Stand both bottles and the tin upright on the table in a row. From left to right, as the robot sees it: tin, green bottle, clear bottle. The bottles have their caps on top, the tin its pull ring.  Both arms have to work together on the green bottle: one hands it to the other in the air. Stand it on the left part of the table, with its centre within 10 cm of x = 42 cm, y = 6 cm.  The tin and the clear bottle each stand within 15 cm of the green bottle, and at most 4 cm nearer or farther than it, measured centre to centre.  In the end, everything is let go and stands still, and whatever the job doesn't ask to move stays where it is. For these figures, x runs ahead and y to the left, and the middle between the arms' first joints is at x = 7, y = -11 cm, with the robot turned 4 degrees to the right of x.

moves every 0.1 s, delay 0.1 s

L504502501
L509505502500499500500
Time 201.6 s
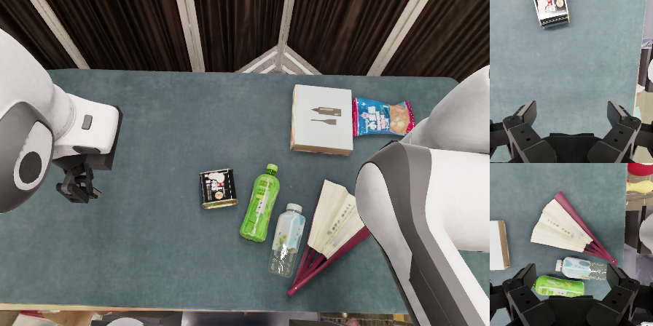C569 R565642287498600496491496400085e556554172 L439639300499600501494501400085e432554181

L526516507498496501500
L543526512496492501500
L562540518493485503500
L572549523489479504500
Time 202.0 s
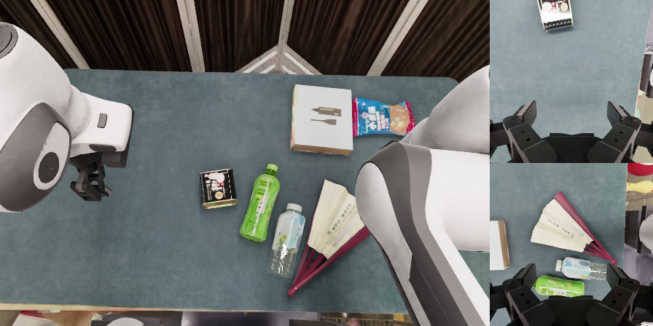C569 R565642287498600496491496400085e556554172 L444641302498600501499501400085e433552185

L575552525486471506500
L575551528485465508500
L571547527485460509500
L567543526487457509500
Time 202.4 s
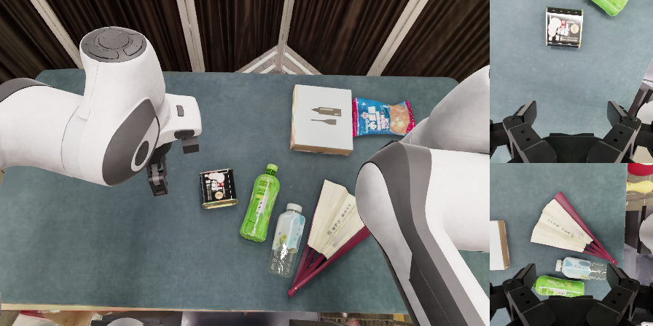C569 R565642287498600496491496400085e556554172 L465654306492599490527493404085e438547205

L562538523488456510500
L558535519489455512500
L561533515491455513500
L564533513492456514500
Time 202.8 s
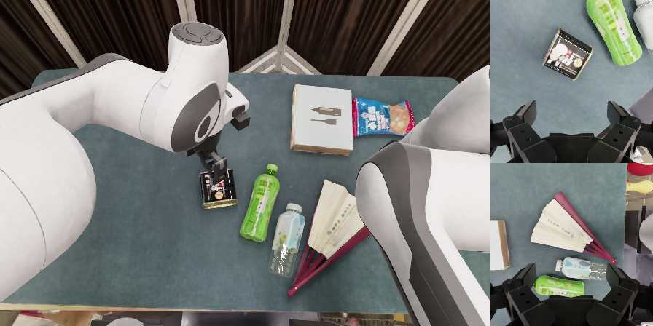C569 R565642287498600496491496400085e556554172 L483665311491597477566489426085e443548229

L573535511494460514500
L579537510495464513500
L574536510496473511500
L567535510497481509500
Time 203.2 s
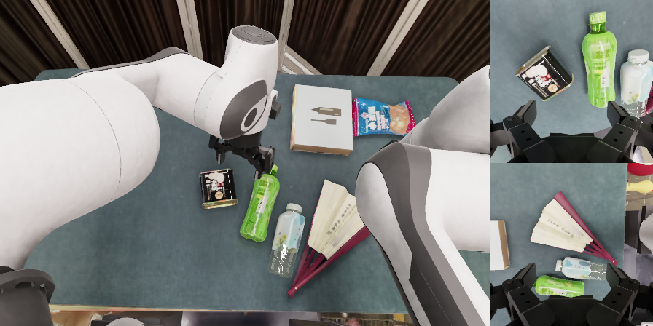C569 R565642287498600496491496400085e556554172 L501673313492595471589493455085e447553245

L548528511498488507500
L532521511498493505500
L515513510499496504500
L505507508499498503500
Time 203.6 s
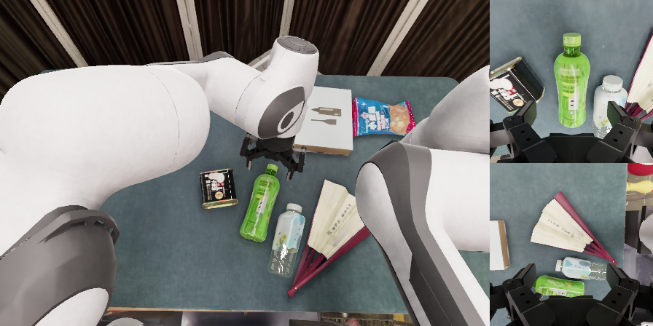C569 R565642287498600496491496400085e556554172 L520681314492594468595497470085e454560257

L500503505499499503500
L498502503499500504500
L497502502499500504500
L497503501499500504500
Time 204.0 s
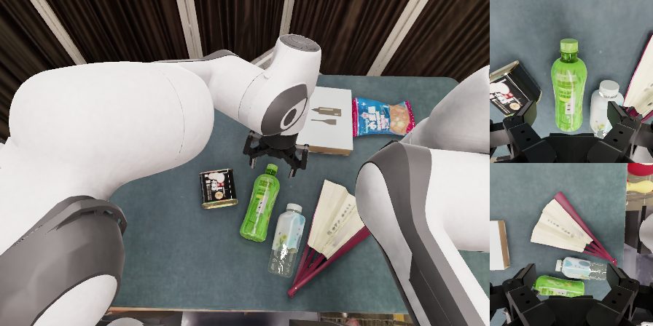C569 R565642287498600496491496400085e556554172 L521682315493594467596498472085e455562259

L498504501
L500504500
L501502500
hold
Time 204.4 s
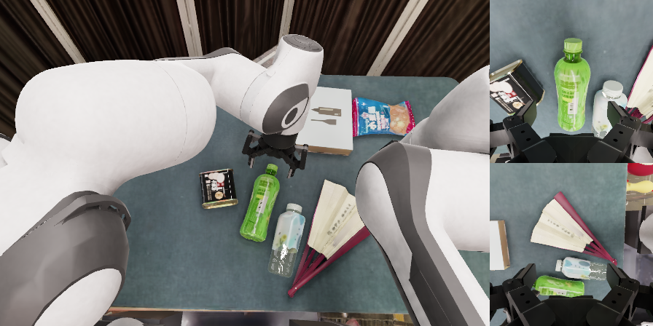C569 R565642287498600496491496400085e556554172 L520683316490594467596500472085e456563260

hold
hold
hold
hold
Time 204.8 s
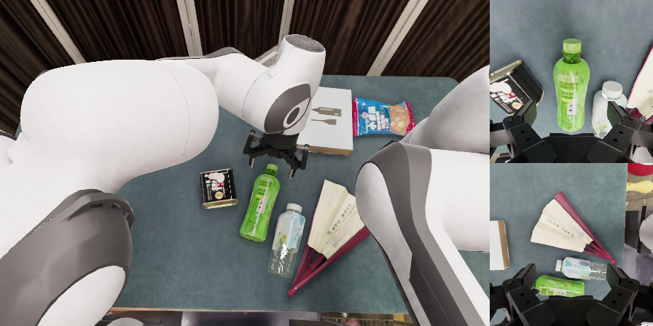C569 R565642287498600496491496400085e556554172 L521683316490594467596500472085e456563261

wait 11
R495500500 L499504498
R490500500 L498508497
R469500500 L497524494
R448500499 L497539491499501500500
R434500499 L497553488
R430500498 L498563485
R445500499 L499561485
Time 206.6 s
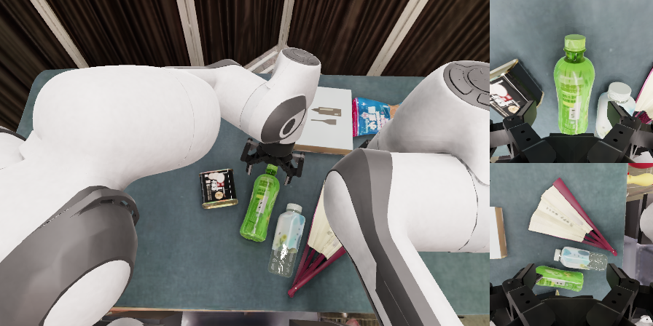C569 R553642288498600496492496400085e557554172 L519691313488593466596501471085e457565262

R461500500 L499555486
R479500501 L500543490
R489501502 L501533494
R494501502 L502523498
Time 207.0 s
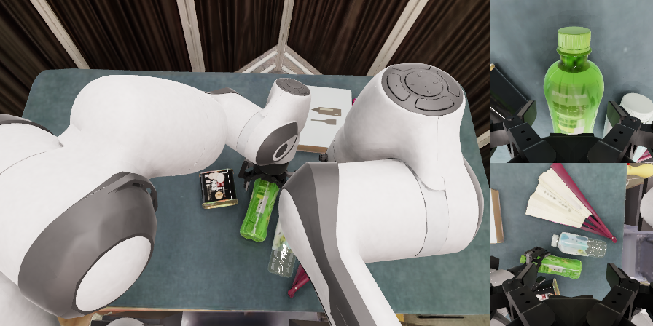C569 R542642287499600497493496400085e557554172 L517705307488593464595501470085e459569266

R494502502 L502517500
R495502502 L503512501
R495502502 L503510502
R496501502 L503509502502500499460
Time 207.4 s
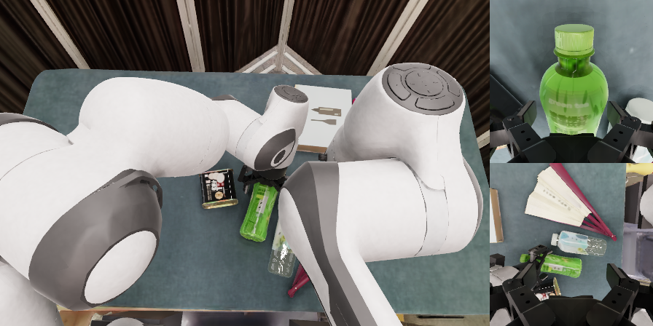C569 R541642287498600496492496400085e557554172 L517708307488593465595500470085e460570267

R497501502 L503509502502500499460
R498500502 L503509502502499499460
L503509502501499499460
L502508501501499499460
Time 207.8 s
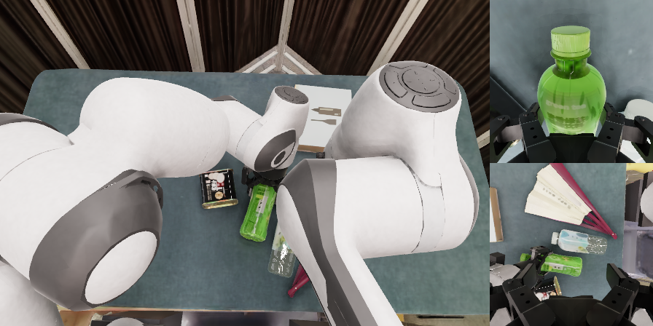C569 R540642287498600496491496400085e557553173 L518708307488593466595500469059e460570267

L501508501501499499460
L501508501501499499460
L501509501500499499460
L501509501
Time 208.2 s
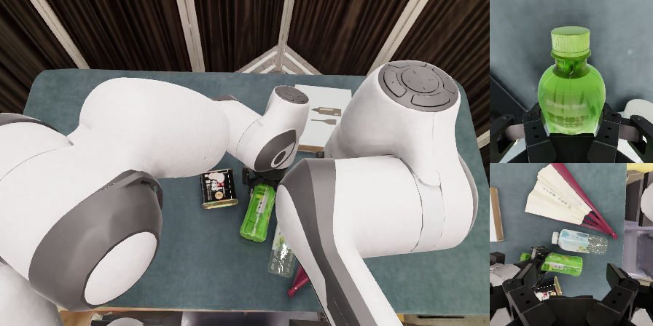C569 R540642288498600496491496400085e557553173 L518708307488593466595500469055e460570267

L501509501
L501509501
L501509501
L501509501
L501509501
L501509501
L501509501
L501509501
L501509501
L501509501
L501509501
R501500499500500500480 L501505501
R501500499500500500480 L501501501
R501500499500500500484 L501484501
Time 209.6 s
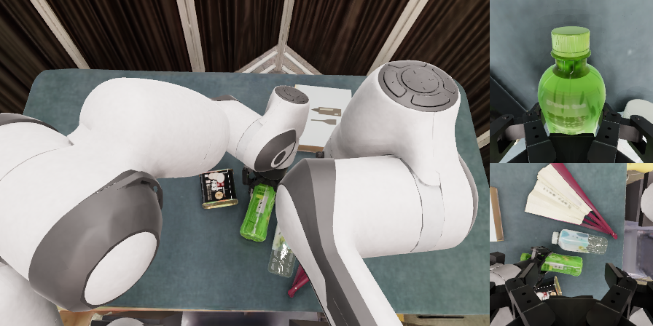C569 R540642288498600496491496400077e557553173 L518708307489593466595501469055e460570267

R501500499500500500492 L501468501
L489446504501504493490
L476426507501509487490
L459420508501515479490
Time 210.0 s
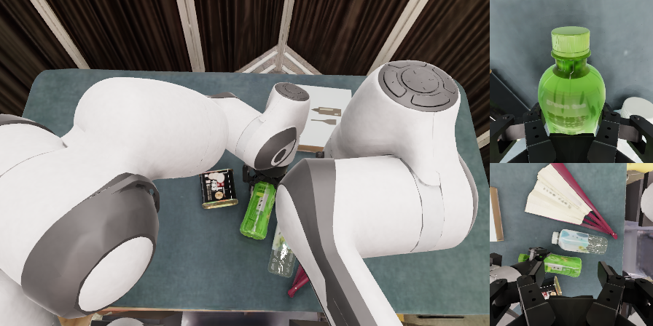C569 R540642288498600496491496400065e557553173 L518704309490594467595499468055e458567265

L443424507502519474490
L439439502504522471490
L442453497505523469490
L452465493508523469490
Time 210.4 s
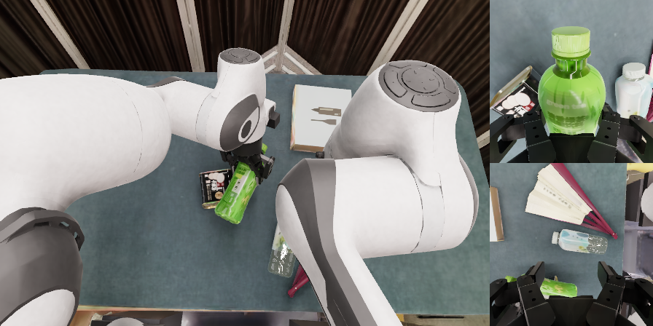C569 R540642288498600496491496400065e557553173 L504686314507595469584477451055e448556253

L461472492510522468490
R496500500 L468475493513521468490
R491499501 L471477494514521468490
R472496504500499501500 L473477495517520468490
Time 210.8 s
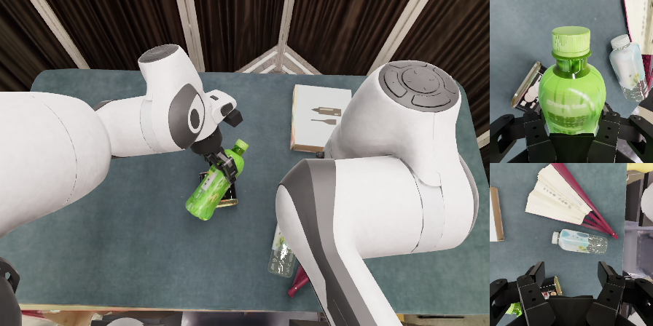C569 R540642288498600496491496400065e557553173 L491681313530591471561458432055e441551242

R453493508500499502500 L474478495518519468490
R431489514501497505500 L476478493518518468490
R417487519501496507500 L478477492519517467490
R410487522500494511500 L480477491520516467490
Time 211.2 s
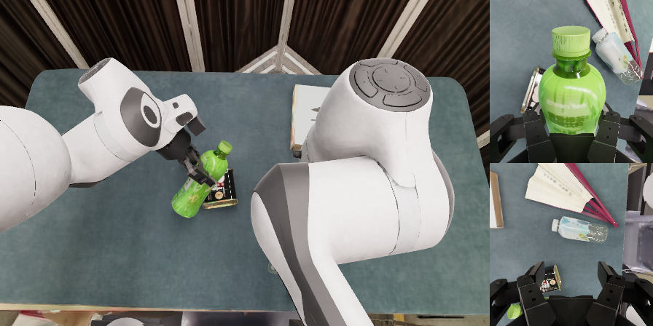C569 R528640288495600498493498400065e558553175 L483679312551583476533456417055e438549237

R408488523499493513500 L481476491522515466490
R407488524499492515500 L482476490523513466490
R407488524499492516500 L482476489524511466490
R407487524499492515500 L480476486525509466490
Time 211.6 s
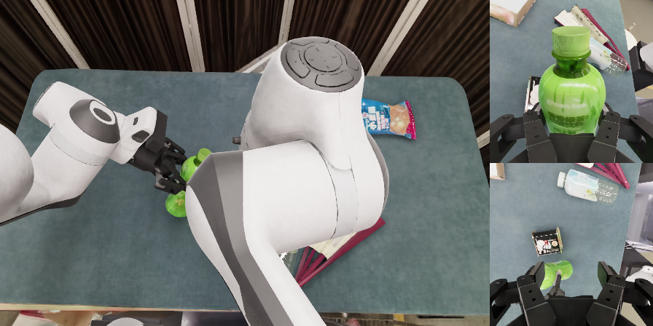C569 R503635292482598500501500400065e558550183 L475677308571568480506466406055e435549237

R407486523499492513500 L479476484525508465490
R415487521498494510500 L475474484523505468490
R423489520498496507500 L472473486521503472490
R441493517498498505500 L477474494516501479490
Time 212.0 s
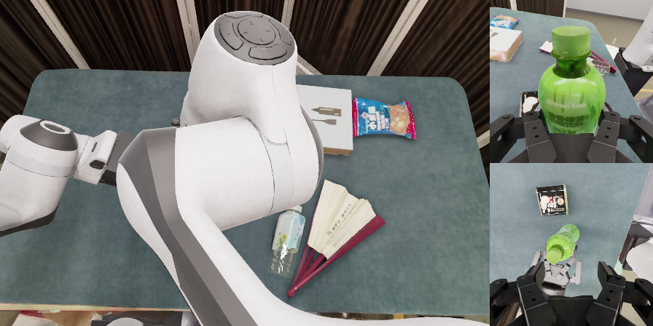C569 R479630297471596499507502400065e555547194 L467673301586549483489486402055e430549238

R457496514498499503500 L484475500512500485490
R473499511498499502500 L493479503508500490490
R483500509 L499482504505501493490
R489501507 L501484504504501495490
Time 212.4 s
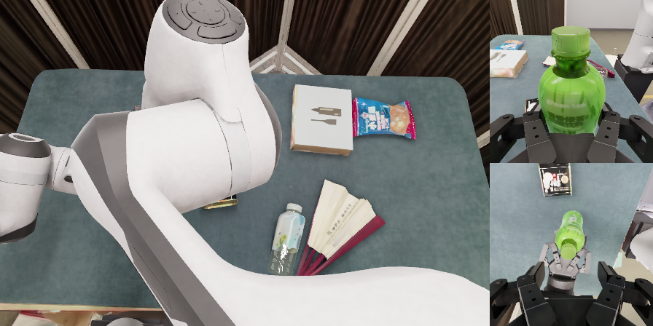C569 R468628299468595498509501400065e553546201 L461671299591540488488496401055e427550238

R491501506 L501485505503501495490
R492501505 L501485505503501495490
R492501505 L501485505503501495490
R493502504 L500487505503500496490
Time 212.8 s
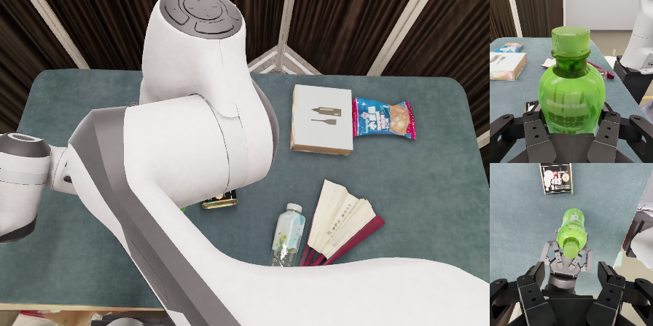C569 R467628300468595498509501400065e552546203 L462669299592538487487497401055e427550238

R494502503 L499491505502500497490
R497502502 L499494504
L501497502
hold
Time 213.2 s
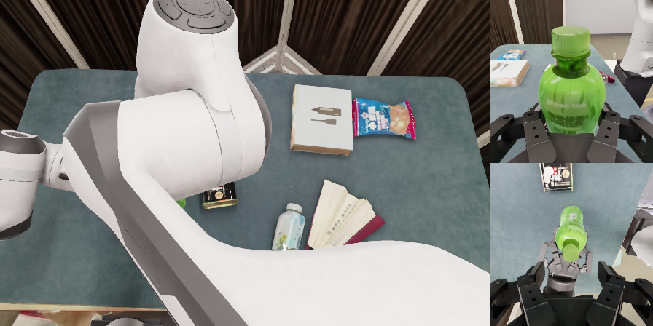C569 R465629301468595496510500400065e552546205 L461667300593536488487500401055e426550238

R502499500 L502501500
R502499500
R502499500
R502499500
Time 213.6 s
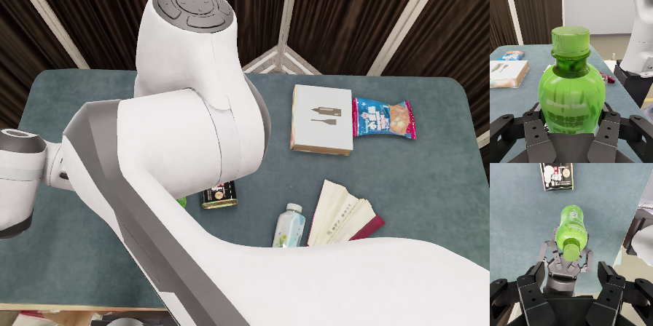C569 R465629301468595497509500400065e552546205 L462666300593535487487500401055e426550238

R502499499
R502499499
R502499499
R502499499
R502500499
R502500499
R502501499
R502501499
R502501499
R502502499
R502502499
R501501499
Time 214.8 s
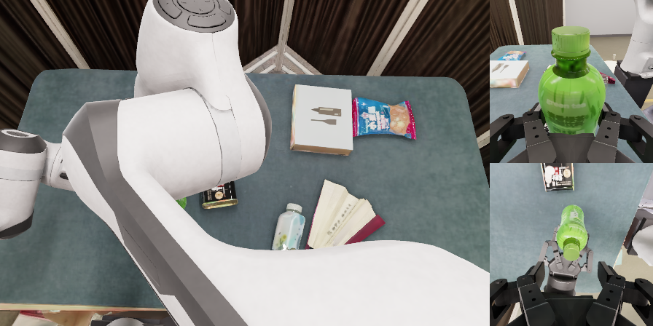C569 R465628301468595497509500400065e552546205 L462667300593535488487500401055e426550238

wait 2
R499504500
R498508499
R495521498
R491532499
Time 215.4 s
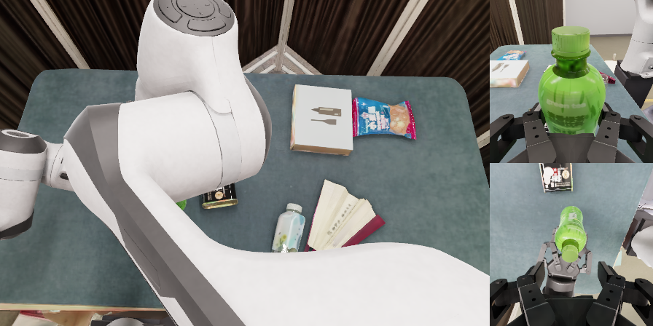C569 R466630300468595497509500400065e551546205 L462667300593535488487500401055e426550238

R488539499
R485542500
R484537501
R484531502
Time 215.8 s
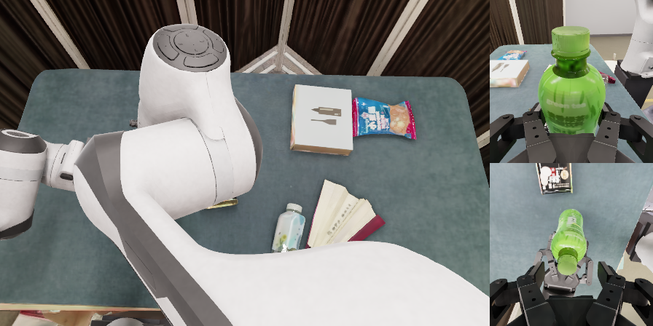C569 R464639299469595498509501400065e550546207 L462667300593535488487500401055e426550238

R486521502
R488514502
R490508502499500502460
R491504502499500502460
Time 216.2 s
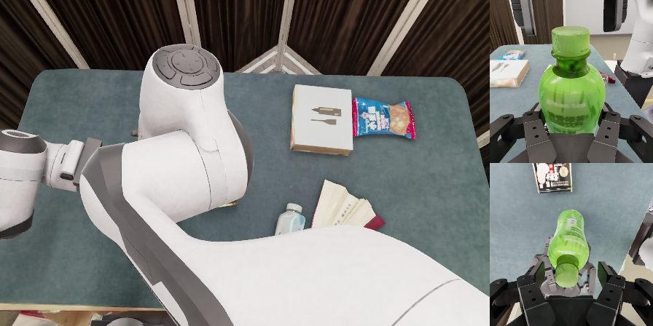C569 R463645299469595497509500400063e549547210 L462667300593535488487500401055e426550238

R491503502499500502460
R491503502499500502460
R491503502499500502460
R492503500499500502465
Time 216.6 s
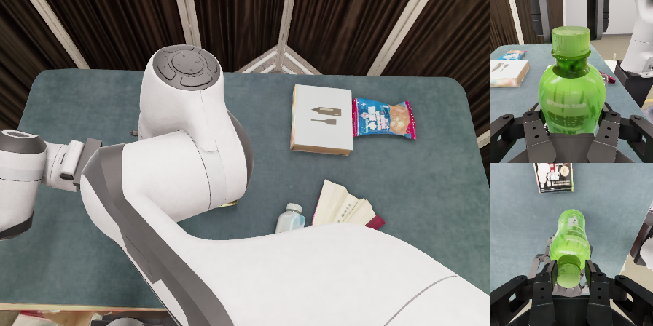C569 R463646300469595498509501400031e549547211 L462667300593535488487500401055e426550238

R492503498498500501473 L500498501
R493502498498500501473 L501497501
R493502498498500501473 L502497501
R494501497 L502497501
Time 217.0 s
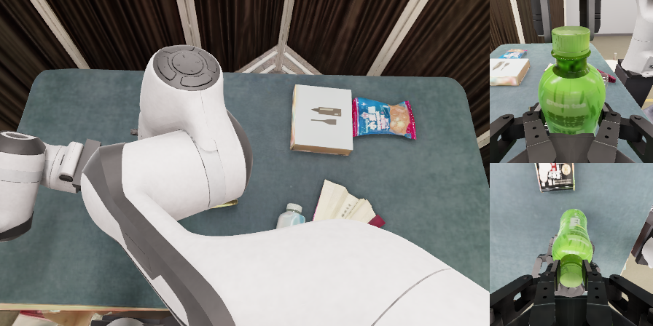C569 R462646300469595498509501400027e549547211 L461667300593536489488499401055e426550238

R494501497 L502497501
R494501497 L502497501
R494501497 L502497501
R494501497 L502497501
R494501497 L502497501
R495501497 L503497501
R495501497 L503497501
R495501497 L503497501
R495501497 L503497500
R495502497 L503497500
R495502497 L502497500
R495502496 L502497499
R495502496 L502497499
R495502496 L502498499
R495502496 L501499499
R495502496 L500500500
R495502496 L500500500500500500530
R495502496 L500500500500500500530
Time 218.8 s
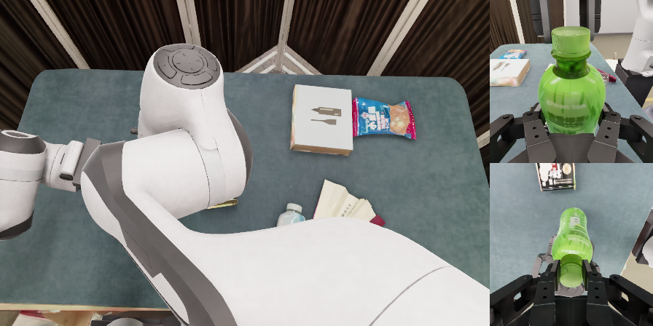C569 R462646301468595498509501400027e549547212 L461667300593536488488500401055e426550238

R495502496 L500500500500500500530
R495501497 L498502500500499501522
R497496499 L495507501499499502513
R499492502 L494509500
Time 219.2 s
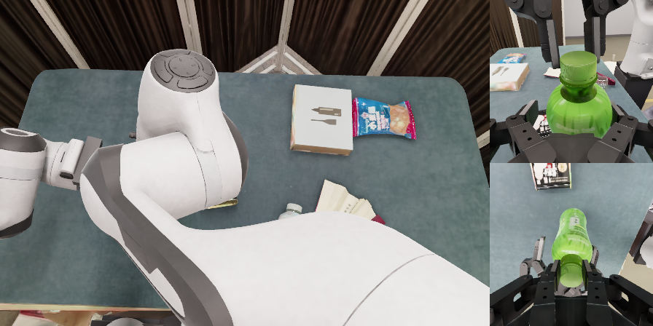C569 R461649299469595496509499400027e548547213 L462665300593535487486501401083e427549237

R501490503 L494509500
R501490503 L495509500
R501491502 L495509499
R503494501 L497508498
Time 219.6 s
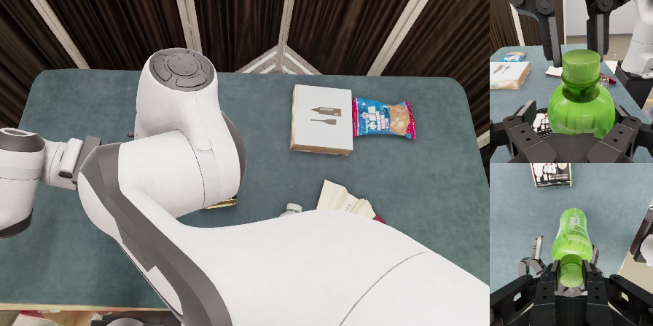C569 R460648300468595496509499400027e548547214 L462666301593536488487500401085e427549237

R504496500 L498506497
R505499500 L499504497
R505500499 L500503497
R505502499 L497500498
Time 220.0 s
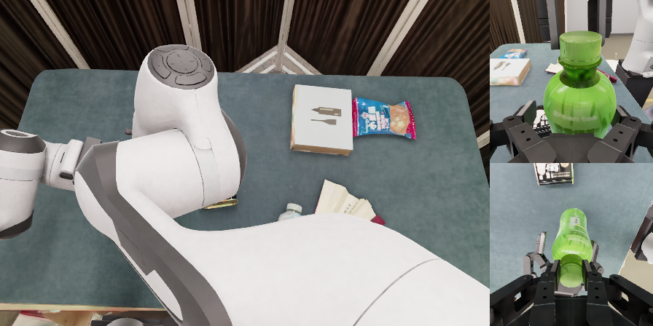C569 R459646300467594497509500400027e548547213 L461667301593536489488499401085e426550238

R505502499 L494498499
R504502500 L483493501
R503502500 L473489502
R503504497 L457481504
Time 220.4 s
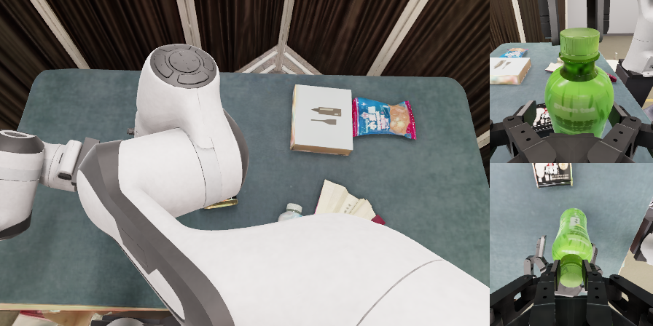C569 R460646300468595497508499400027e548547213 L459667301592536489489499401085e426550238

R503507495 L446474505
R507517485 L459464503
R511526477 L476458501
R511533474 L494463499
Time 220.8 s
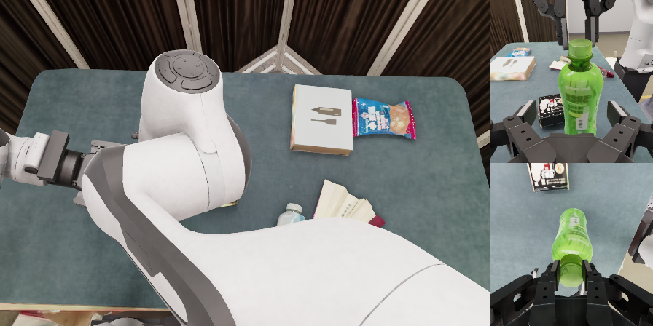C569 R462649298469595495508498400027e549547212 L446662303593537490489500401085e423550237

R510537475503498501490 L503469496
R506533483504498501490 L504478494
R502529490504498502490 L504485493
R499521497504498502490 L503490493
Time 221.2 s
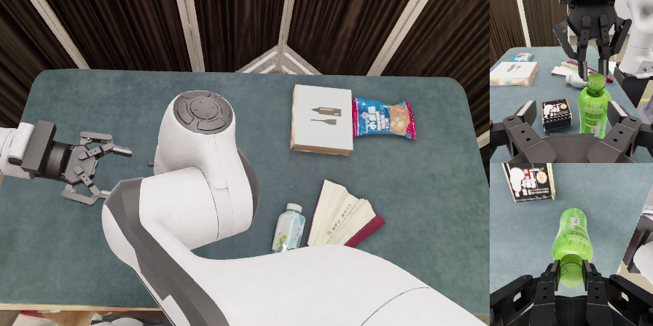C569 R466659291469595495507497400027e549547209 L445655304593536490489500401085e424549234

R496517501503498502490 L503492493
R493514503503498502490 L503493493
R491514503502497502490 L503492493
R490514503502497502490 L503493495
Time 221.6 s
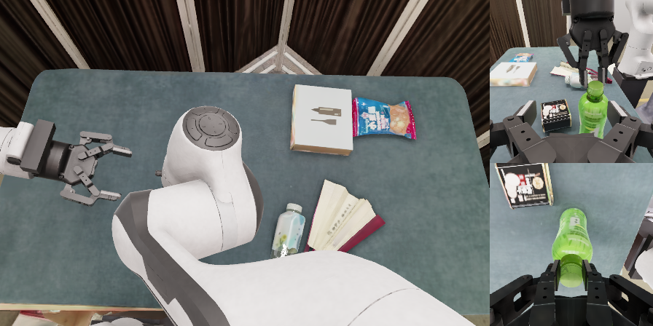C569 R468663290469595496507498400027e549547210 L445654303593536489489500401085e425549233

R490514502502497502490 L502494496
R491514502502497502490 L501497498
R491515501502497502490 L501499498
R492514501502497501490
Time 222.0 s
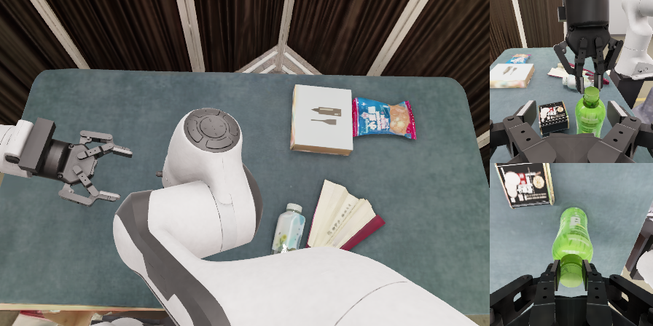C569 R467664290469595496507498400027e548547211 L446653302592536488487499401085e425548232

R492514501502497501490 L500502499
R492513501502498501490
R492514501501498501490
R492514502
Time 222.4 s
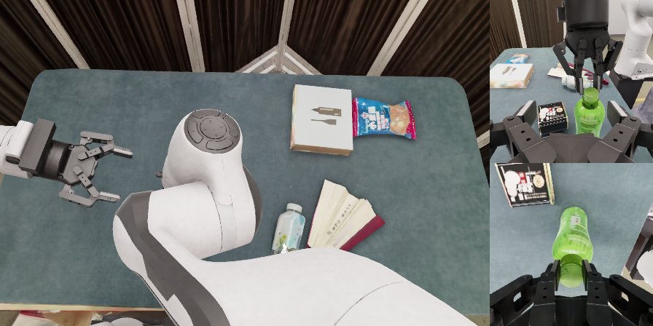C569 R467664290468595497507499400027e548547211 L446653302592536487487499401085e426548232

R493514502
R493513501
R494513502
R495513502
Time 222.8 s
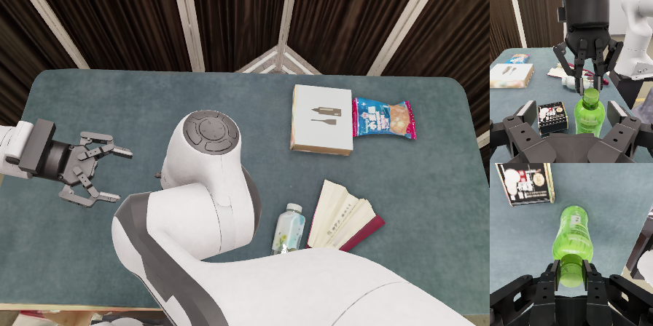C569 R467664290468595497507499400027e548547211 L446653302592536488487499401085e426548232

R495513502
R496513502
R497513502
R497513502
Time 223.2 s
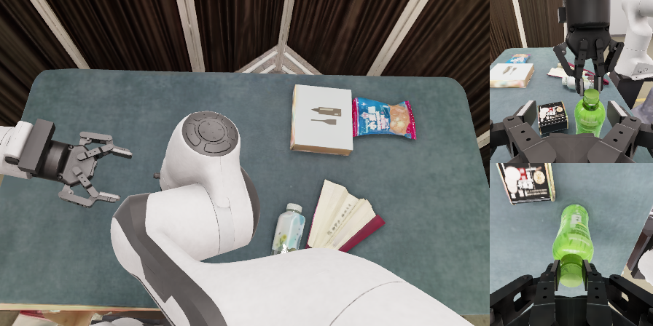C569 R466664290468595497507500400027e548547211 L446653302592536488487499401085e425548232

R500507501 L501504502501500500460
R503500500499500499490 L503508503500500501460
R503500500499500499533 L508521508496502508460
R503500500499500499533 L512534512493504515460
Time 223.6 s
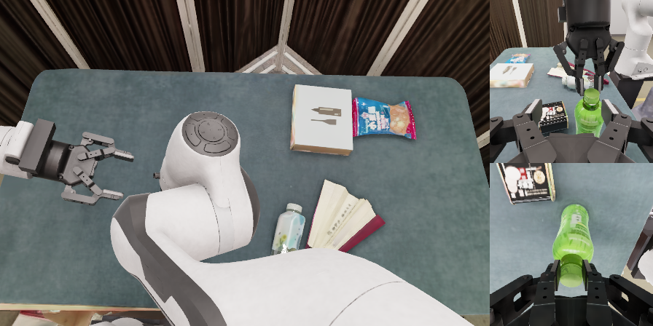C569 R466664290468595497507500400027e548547211 L446653302592537488487499401067e426548232

R503496500499500499533 L515542513487507523460
R504491500499500499525 L517543514483511528460
R505474500499500499517 L517546517480515530460
R506456500499500499509 L516548522479517530466
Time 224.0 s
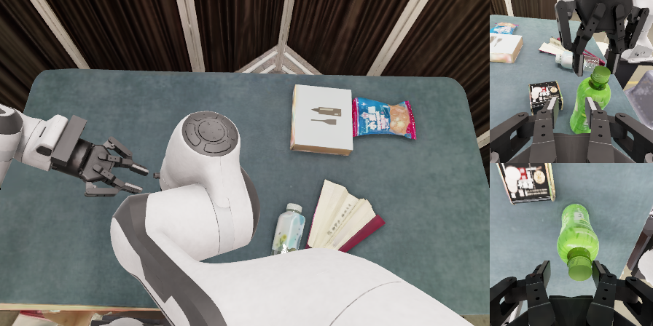C569 R466664290468595497507500400055e549547210 L450665304581554477482485403029e427549236

R522466509496502499500 L516559529480517523476
R538483517493504498500 L516569534482517516485
R552518524490506497500 L514570533486513509494
R558547528487506496500 L511568531489509504500
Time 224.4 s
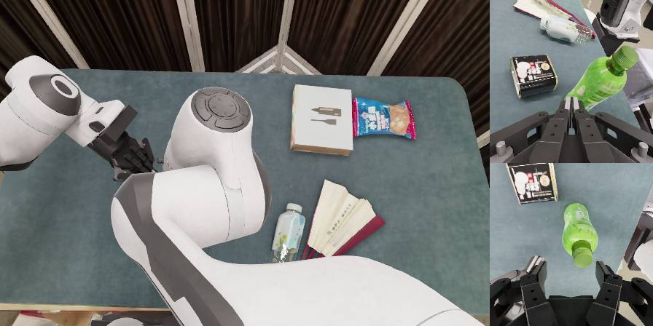C569 R470655293466594495505497400060e551547207 L455678309561565455472464411001e427554250

R559565529486506496500 L507552525492505502500
R558574529486506496500 L503536519494503502500
R561569532488507496500 L501519515497502502499
R565560537491508495500 L500508511498501503499
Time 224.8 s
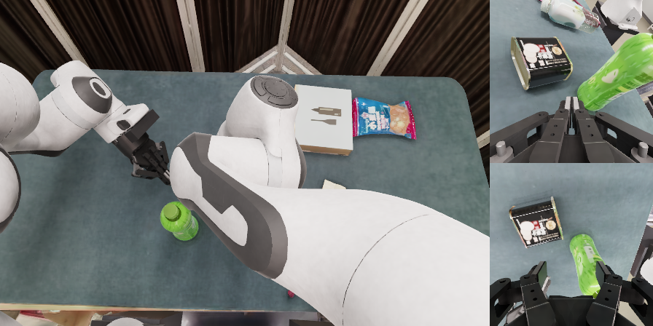C569 R489671301468594487495484401060e550547219 L458693314558562447467458416001e425564266

R562544538495507496460 L501502508499501503499
R558531538498505497460 L501501506499501503499
R541520529500502498460 L501501504498501503499
R527513521501500498460 L501502503498501503499
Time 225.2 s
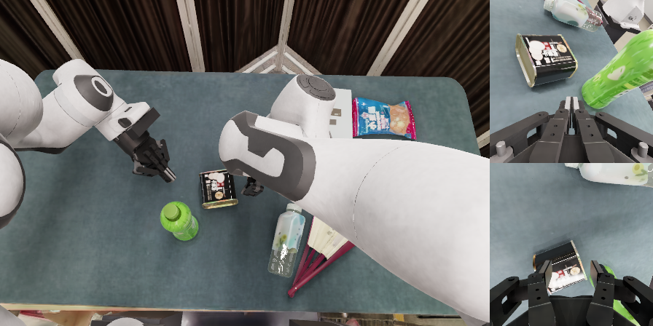C569 R508685310469594484485478404043e551550232 L458694316558562447467458416001e425566268

R513508512501498498461 L501502502
R505505506501498498470 L501502501
R502504504500497498478 L499502500
R502503503500497498487 L498502500
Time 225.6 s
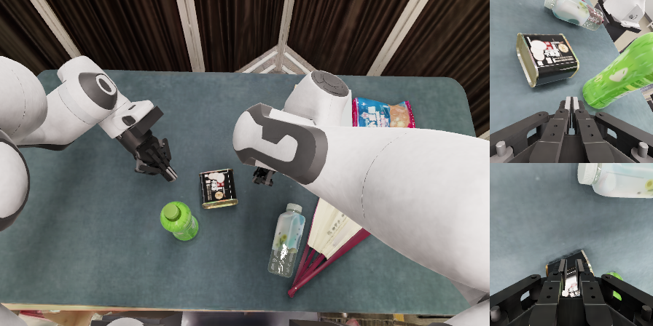C569 R512686313469594484484478404009e552551235 L459694316555563446468456416001e426566269

R502503503500498498500 L498501500
R502503503 L498499500
R501503502
R501503502
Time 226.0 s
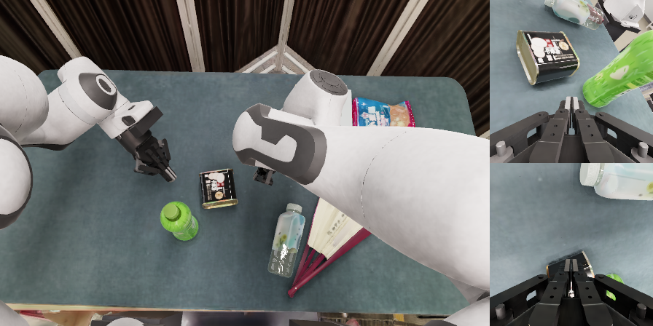C569 R512687314470594484485479403001e552552236 L458695316556562445468455417001e426567269

R501502501
hold
hold
hold
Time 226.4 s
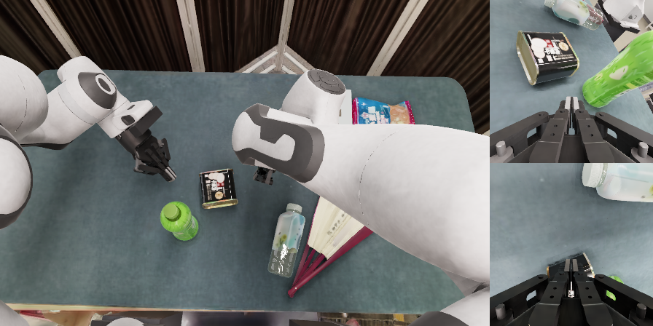C569 R512688314470594484486479403001e552552237 L458695316556562445468455417001e426567270

hold
R499502499 L503502497
R498505498 L505504495
R495517495500499500499 L514512487
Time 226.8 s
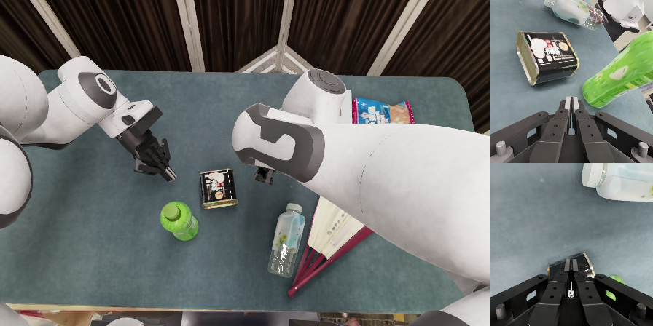C569 R513688314471594484485479403001e552552237 L458695316556562445468455417001e426567270

R492529492 L522520479501499500499
R488541490 L529529473
R484548487 L534534470501497499499
R483546488 L533532473502496498499
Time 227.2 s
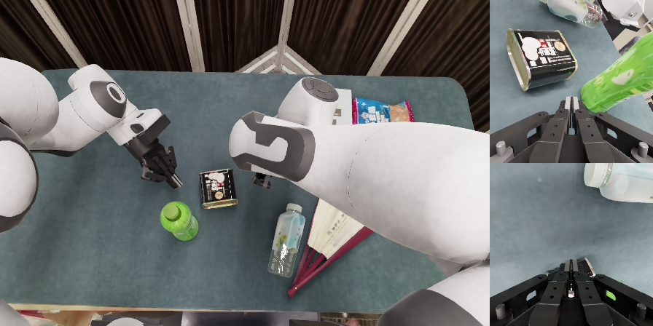C569 R512694313472595483485479403001e551554241 L463699311554562443467454418001e427567270

R484541489 L529529477502496498499
R488529493501498502499 L520522484502496499499
R491519496501498503499 L514515490502497499499
R493509498502499503499 L508509496503497499499
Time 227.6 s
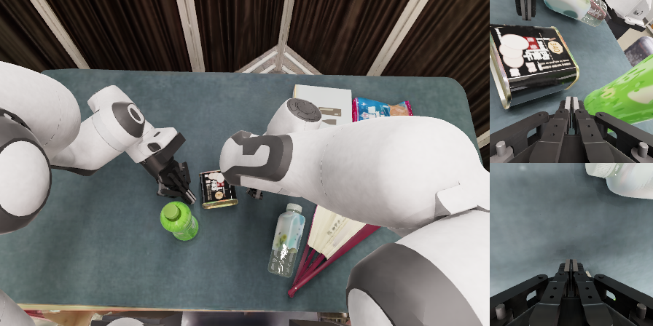C569 R508706310473595482485478404001e549558249 L470706304554562443467453418001e429569272

R494503500502499503499 L506505500503496499499
R494500501502499503499 L505504501503496499499
R494499500501499503499 L505503501503496499499
R494499500501499503499 L504503500503496499499
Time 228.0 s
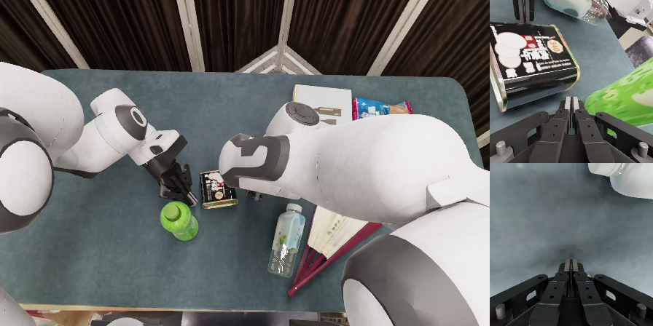C569 R508708310473595483485478403001e548559250 L471707303554562443467453418001e430569272

R495499499501499503499 L505503500502497499499
R496499499 L504502499502497499499
R498500499 L502501499
hold
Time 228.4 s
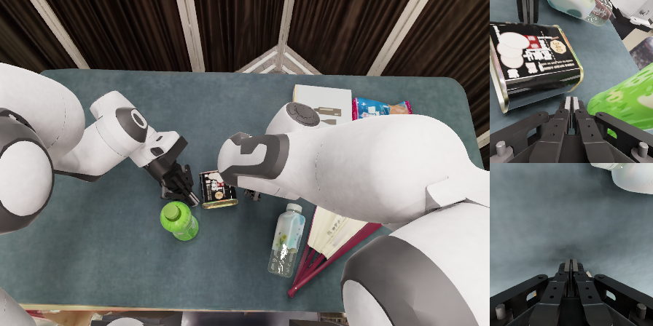C569 R507708310471594483487479403001e548559250 L472709303556562445469455416001e430569272

L499498500
L499497500
L499497501
L499497500
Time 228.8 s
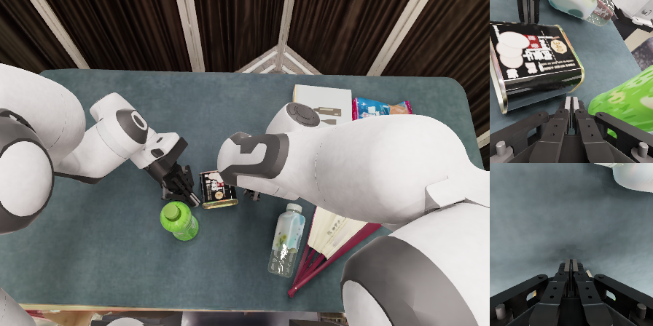C569 R506708310471594483487479403001e548559250 L472709303556563446469456416001e430569272

L499498500
hold
hold
hold
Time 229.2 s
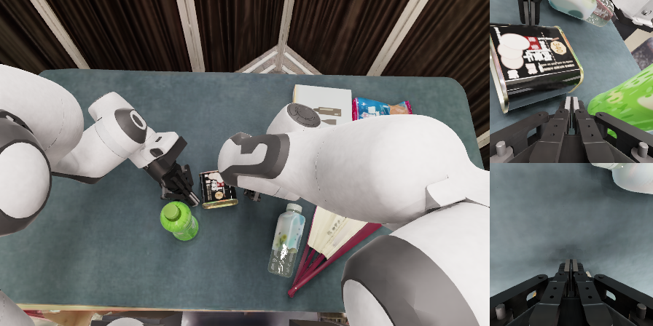C569 R507708310471594483487479403001e548559250 L472708303557563447469456416001e430568271

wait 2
R497499500 L503500500
R495499500 L505500501
R493499499 L507500501
R492499499 L508500502
R490499499 L509500503
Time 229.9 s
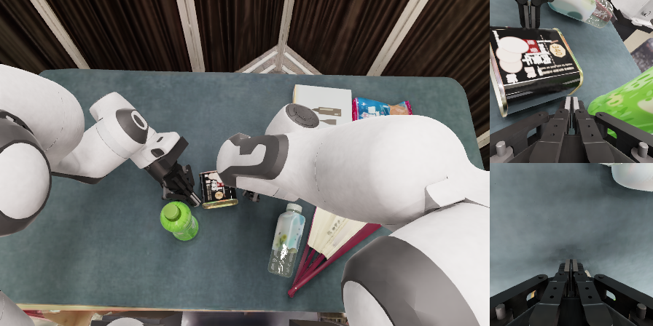C569 R506708310471594483488479403001e548559250 L473708303557562446469456416001e430568271

R489499499 L510500504
R488499499499501500499 L511500504499499500499
R488499498 L511500505
R486498498498501501499 L512499506499499499499
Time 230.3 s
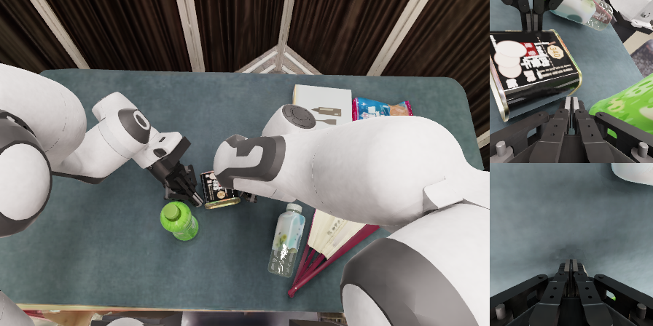C569 R504708309470594483489479403001e548559250 L474708303557562446468456416001e430568271

R483498498 L515499506
R483494498 L515495506
R483491498 L515492506
R483480498 L515480506
R483468499499501501499 L515469507500499499499
R483457500500501501499 L515458507501499499499
R483449498501501501499 L515451505502499499499
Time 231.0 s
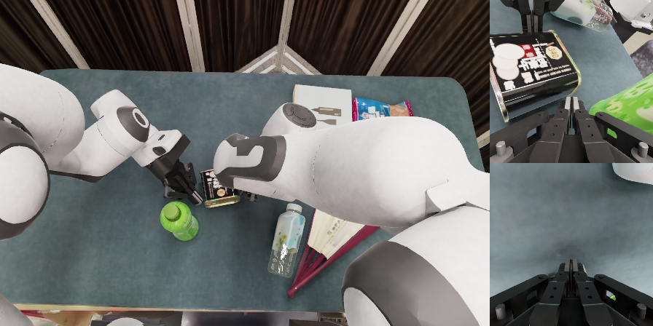C569 R504706310470594484489480403001e548558249 L474705304557563447468457415001e430567269

R482445496501501501499 L517449504
R482445493 L519449503
R482454490 L519458502
R482463488497500501499 L519467502499499499499
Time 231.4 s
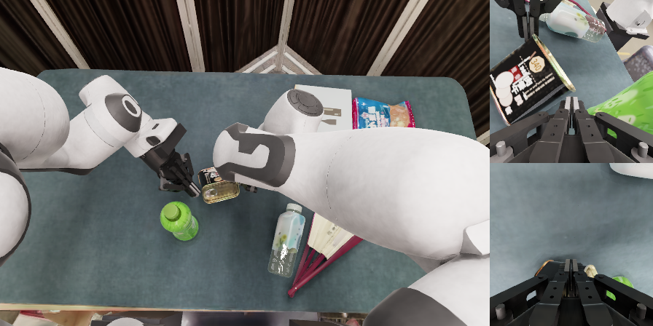C569 R504694314469594489488485402001e549554241 L474693306557564449468460414001e431560262

R483474486496500500499 L519478502
R483482486496500500499 L519486501
R483487486496500500499 L519490501
R483489486496500500499 L519491501497499499499
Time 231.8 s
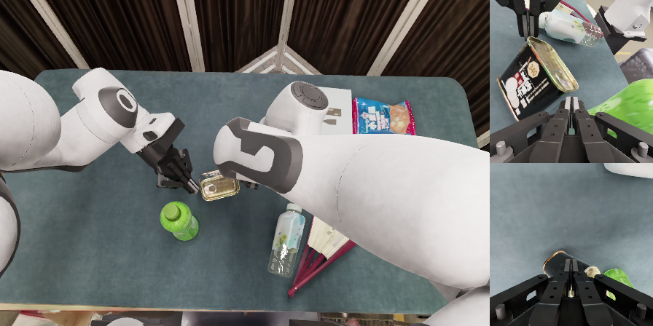C569 R504689314468594490488485402001e550552237 L474689306557565450469461413001e432558258

R482489487496500500499 L519491502497499499499
R482488488496500500499 L519491503497499499499
R482488489496500500499 L518491503
R482487489496500500499 L518491503
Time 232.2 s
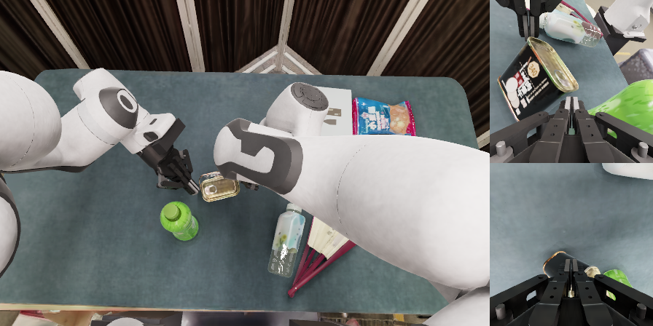C569 R504689313468594489488485402001e550552237 L474689306557565450469461413001e432558258

R483487488496500500499 L517492504
R485487488496500500499 L515493504498499499499
R481487487496500500499 L512493503
R477487486496500500499 L508493502
R461488489494499499499 L494494503496498498499
R446488491493498498499 L480495504495497497499
R430488498491496497499 L465495507492496496499
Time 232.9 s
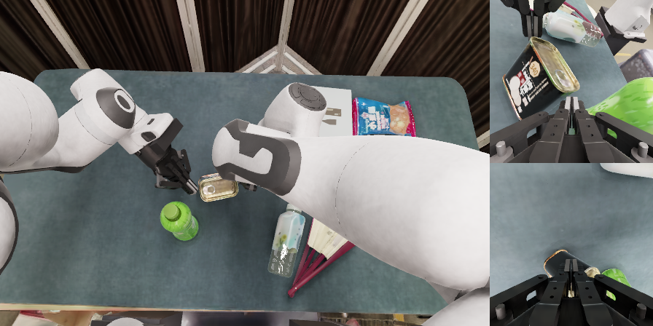C569 R502689312469594488488484402001e549552237 L472689306558565451471460413001e431558258

R418489506489495496499 L456496510490496494499
R413489509486493495499 L453494510487494492499
R412490510484491494499 L453494509485493490499
R414487504482490492499 L456491500483491488499
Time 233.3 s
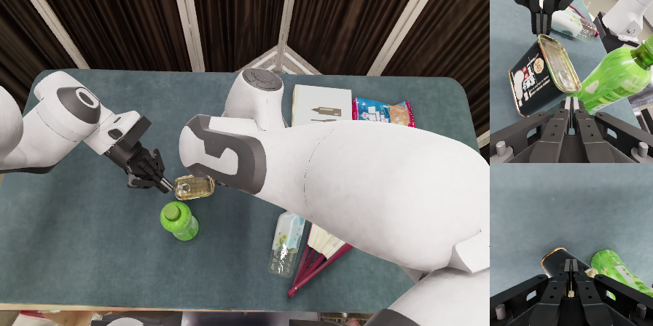C569 R486686312474594479494477403001e545555242 L456687307564559451477455414001e425559259

R415485498481489491499 L458489491482490487499
R418483487482488490499 L462486479482490487499
R421482479484488490499 L466484470483491487499
R427484469486490490499 L471485462485492487499
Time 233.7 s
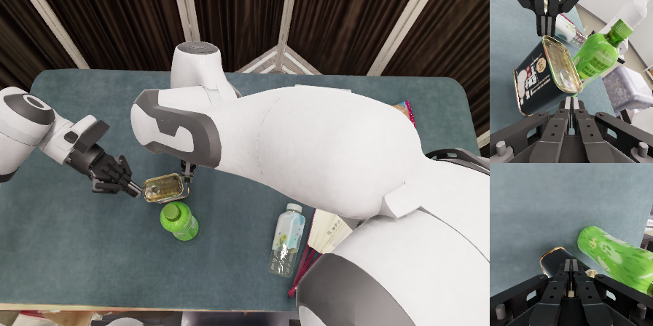C569 R467683311485591460505461408001e538563252 L438685302576546454484444419001e416562261

R432486462488491490499 L476486457487493488499
R441495460491493491499 L485494457490494489499
R448503460493495493499 L492501458491496490499
R460512470495497494499 L502508470493498492499
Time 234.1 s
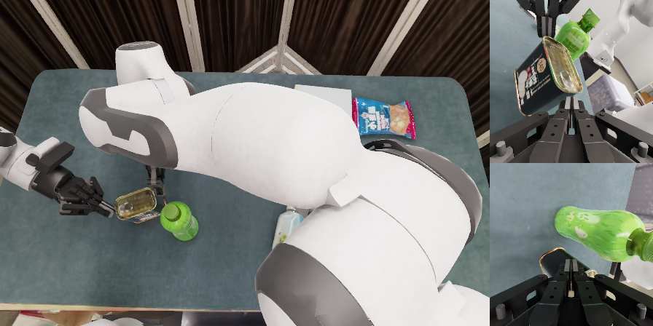C569 R453680301496586450512450414001e530570257 L426684290584535458488437423001e409564259

R468517479496499495499 L510513482494500493499
R475516488497501496499 L514514494496502494499
R478513493498502497499 L516514500497503495499
R479509495499503498499 L514513503498503496499
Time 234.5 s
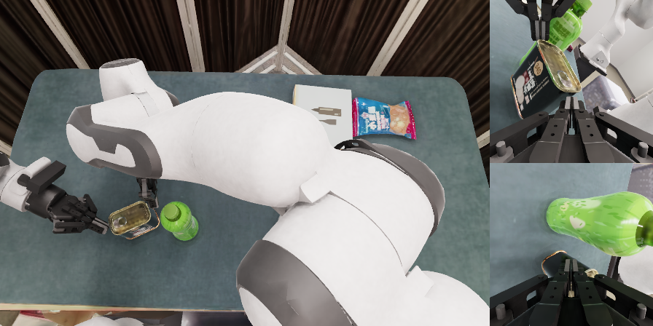C569 R450686296501585447514447416001e526573259 L423688282586530460488435425001e405566260

R480505495500503498499 L512511505498503497499
R481504496501502498499 L511510506498503498499
R482504496501502498499 L509509507498503498499
R483505496501502498499 L509510508498503498499
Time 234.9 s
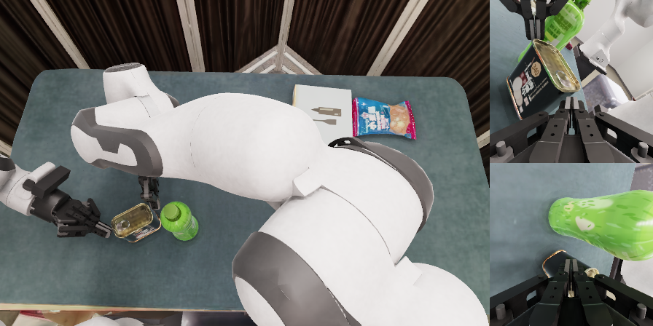C569 R450690296502584446513446417001e526576260 L424691281587529459487435425001e404568262

R483506496501502498499 L508511508499503499499
R483505496502502498499 L508510509499503499499
R484504496502502498499 L509509509499503499499
R484502496502501498499 L509506509499503498499
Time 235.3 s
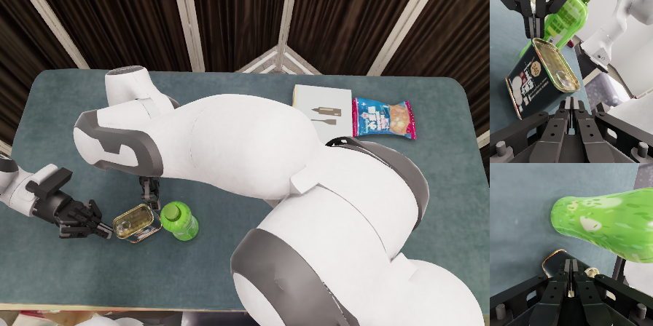C569 R450692296501584446513446417001e525577261 L424693281586530459487435425001e403569263

R485500495501501498499 L509504509498503498499
R485498495501501498499 L509502509498503498499
R484498495 L509501509498502498499
R484498495 L509501509498502498499
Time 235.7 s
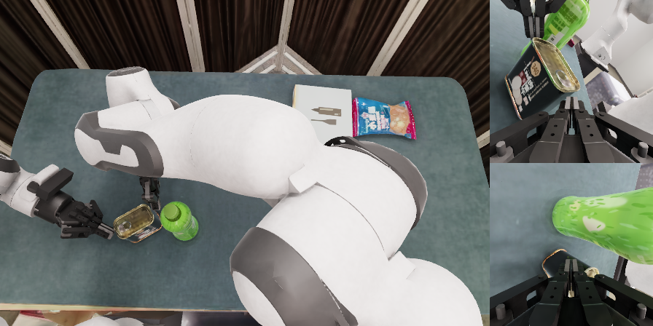C569 R450693297501584446513446417001e525577261 L424694281586530459487435425001e403570264

R484498495 L509501508498502498499
R484498495 L509501508498502498499
R484498495 L509501508498502498499
R486498496501501497499 L507501508499502499499
R488498497501501497499 L506501507499503499499
R493498500502501497499 L502501504499503499499
R498498503502501496499 L498502501498503499499
R503498506502501496499 L495502498498504499499
R507499508502500495499 L491502496498504500499
R508499509502500495499 L490502495498504500499
R509499509502500495499 L490502495498504500499
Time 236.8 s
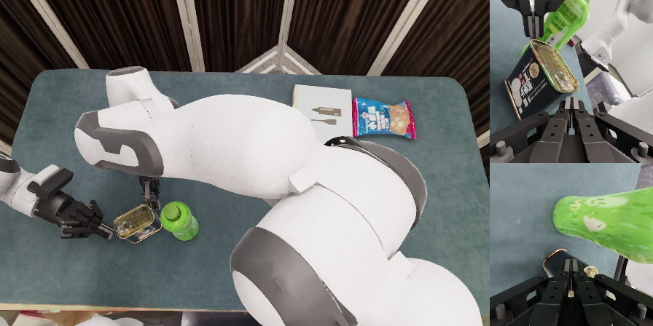C569 R450692297501584446513446417001e525577261 L424695281586529459487435425001e403570264

R510495508502500495499 L489499495498504500499
R510491508502500495499 L489495494498504500499
R512474509502500495499 L487480493498504500499
R515457510502500495499 L485466492498504500499
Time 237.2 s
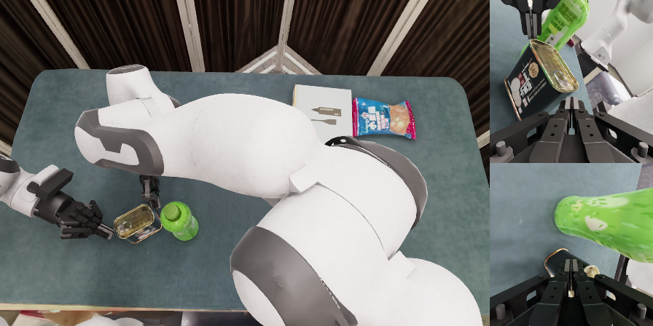C569 R449692298500584446513447416001e526577261 L423694280586529459486435425001e403569263

R527437518504500495499 L494452505504508501499
R537423526506500495499 L505444518510511503499
R552424537509500496499 L525452533517516505499
R563430546512500496499 L543464542521521506499
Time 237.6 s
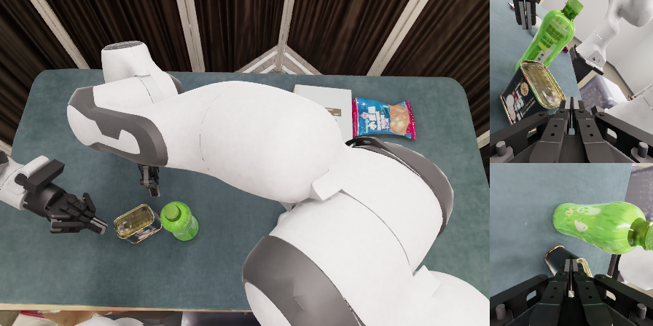C569 R453677303500586449513449415001e529572258 L423683284585531457483440422001e407564259

R571442552515500496499 L559479545525526505540
R575452553516500496499 L567492546527528504540
R576459551517499496499 L567501540529529502540
R576463551518499496499 L562505535529530501540
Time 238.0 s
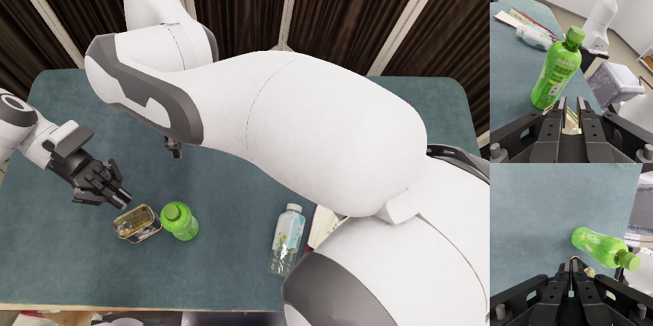C569 R469660320498592462512462408001e537563252 L440675296572546448465460416018e418557254

R574465553518500496499 L557507530528531500540
R573465553518500496499 L553507526528531499540
R572465554517500497499 L552507521527533499540
R572465554515500497499 L551507516526535499536
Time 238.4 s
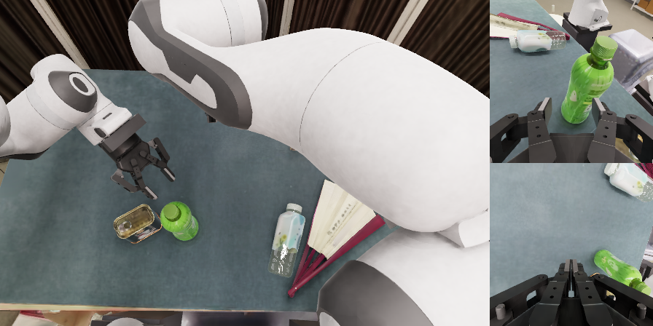C569 R489650338498597478512478403001e544559248 L460677304556561444439484422054e428556253

R571464554513500497499 L550507511525537500527
R570462555511500497499 L551508508524538500518
R562463552508500496499 L553508503522539501509
R555464547506500496499 L555508500521540501500
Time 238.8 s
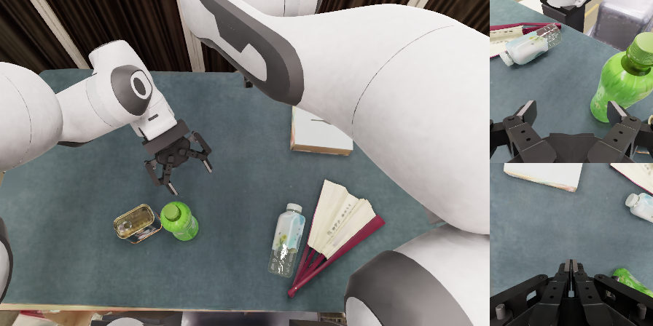C569 R508641354497599490513491401001e548558248 L478679306539574445416504446085e435554252

R540473535503500496499 L560508495520540501500
R528482524501500496499 L565508491519540501500
R517490513499500495499 L570508486518538501500
R510495506498501495499 L573508483516536502500
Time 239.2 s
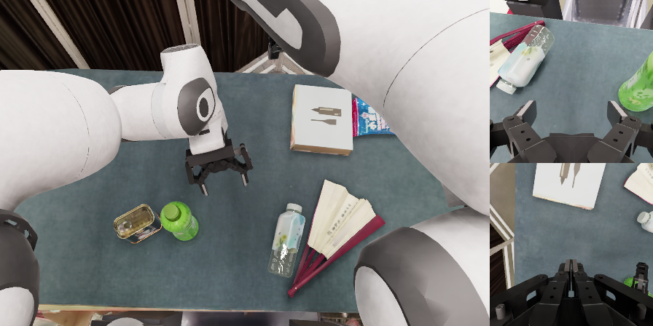C569 R519633363496600496513496401001e551559250 L494681304521583449403511478085e442554250

R508496502498501495499 L575508482513531502500
R508496501498501495499 L576508483511527502500
R508495500498501495499 L570508491507519502500
R508495499498501495499 L564509499505514502500
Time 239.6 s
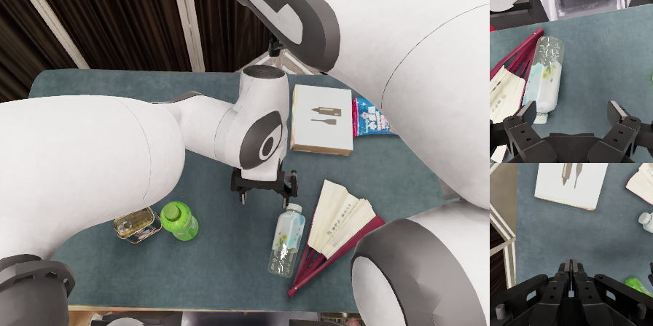C569 R520633365496600495513496401001e551560251 L519682294504591458402511516085e450555249

R507495500499501496499 L547509507503509502500
R505497501500501497499 L533509513501505502500
R503499500 L519509513500502502500
L510508512
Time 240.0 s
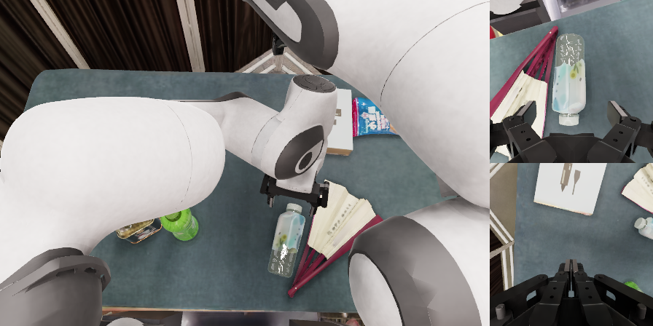C569 R521632365499600494514495401001e551560252 L532682292500592462404511526085e455558252

L506507509500501503500
L504505508500501503500
L503504507500500503500
L503504505500500503500
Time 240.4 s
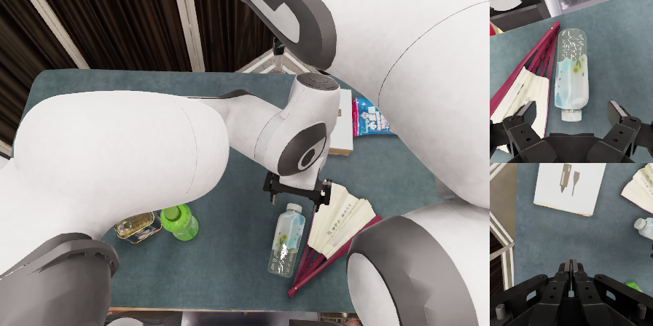C569 R521632365500600494512494401001e550560252 L534683293500592462404511527085e456559255

L502503503
L501502501
hold
hold
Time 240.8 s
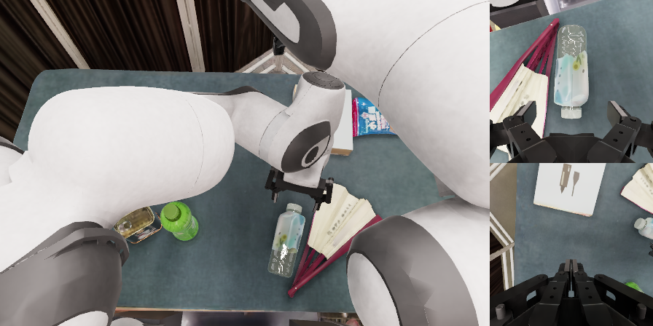C569 R521632365500600494512494401001e550560252 L535684294498592461404509527085e457561257

hold
hold
hold
hold
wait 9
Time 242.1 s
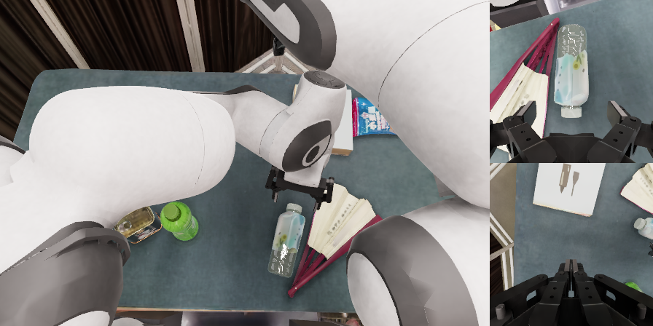C569 R522632365500600494512494401001e550560252 L535684295498592462404509527085e457561257

L499501498
L499501498
hold
hold
hold
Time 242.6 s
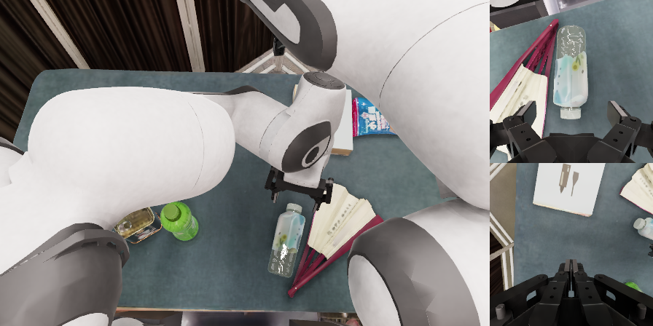C569 R522632365500600494512494401001e550560252 L534684294497592461404508527085e457560256

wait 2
R502500499 L501504499
R505500497 L501508497
R517500489 L501521489
R529500482 L501534482500501499500
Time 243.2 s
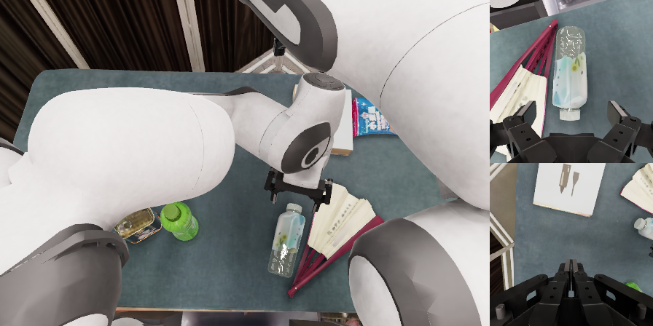C569 R522632364500600495512495401001e551559251 L534685294497592461404508527085e457561256

R544499471 L502547477
R554499463 L503556475
R552498462 L503556479
R545498463 L503552484
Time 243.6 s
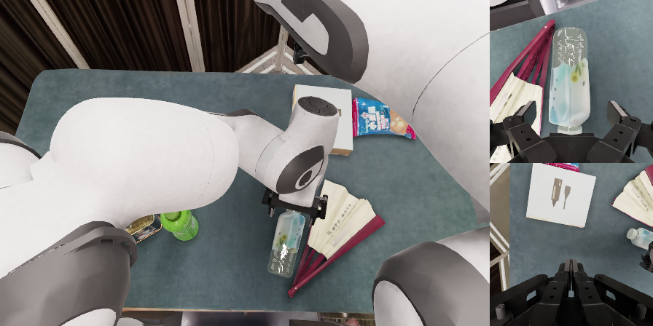C569 R534632358501600494510494401001e554555244 L533695287497592461404509528085e458562258

R529499471 L504542490
R516500479 L505533494
R505500488500498502499 L505524498
R499501494500498502499 L505518500
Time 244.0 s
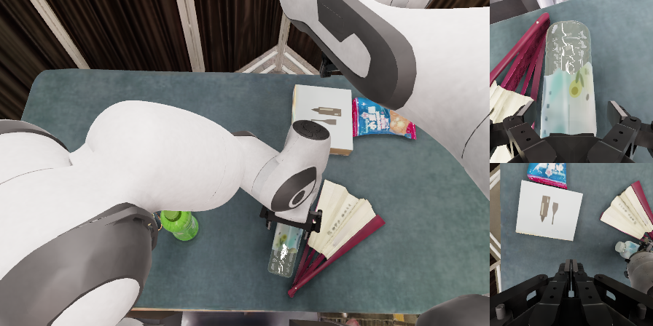C569 R545632350502600494510494401001e556551236 L532706282497592460405509528085e461566262

R497500499500498502499 L505513502
R497500501500498503499 L505510502
R497500501500498503499 L505508503501499500460
R496499501500498503499 L505508503501499500460
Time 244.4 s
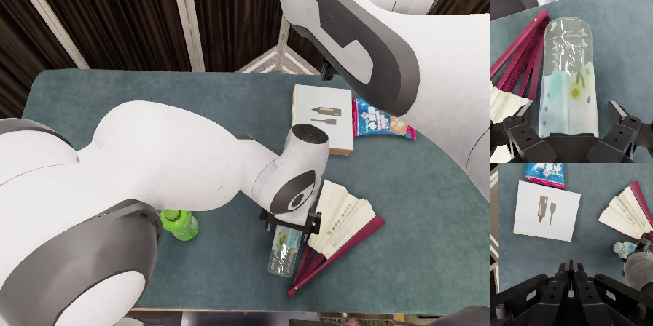C569 R545632349502600494510494401001e557551234 L532708282497592460405509528083e461567263

R497499501 L505508503501499500460
R498499501 L505508503501499500460
L504508502501499501460
L503508501500500501460
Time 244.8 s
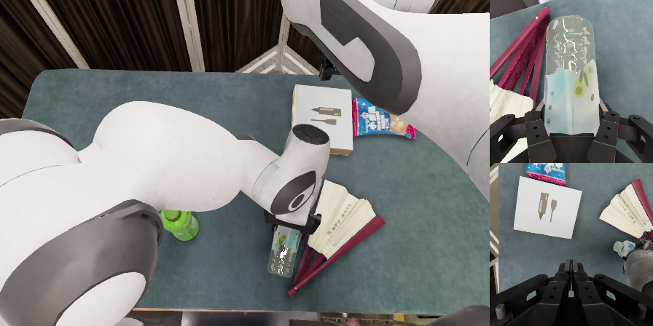C569 R544632349500600494512494401001e557551234 L533708282497592461405509528053e461567263

L503509501500500500460
L503509501500500500460
L503509501500500500460
L503509501
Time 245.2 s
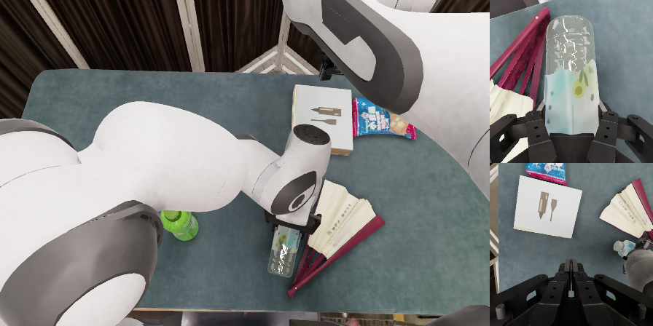C569 R544632349500600495512495401001e557551234 L533707282497592462404509528052e461566262

L503509501
L503509501
L503509501
L503509501
L503509501
L503509501
L503509501
L503509501
L503509501
L503509501
L503509501
L503505501
L503501501
L503484501
L503468501
L495455503507494507490
L487444505514488513490
L478446506521483518490
L471454504525481521490
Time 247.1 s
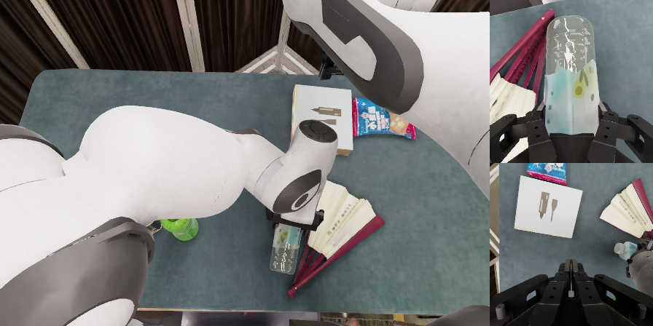C569 R544632349500600495512495401001e557551234 L532701284494594468402501522052e460563257

L467464502527480521490
L465472501527480520490
L466476502528479519490
L467477503528479518490
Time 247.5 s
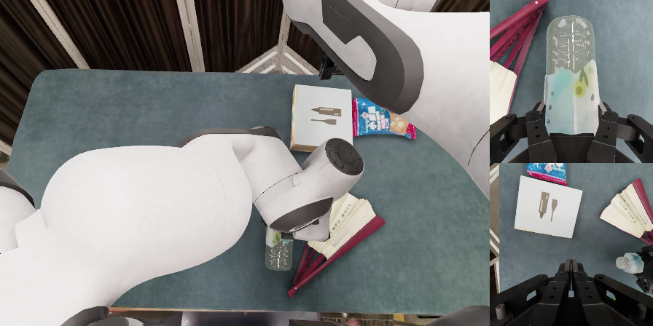C569 R544632349500600495512495401001e557551234 L525693285478597491402478500052e460556245

L468477505529479517490
L470476506530479517490
L470475506531479516490
L471475506532480515490
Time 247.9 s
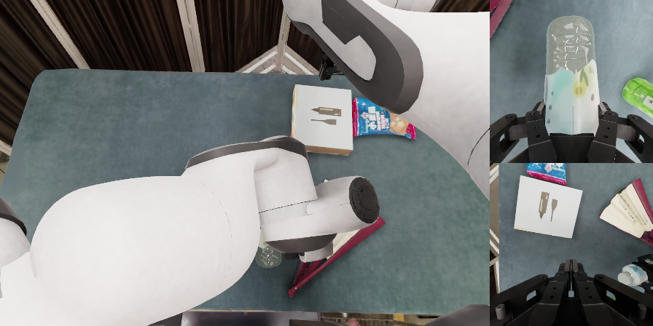C569 R544632349500600495512495401001e557551234 L517690286462592511410466472052e460554240

L471474506533481514490
L470474506534481513490
L470474506534482513490
L469474506534483513490
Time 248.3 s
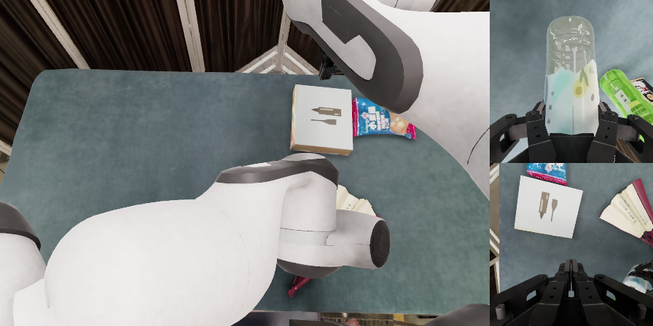C569 R544632350500600495512495401001e557551234 L509686288446578530423468445052e462554237

L468475506535484513490
L467477506535485513490
L465484506535487513490
L464490505534488513490
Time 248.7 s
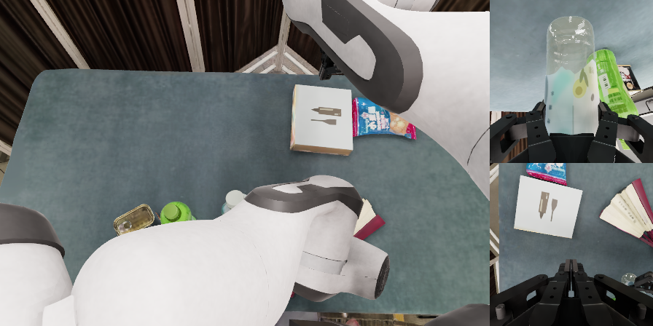C569 R544632349500600494512494401001e557551234 L500681289432558544437483424052e466555236

L473503504526491510490
L483513503518494507490
L492515503510497505490
L497512504506498504490
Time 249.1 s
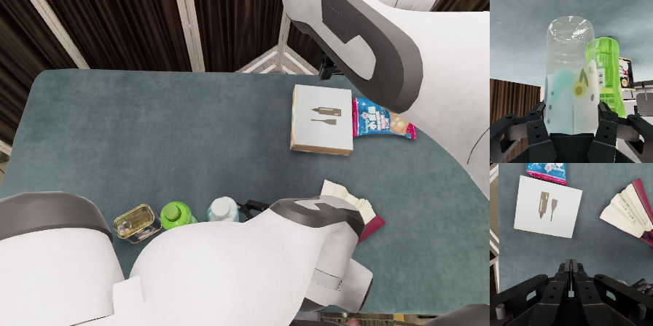C569 R544632349500600494512494401001e557551234 L492684289424542550444498417052e472559239

L501506505503498504490
L503502505503499503490
L504500505502499503490
L503501505502499503490
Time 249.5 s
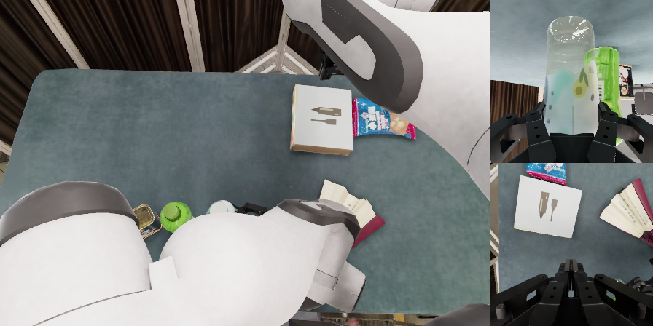C569 R544632349500600494512494401001e557551234 L491689289423540550445500416052e475562242

L503501504502499503490
L503502504502499503490
L503502504
L502501504
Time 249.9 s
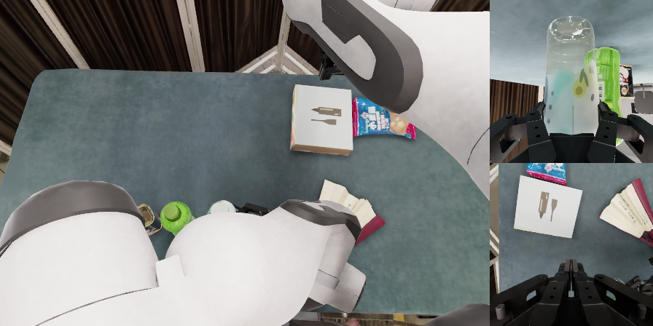C569 R544632349500600494512494401001e557551234 L491689289423539550445500416052e476563243

L502501505
L502501505
L502501505
L502501504
L501501503
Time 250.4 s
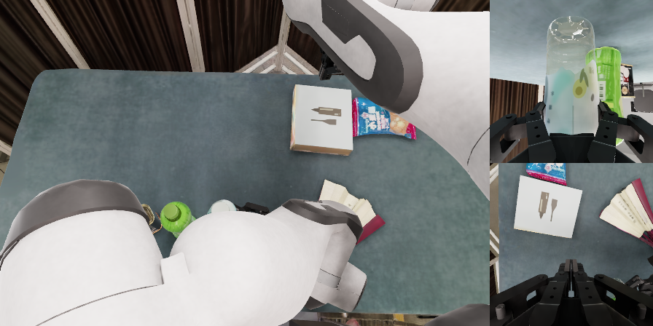C569 R544632349500600494512494401001e557551234 L491689289422538550446500416052e477564243

L501501502
hold
hold
hold
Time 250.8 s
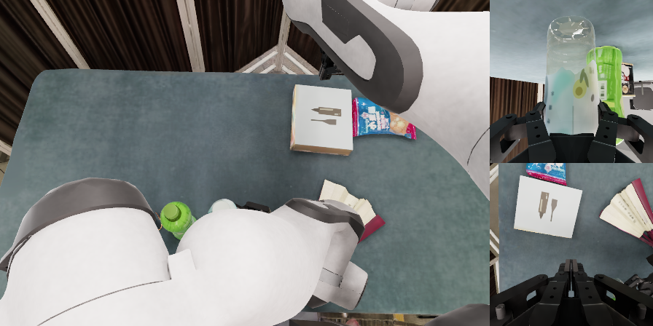C569 R544632349500600494512494401001e557551234 L491689290422537550446499416052e478565244

hold
L500501500
L500500499
L500500499500500499533
L500500499500500499533
L500500499500500499533
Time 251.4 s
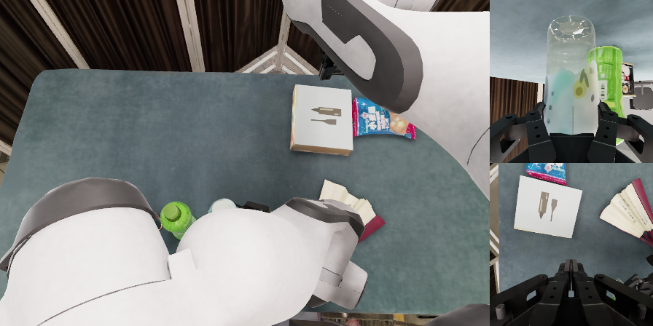C569 R544632349500600494512494401001e557551234 L491689290422536550446500416056e478565244

L499500497498500500525
L499500495498500500516
L499500495498500500507
L499500495
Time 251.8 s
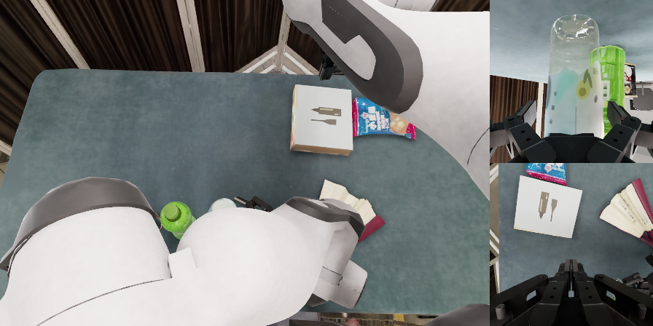C569 R544632349500600494512494401001e557551234 L492689291422536551446501416085e478565244

L499500495
L498500496
L498500496
L498499496
L498499497
L499499498
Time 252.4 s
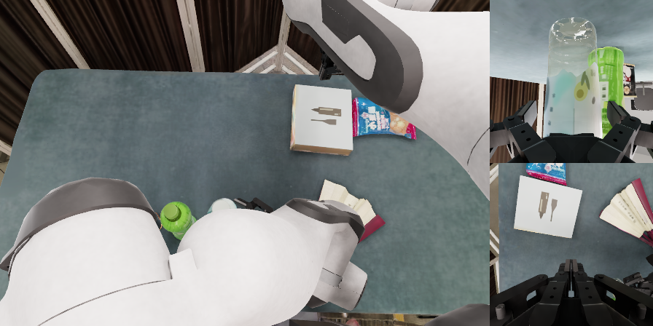C569 R544632349500600494512494401001e557551234 L492689290422537551445500416084e478565244

L501497497
L504496497
L515490491
L525485485
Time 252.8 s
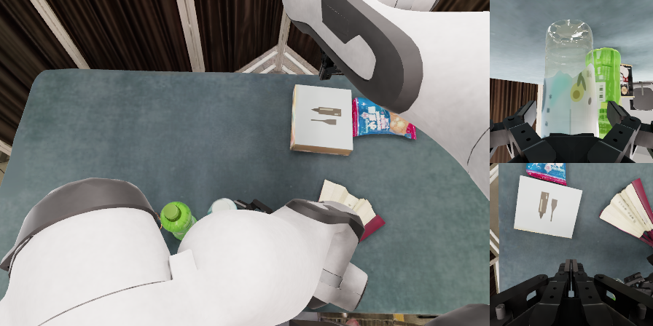C569 R544632349500600494512494401001e557551234 L492690289422537550446499416084e478565244

L539475480500500497500
L548466477499500496500
L538461492496499488500
L523458508494497480500
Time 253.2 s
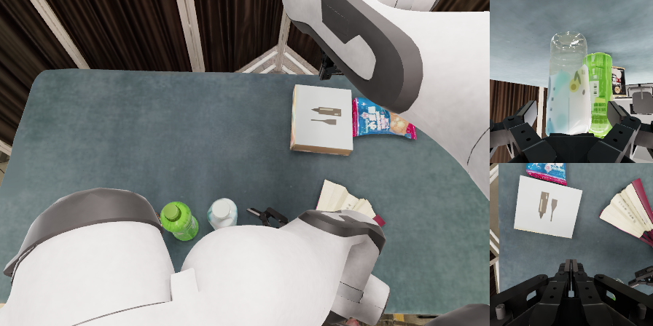C569 R544632349500600494512494401001e557551234 L502686282424542549445500416084e478563241

L507464517495496482500
L496470520496497487500
L490481514498498493500
L491493506499499497500
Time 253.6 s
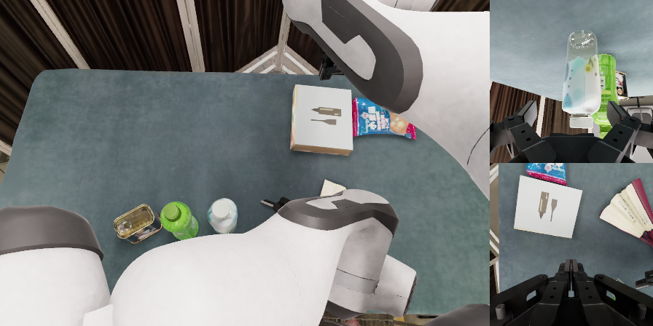C569 R544632349500600494512494401001e557551234 L507675286430555545448504415084e469557235

L493501500
L495503499
L497502500
L498501501
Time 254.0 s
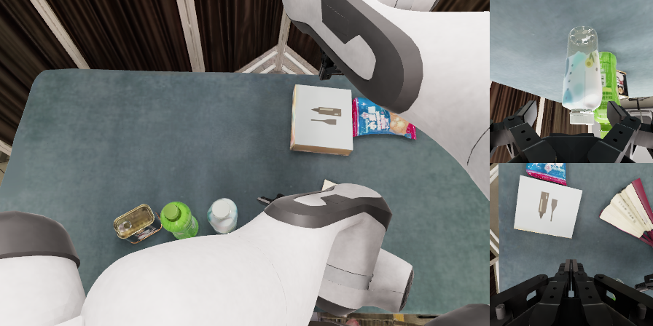C569 R544632349500600494512494401001e557551234 L506675286431557545448504415084e467555234

L499500502
L499500502
L499500502
L499499501
hold
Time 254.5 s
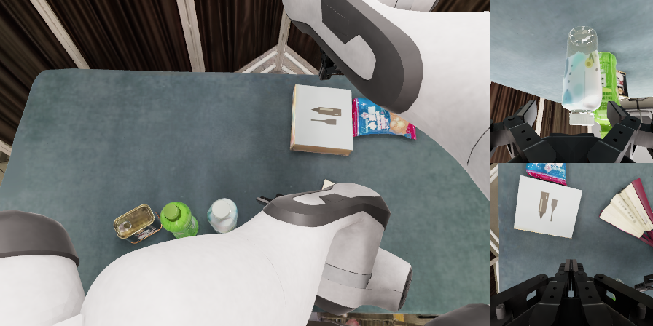C569 R544632349500600494512494401001e557551234 L506675286431557544448504415084e466555234

hold
hold
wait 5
R501500500500500499540
R501500500500500499540
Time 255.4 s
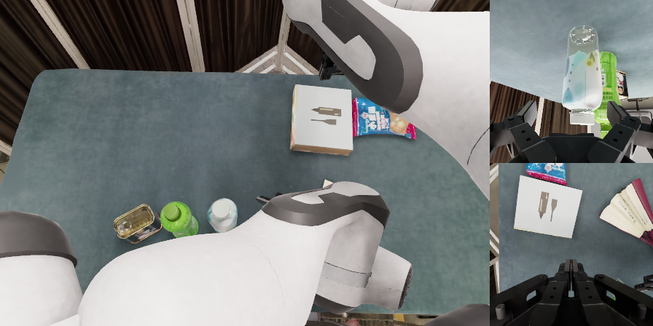C569 R544632349500600494512494401003e557551234 L505674286431557544448504414084e466555234

R500500500500500500540
R500500500500500500540
R500500500500500500540
R500500500500500500540
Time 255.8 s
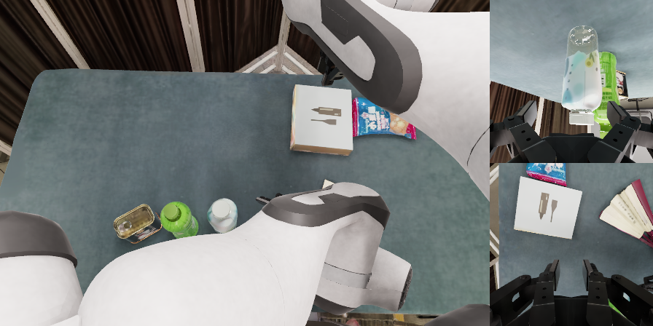C569 R545632349500600494512494401033e557551234 L505675286431557544448504414084e466555234

R500500500500500500540
R500500500500500500539
R500500500500500500531
R500500500500500500523
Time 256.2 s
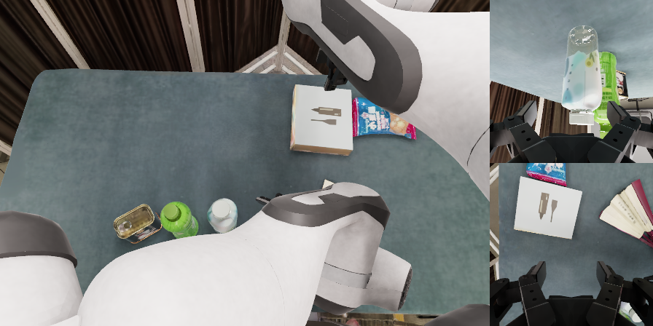C569 R545632349500600494512494401066e557551234 L505675286431557544448504414084e466555234

R500500500500500500515
R500500500500500500507
hold
hold
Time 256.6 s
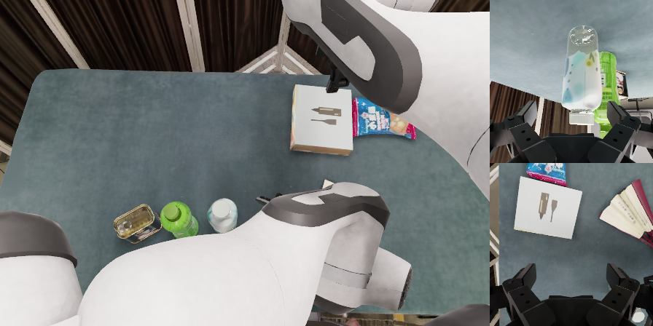C569 R545632349500600494512494401085e557551234 L505675286431557544448504414084e466555234

hold
hold
hold
hold
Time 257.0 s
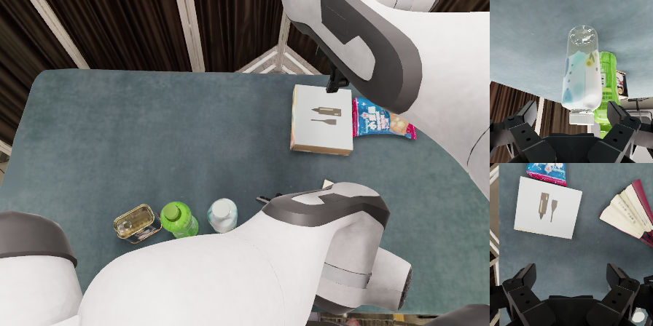C569 R545632349500600494512494401085e557551234 L505675286431557544448504414084e466555234

hold
hold
hold
hold
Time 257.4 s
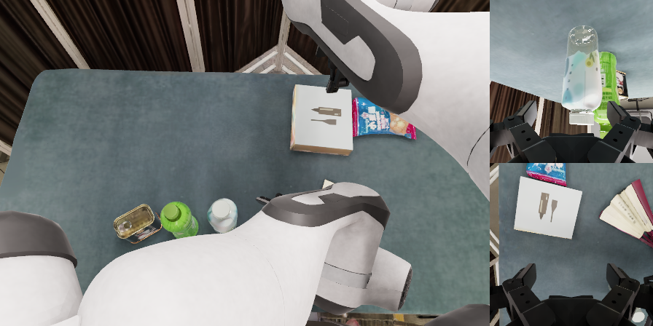C569 R545632349500600494512494401085e557551234 L505675286431557544448504414084e466555234

hold
hold
hold
hold
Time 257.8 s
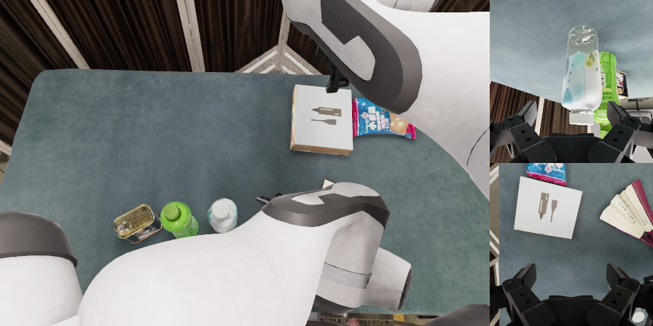C569 R545632349500600494512494401085e557551234 L505675286431557544448504414084e466555234

done
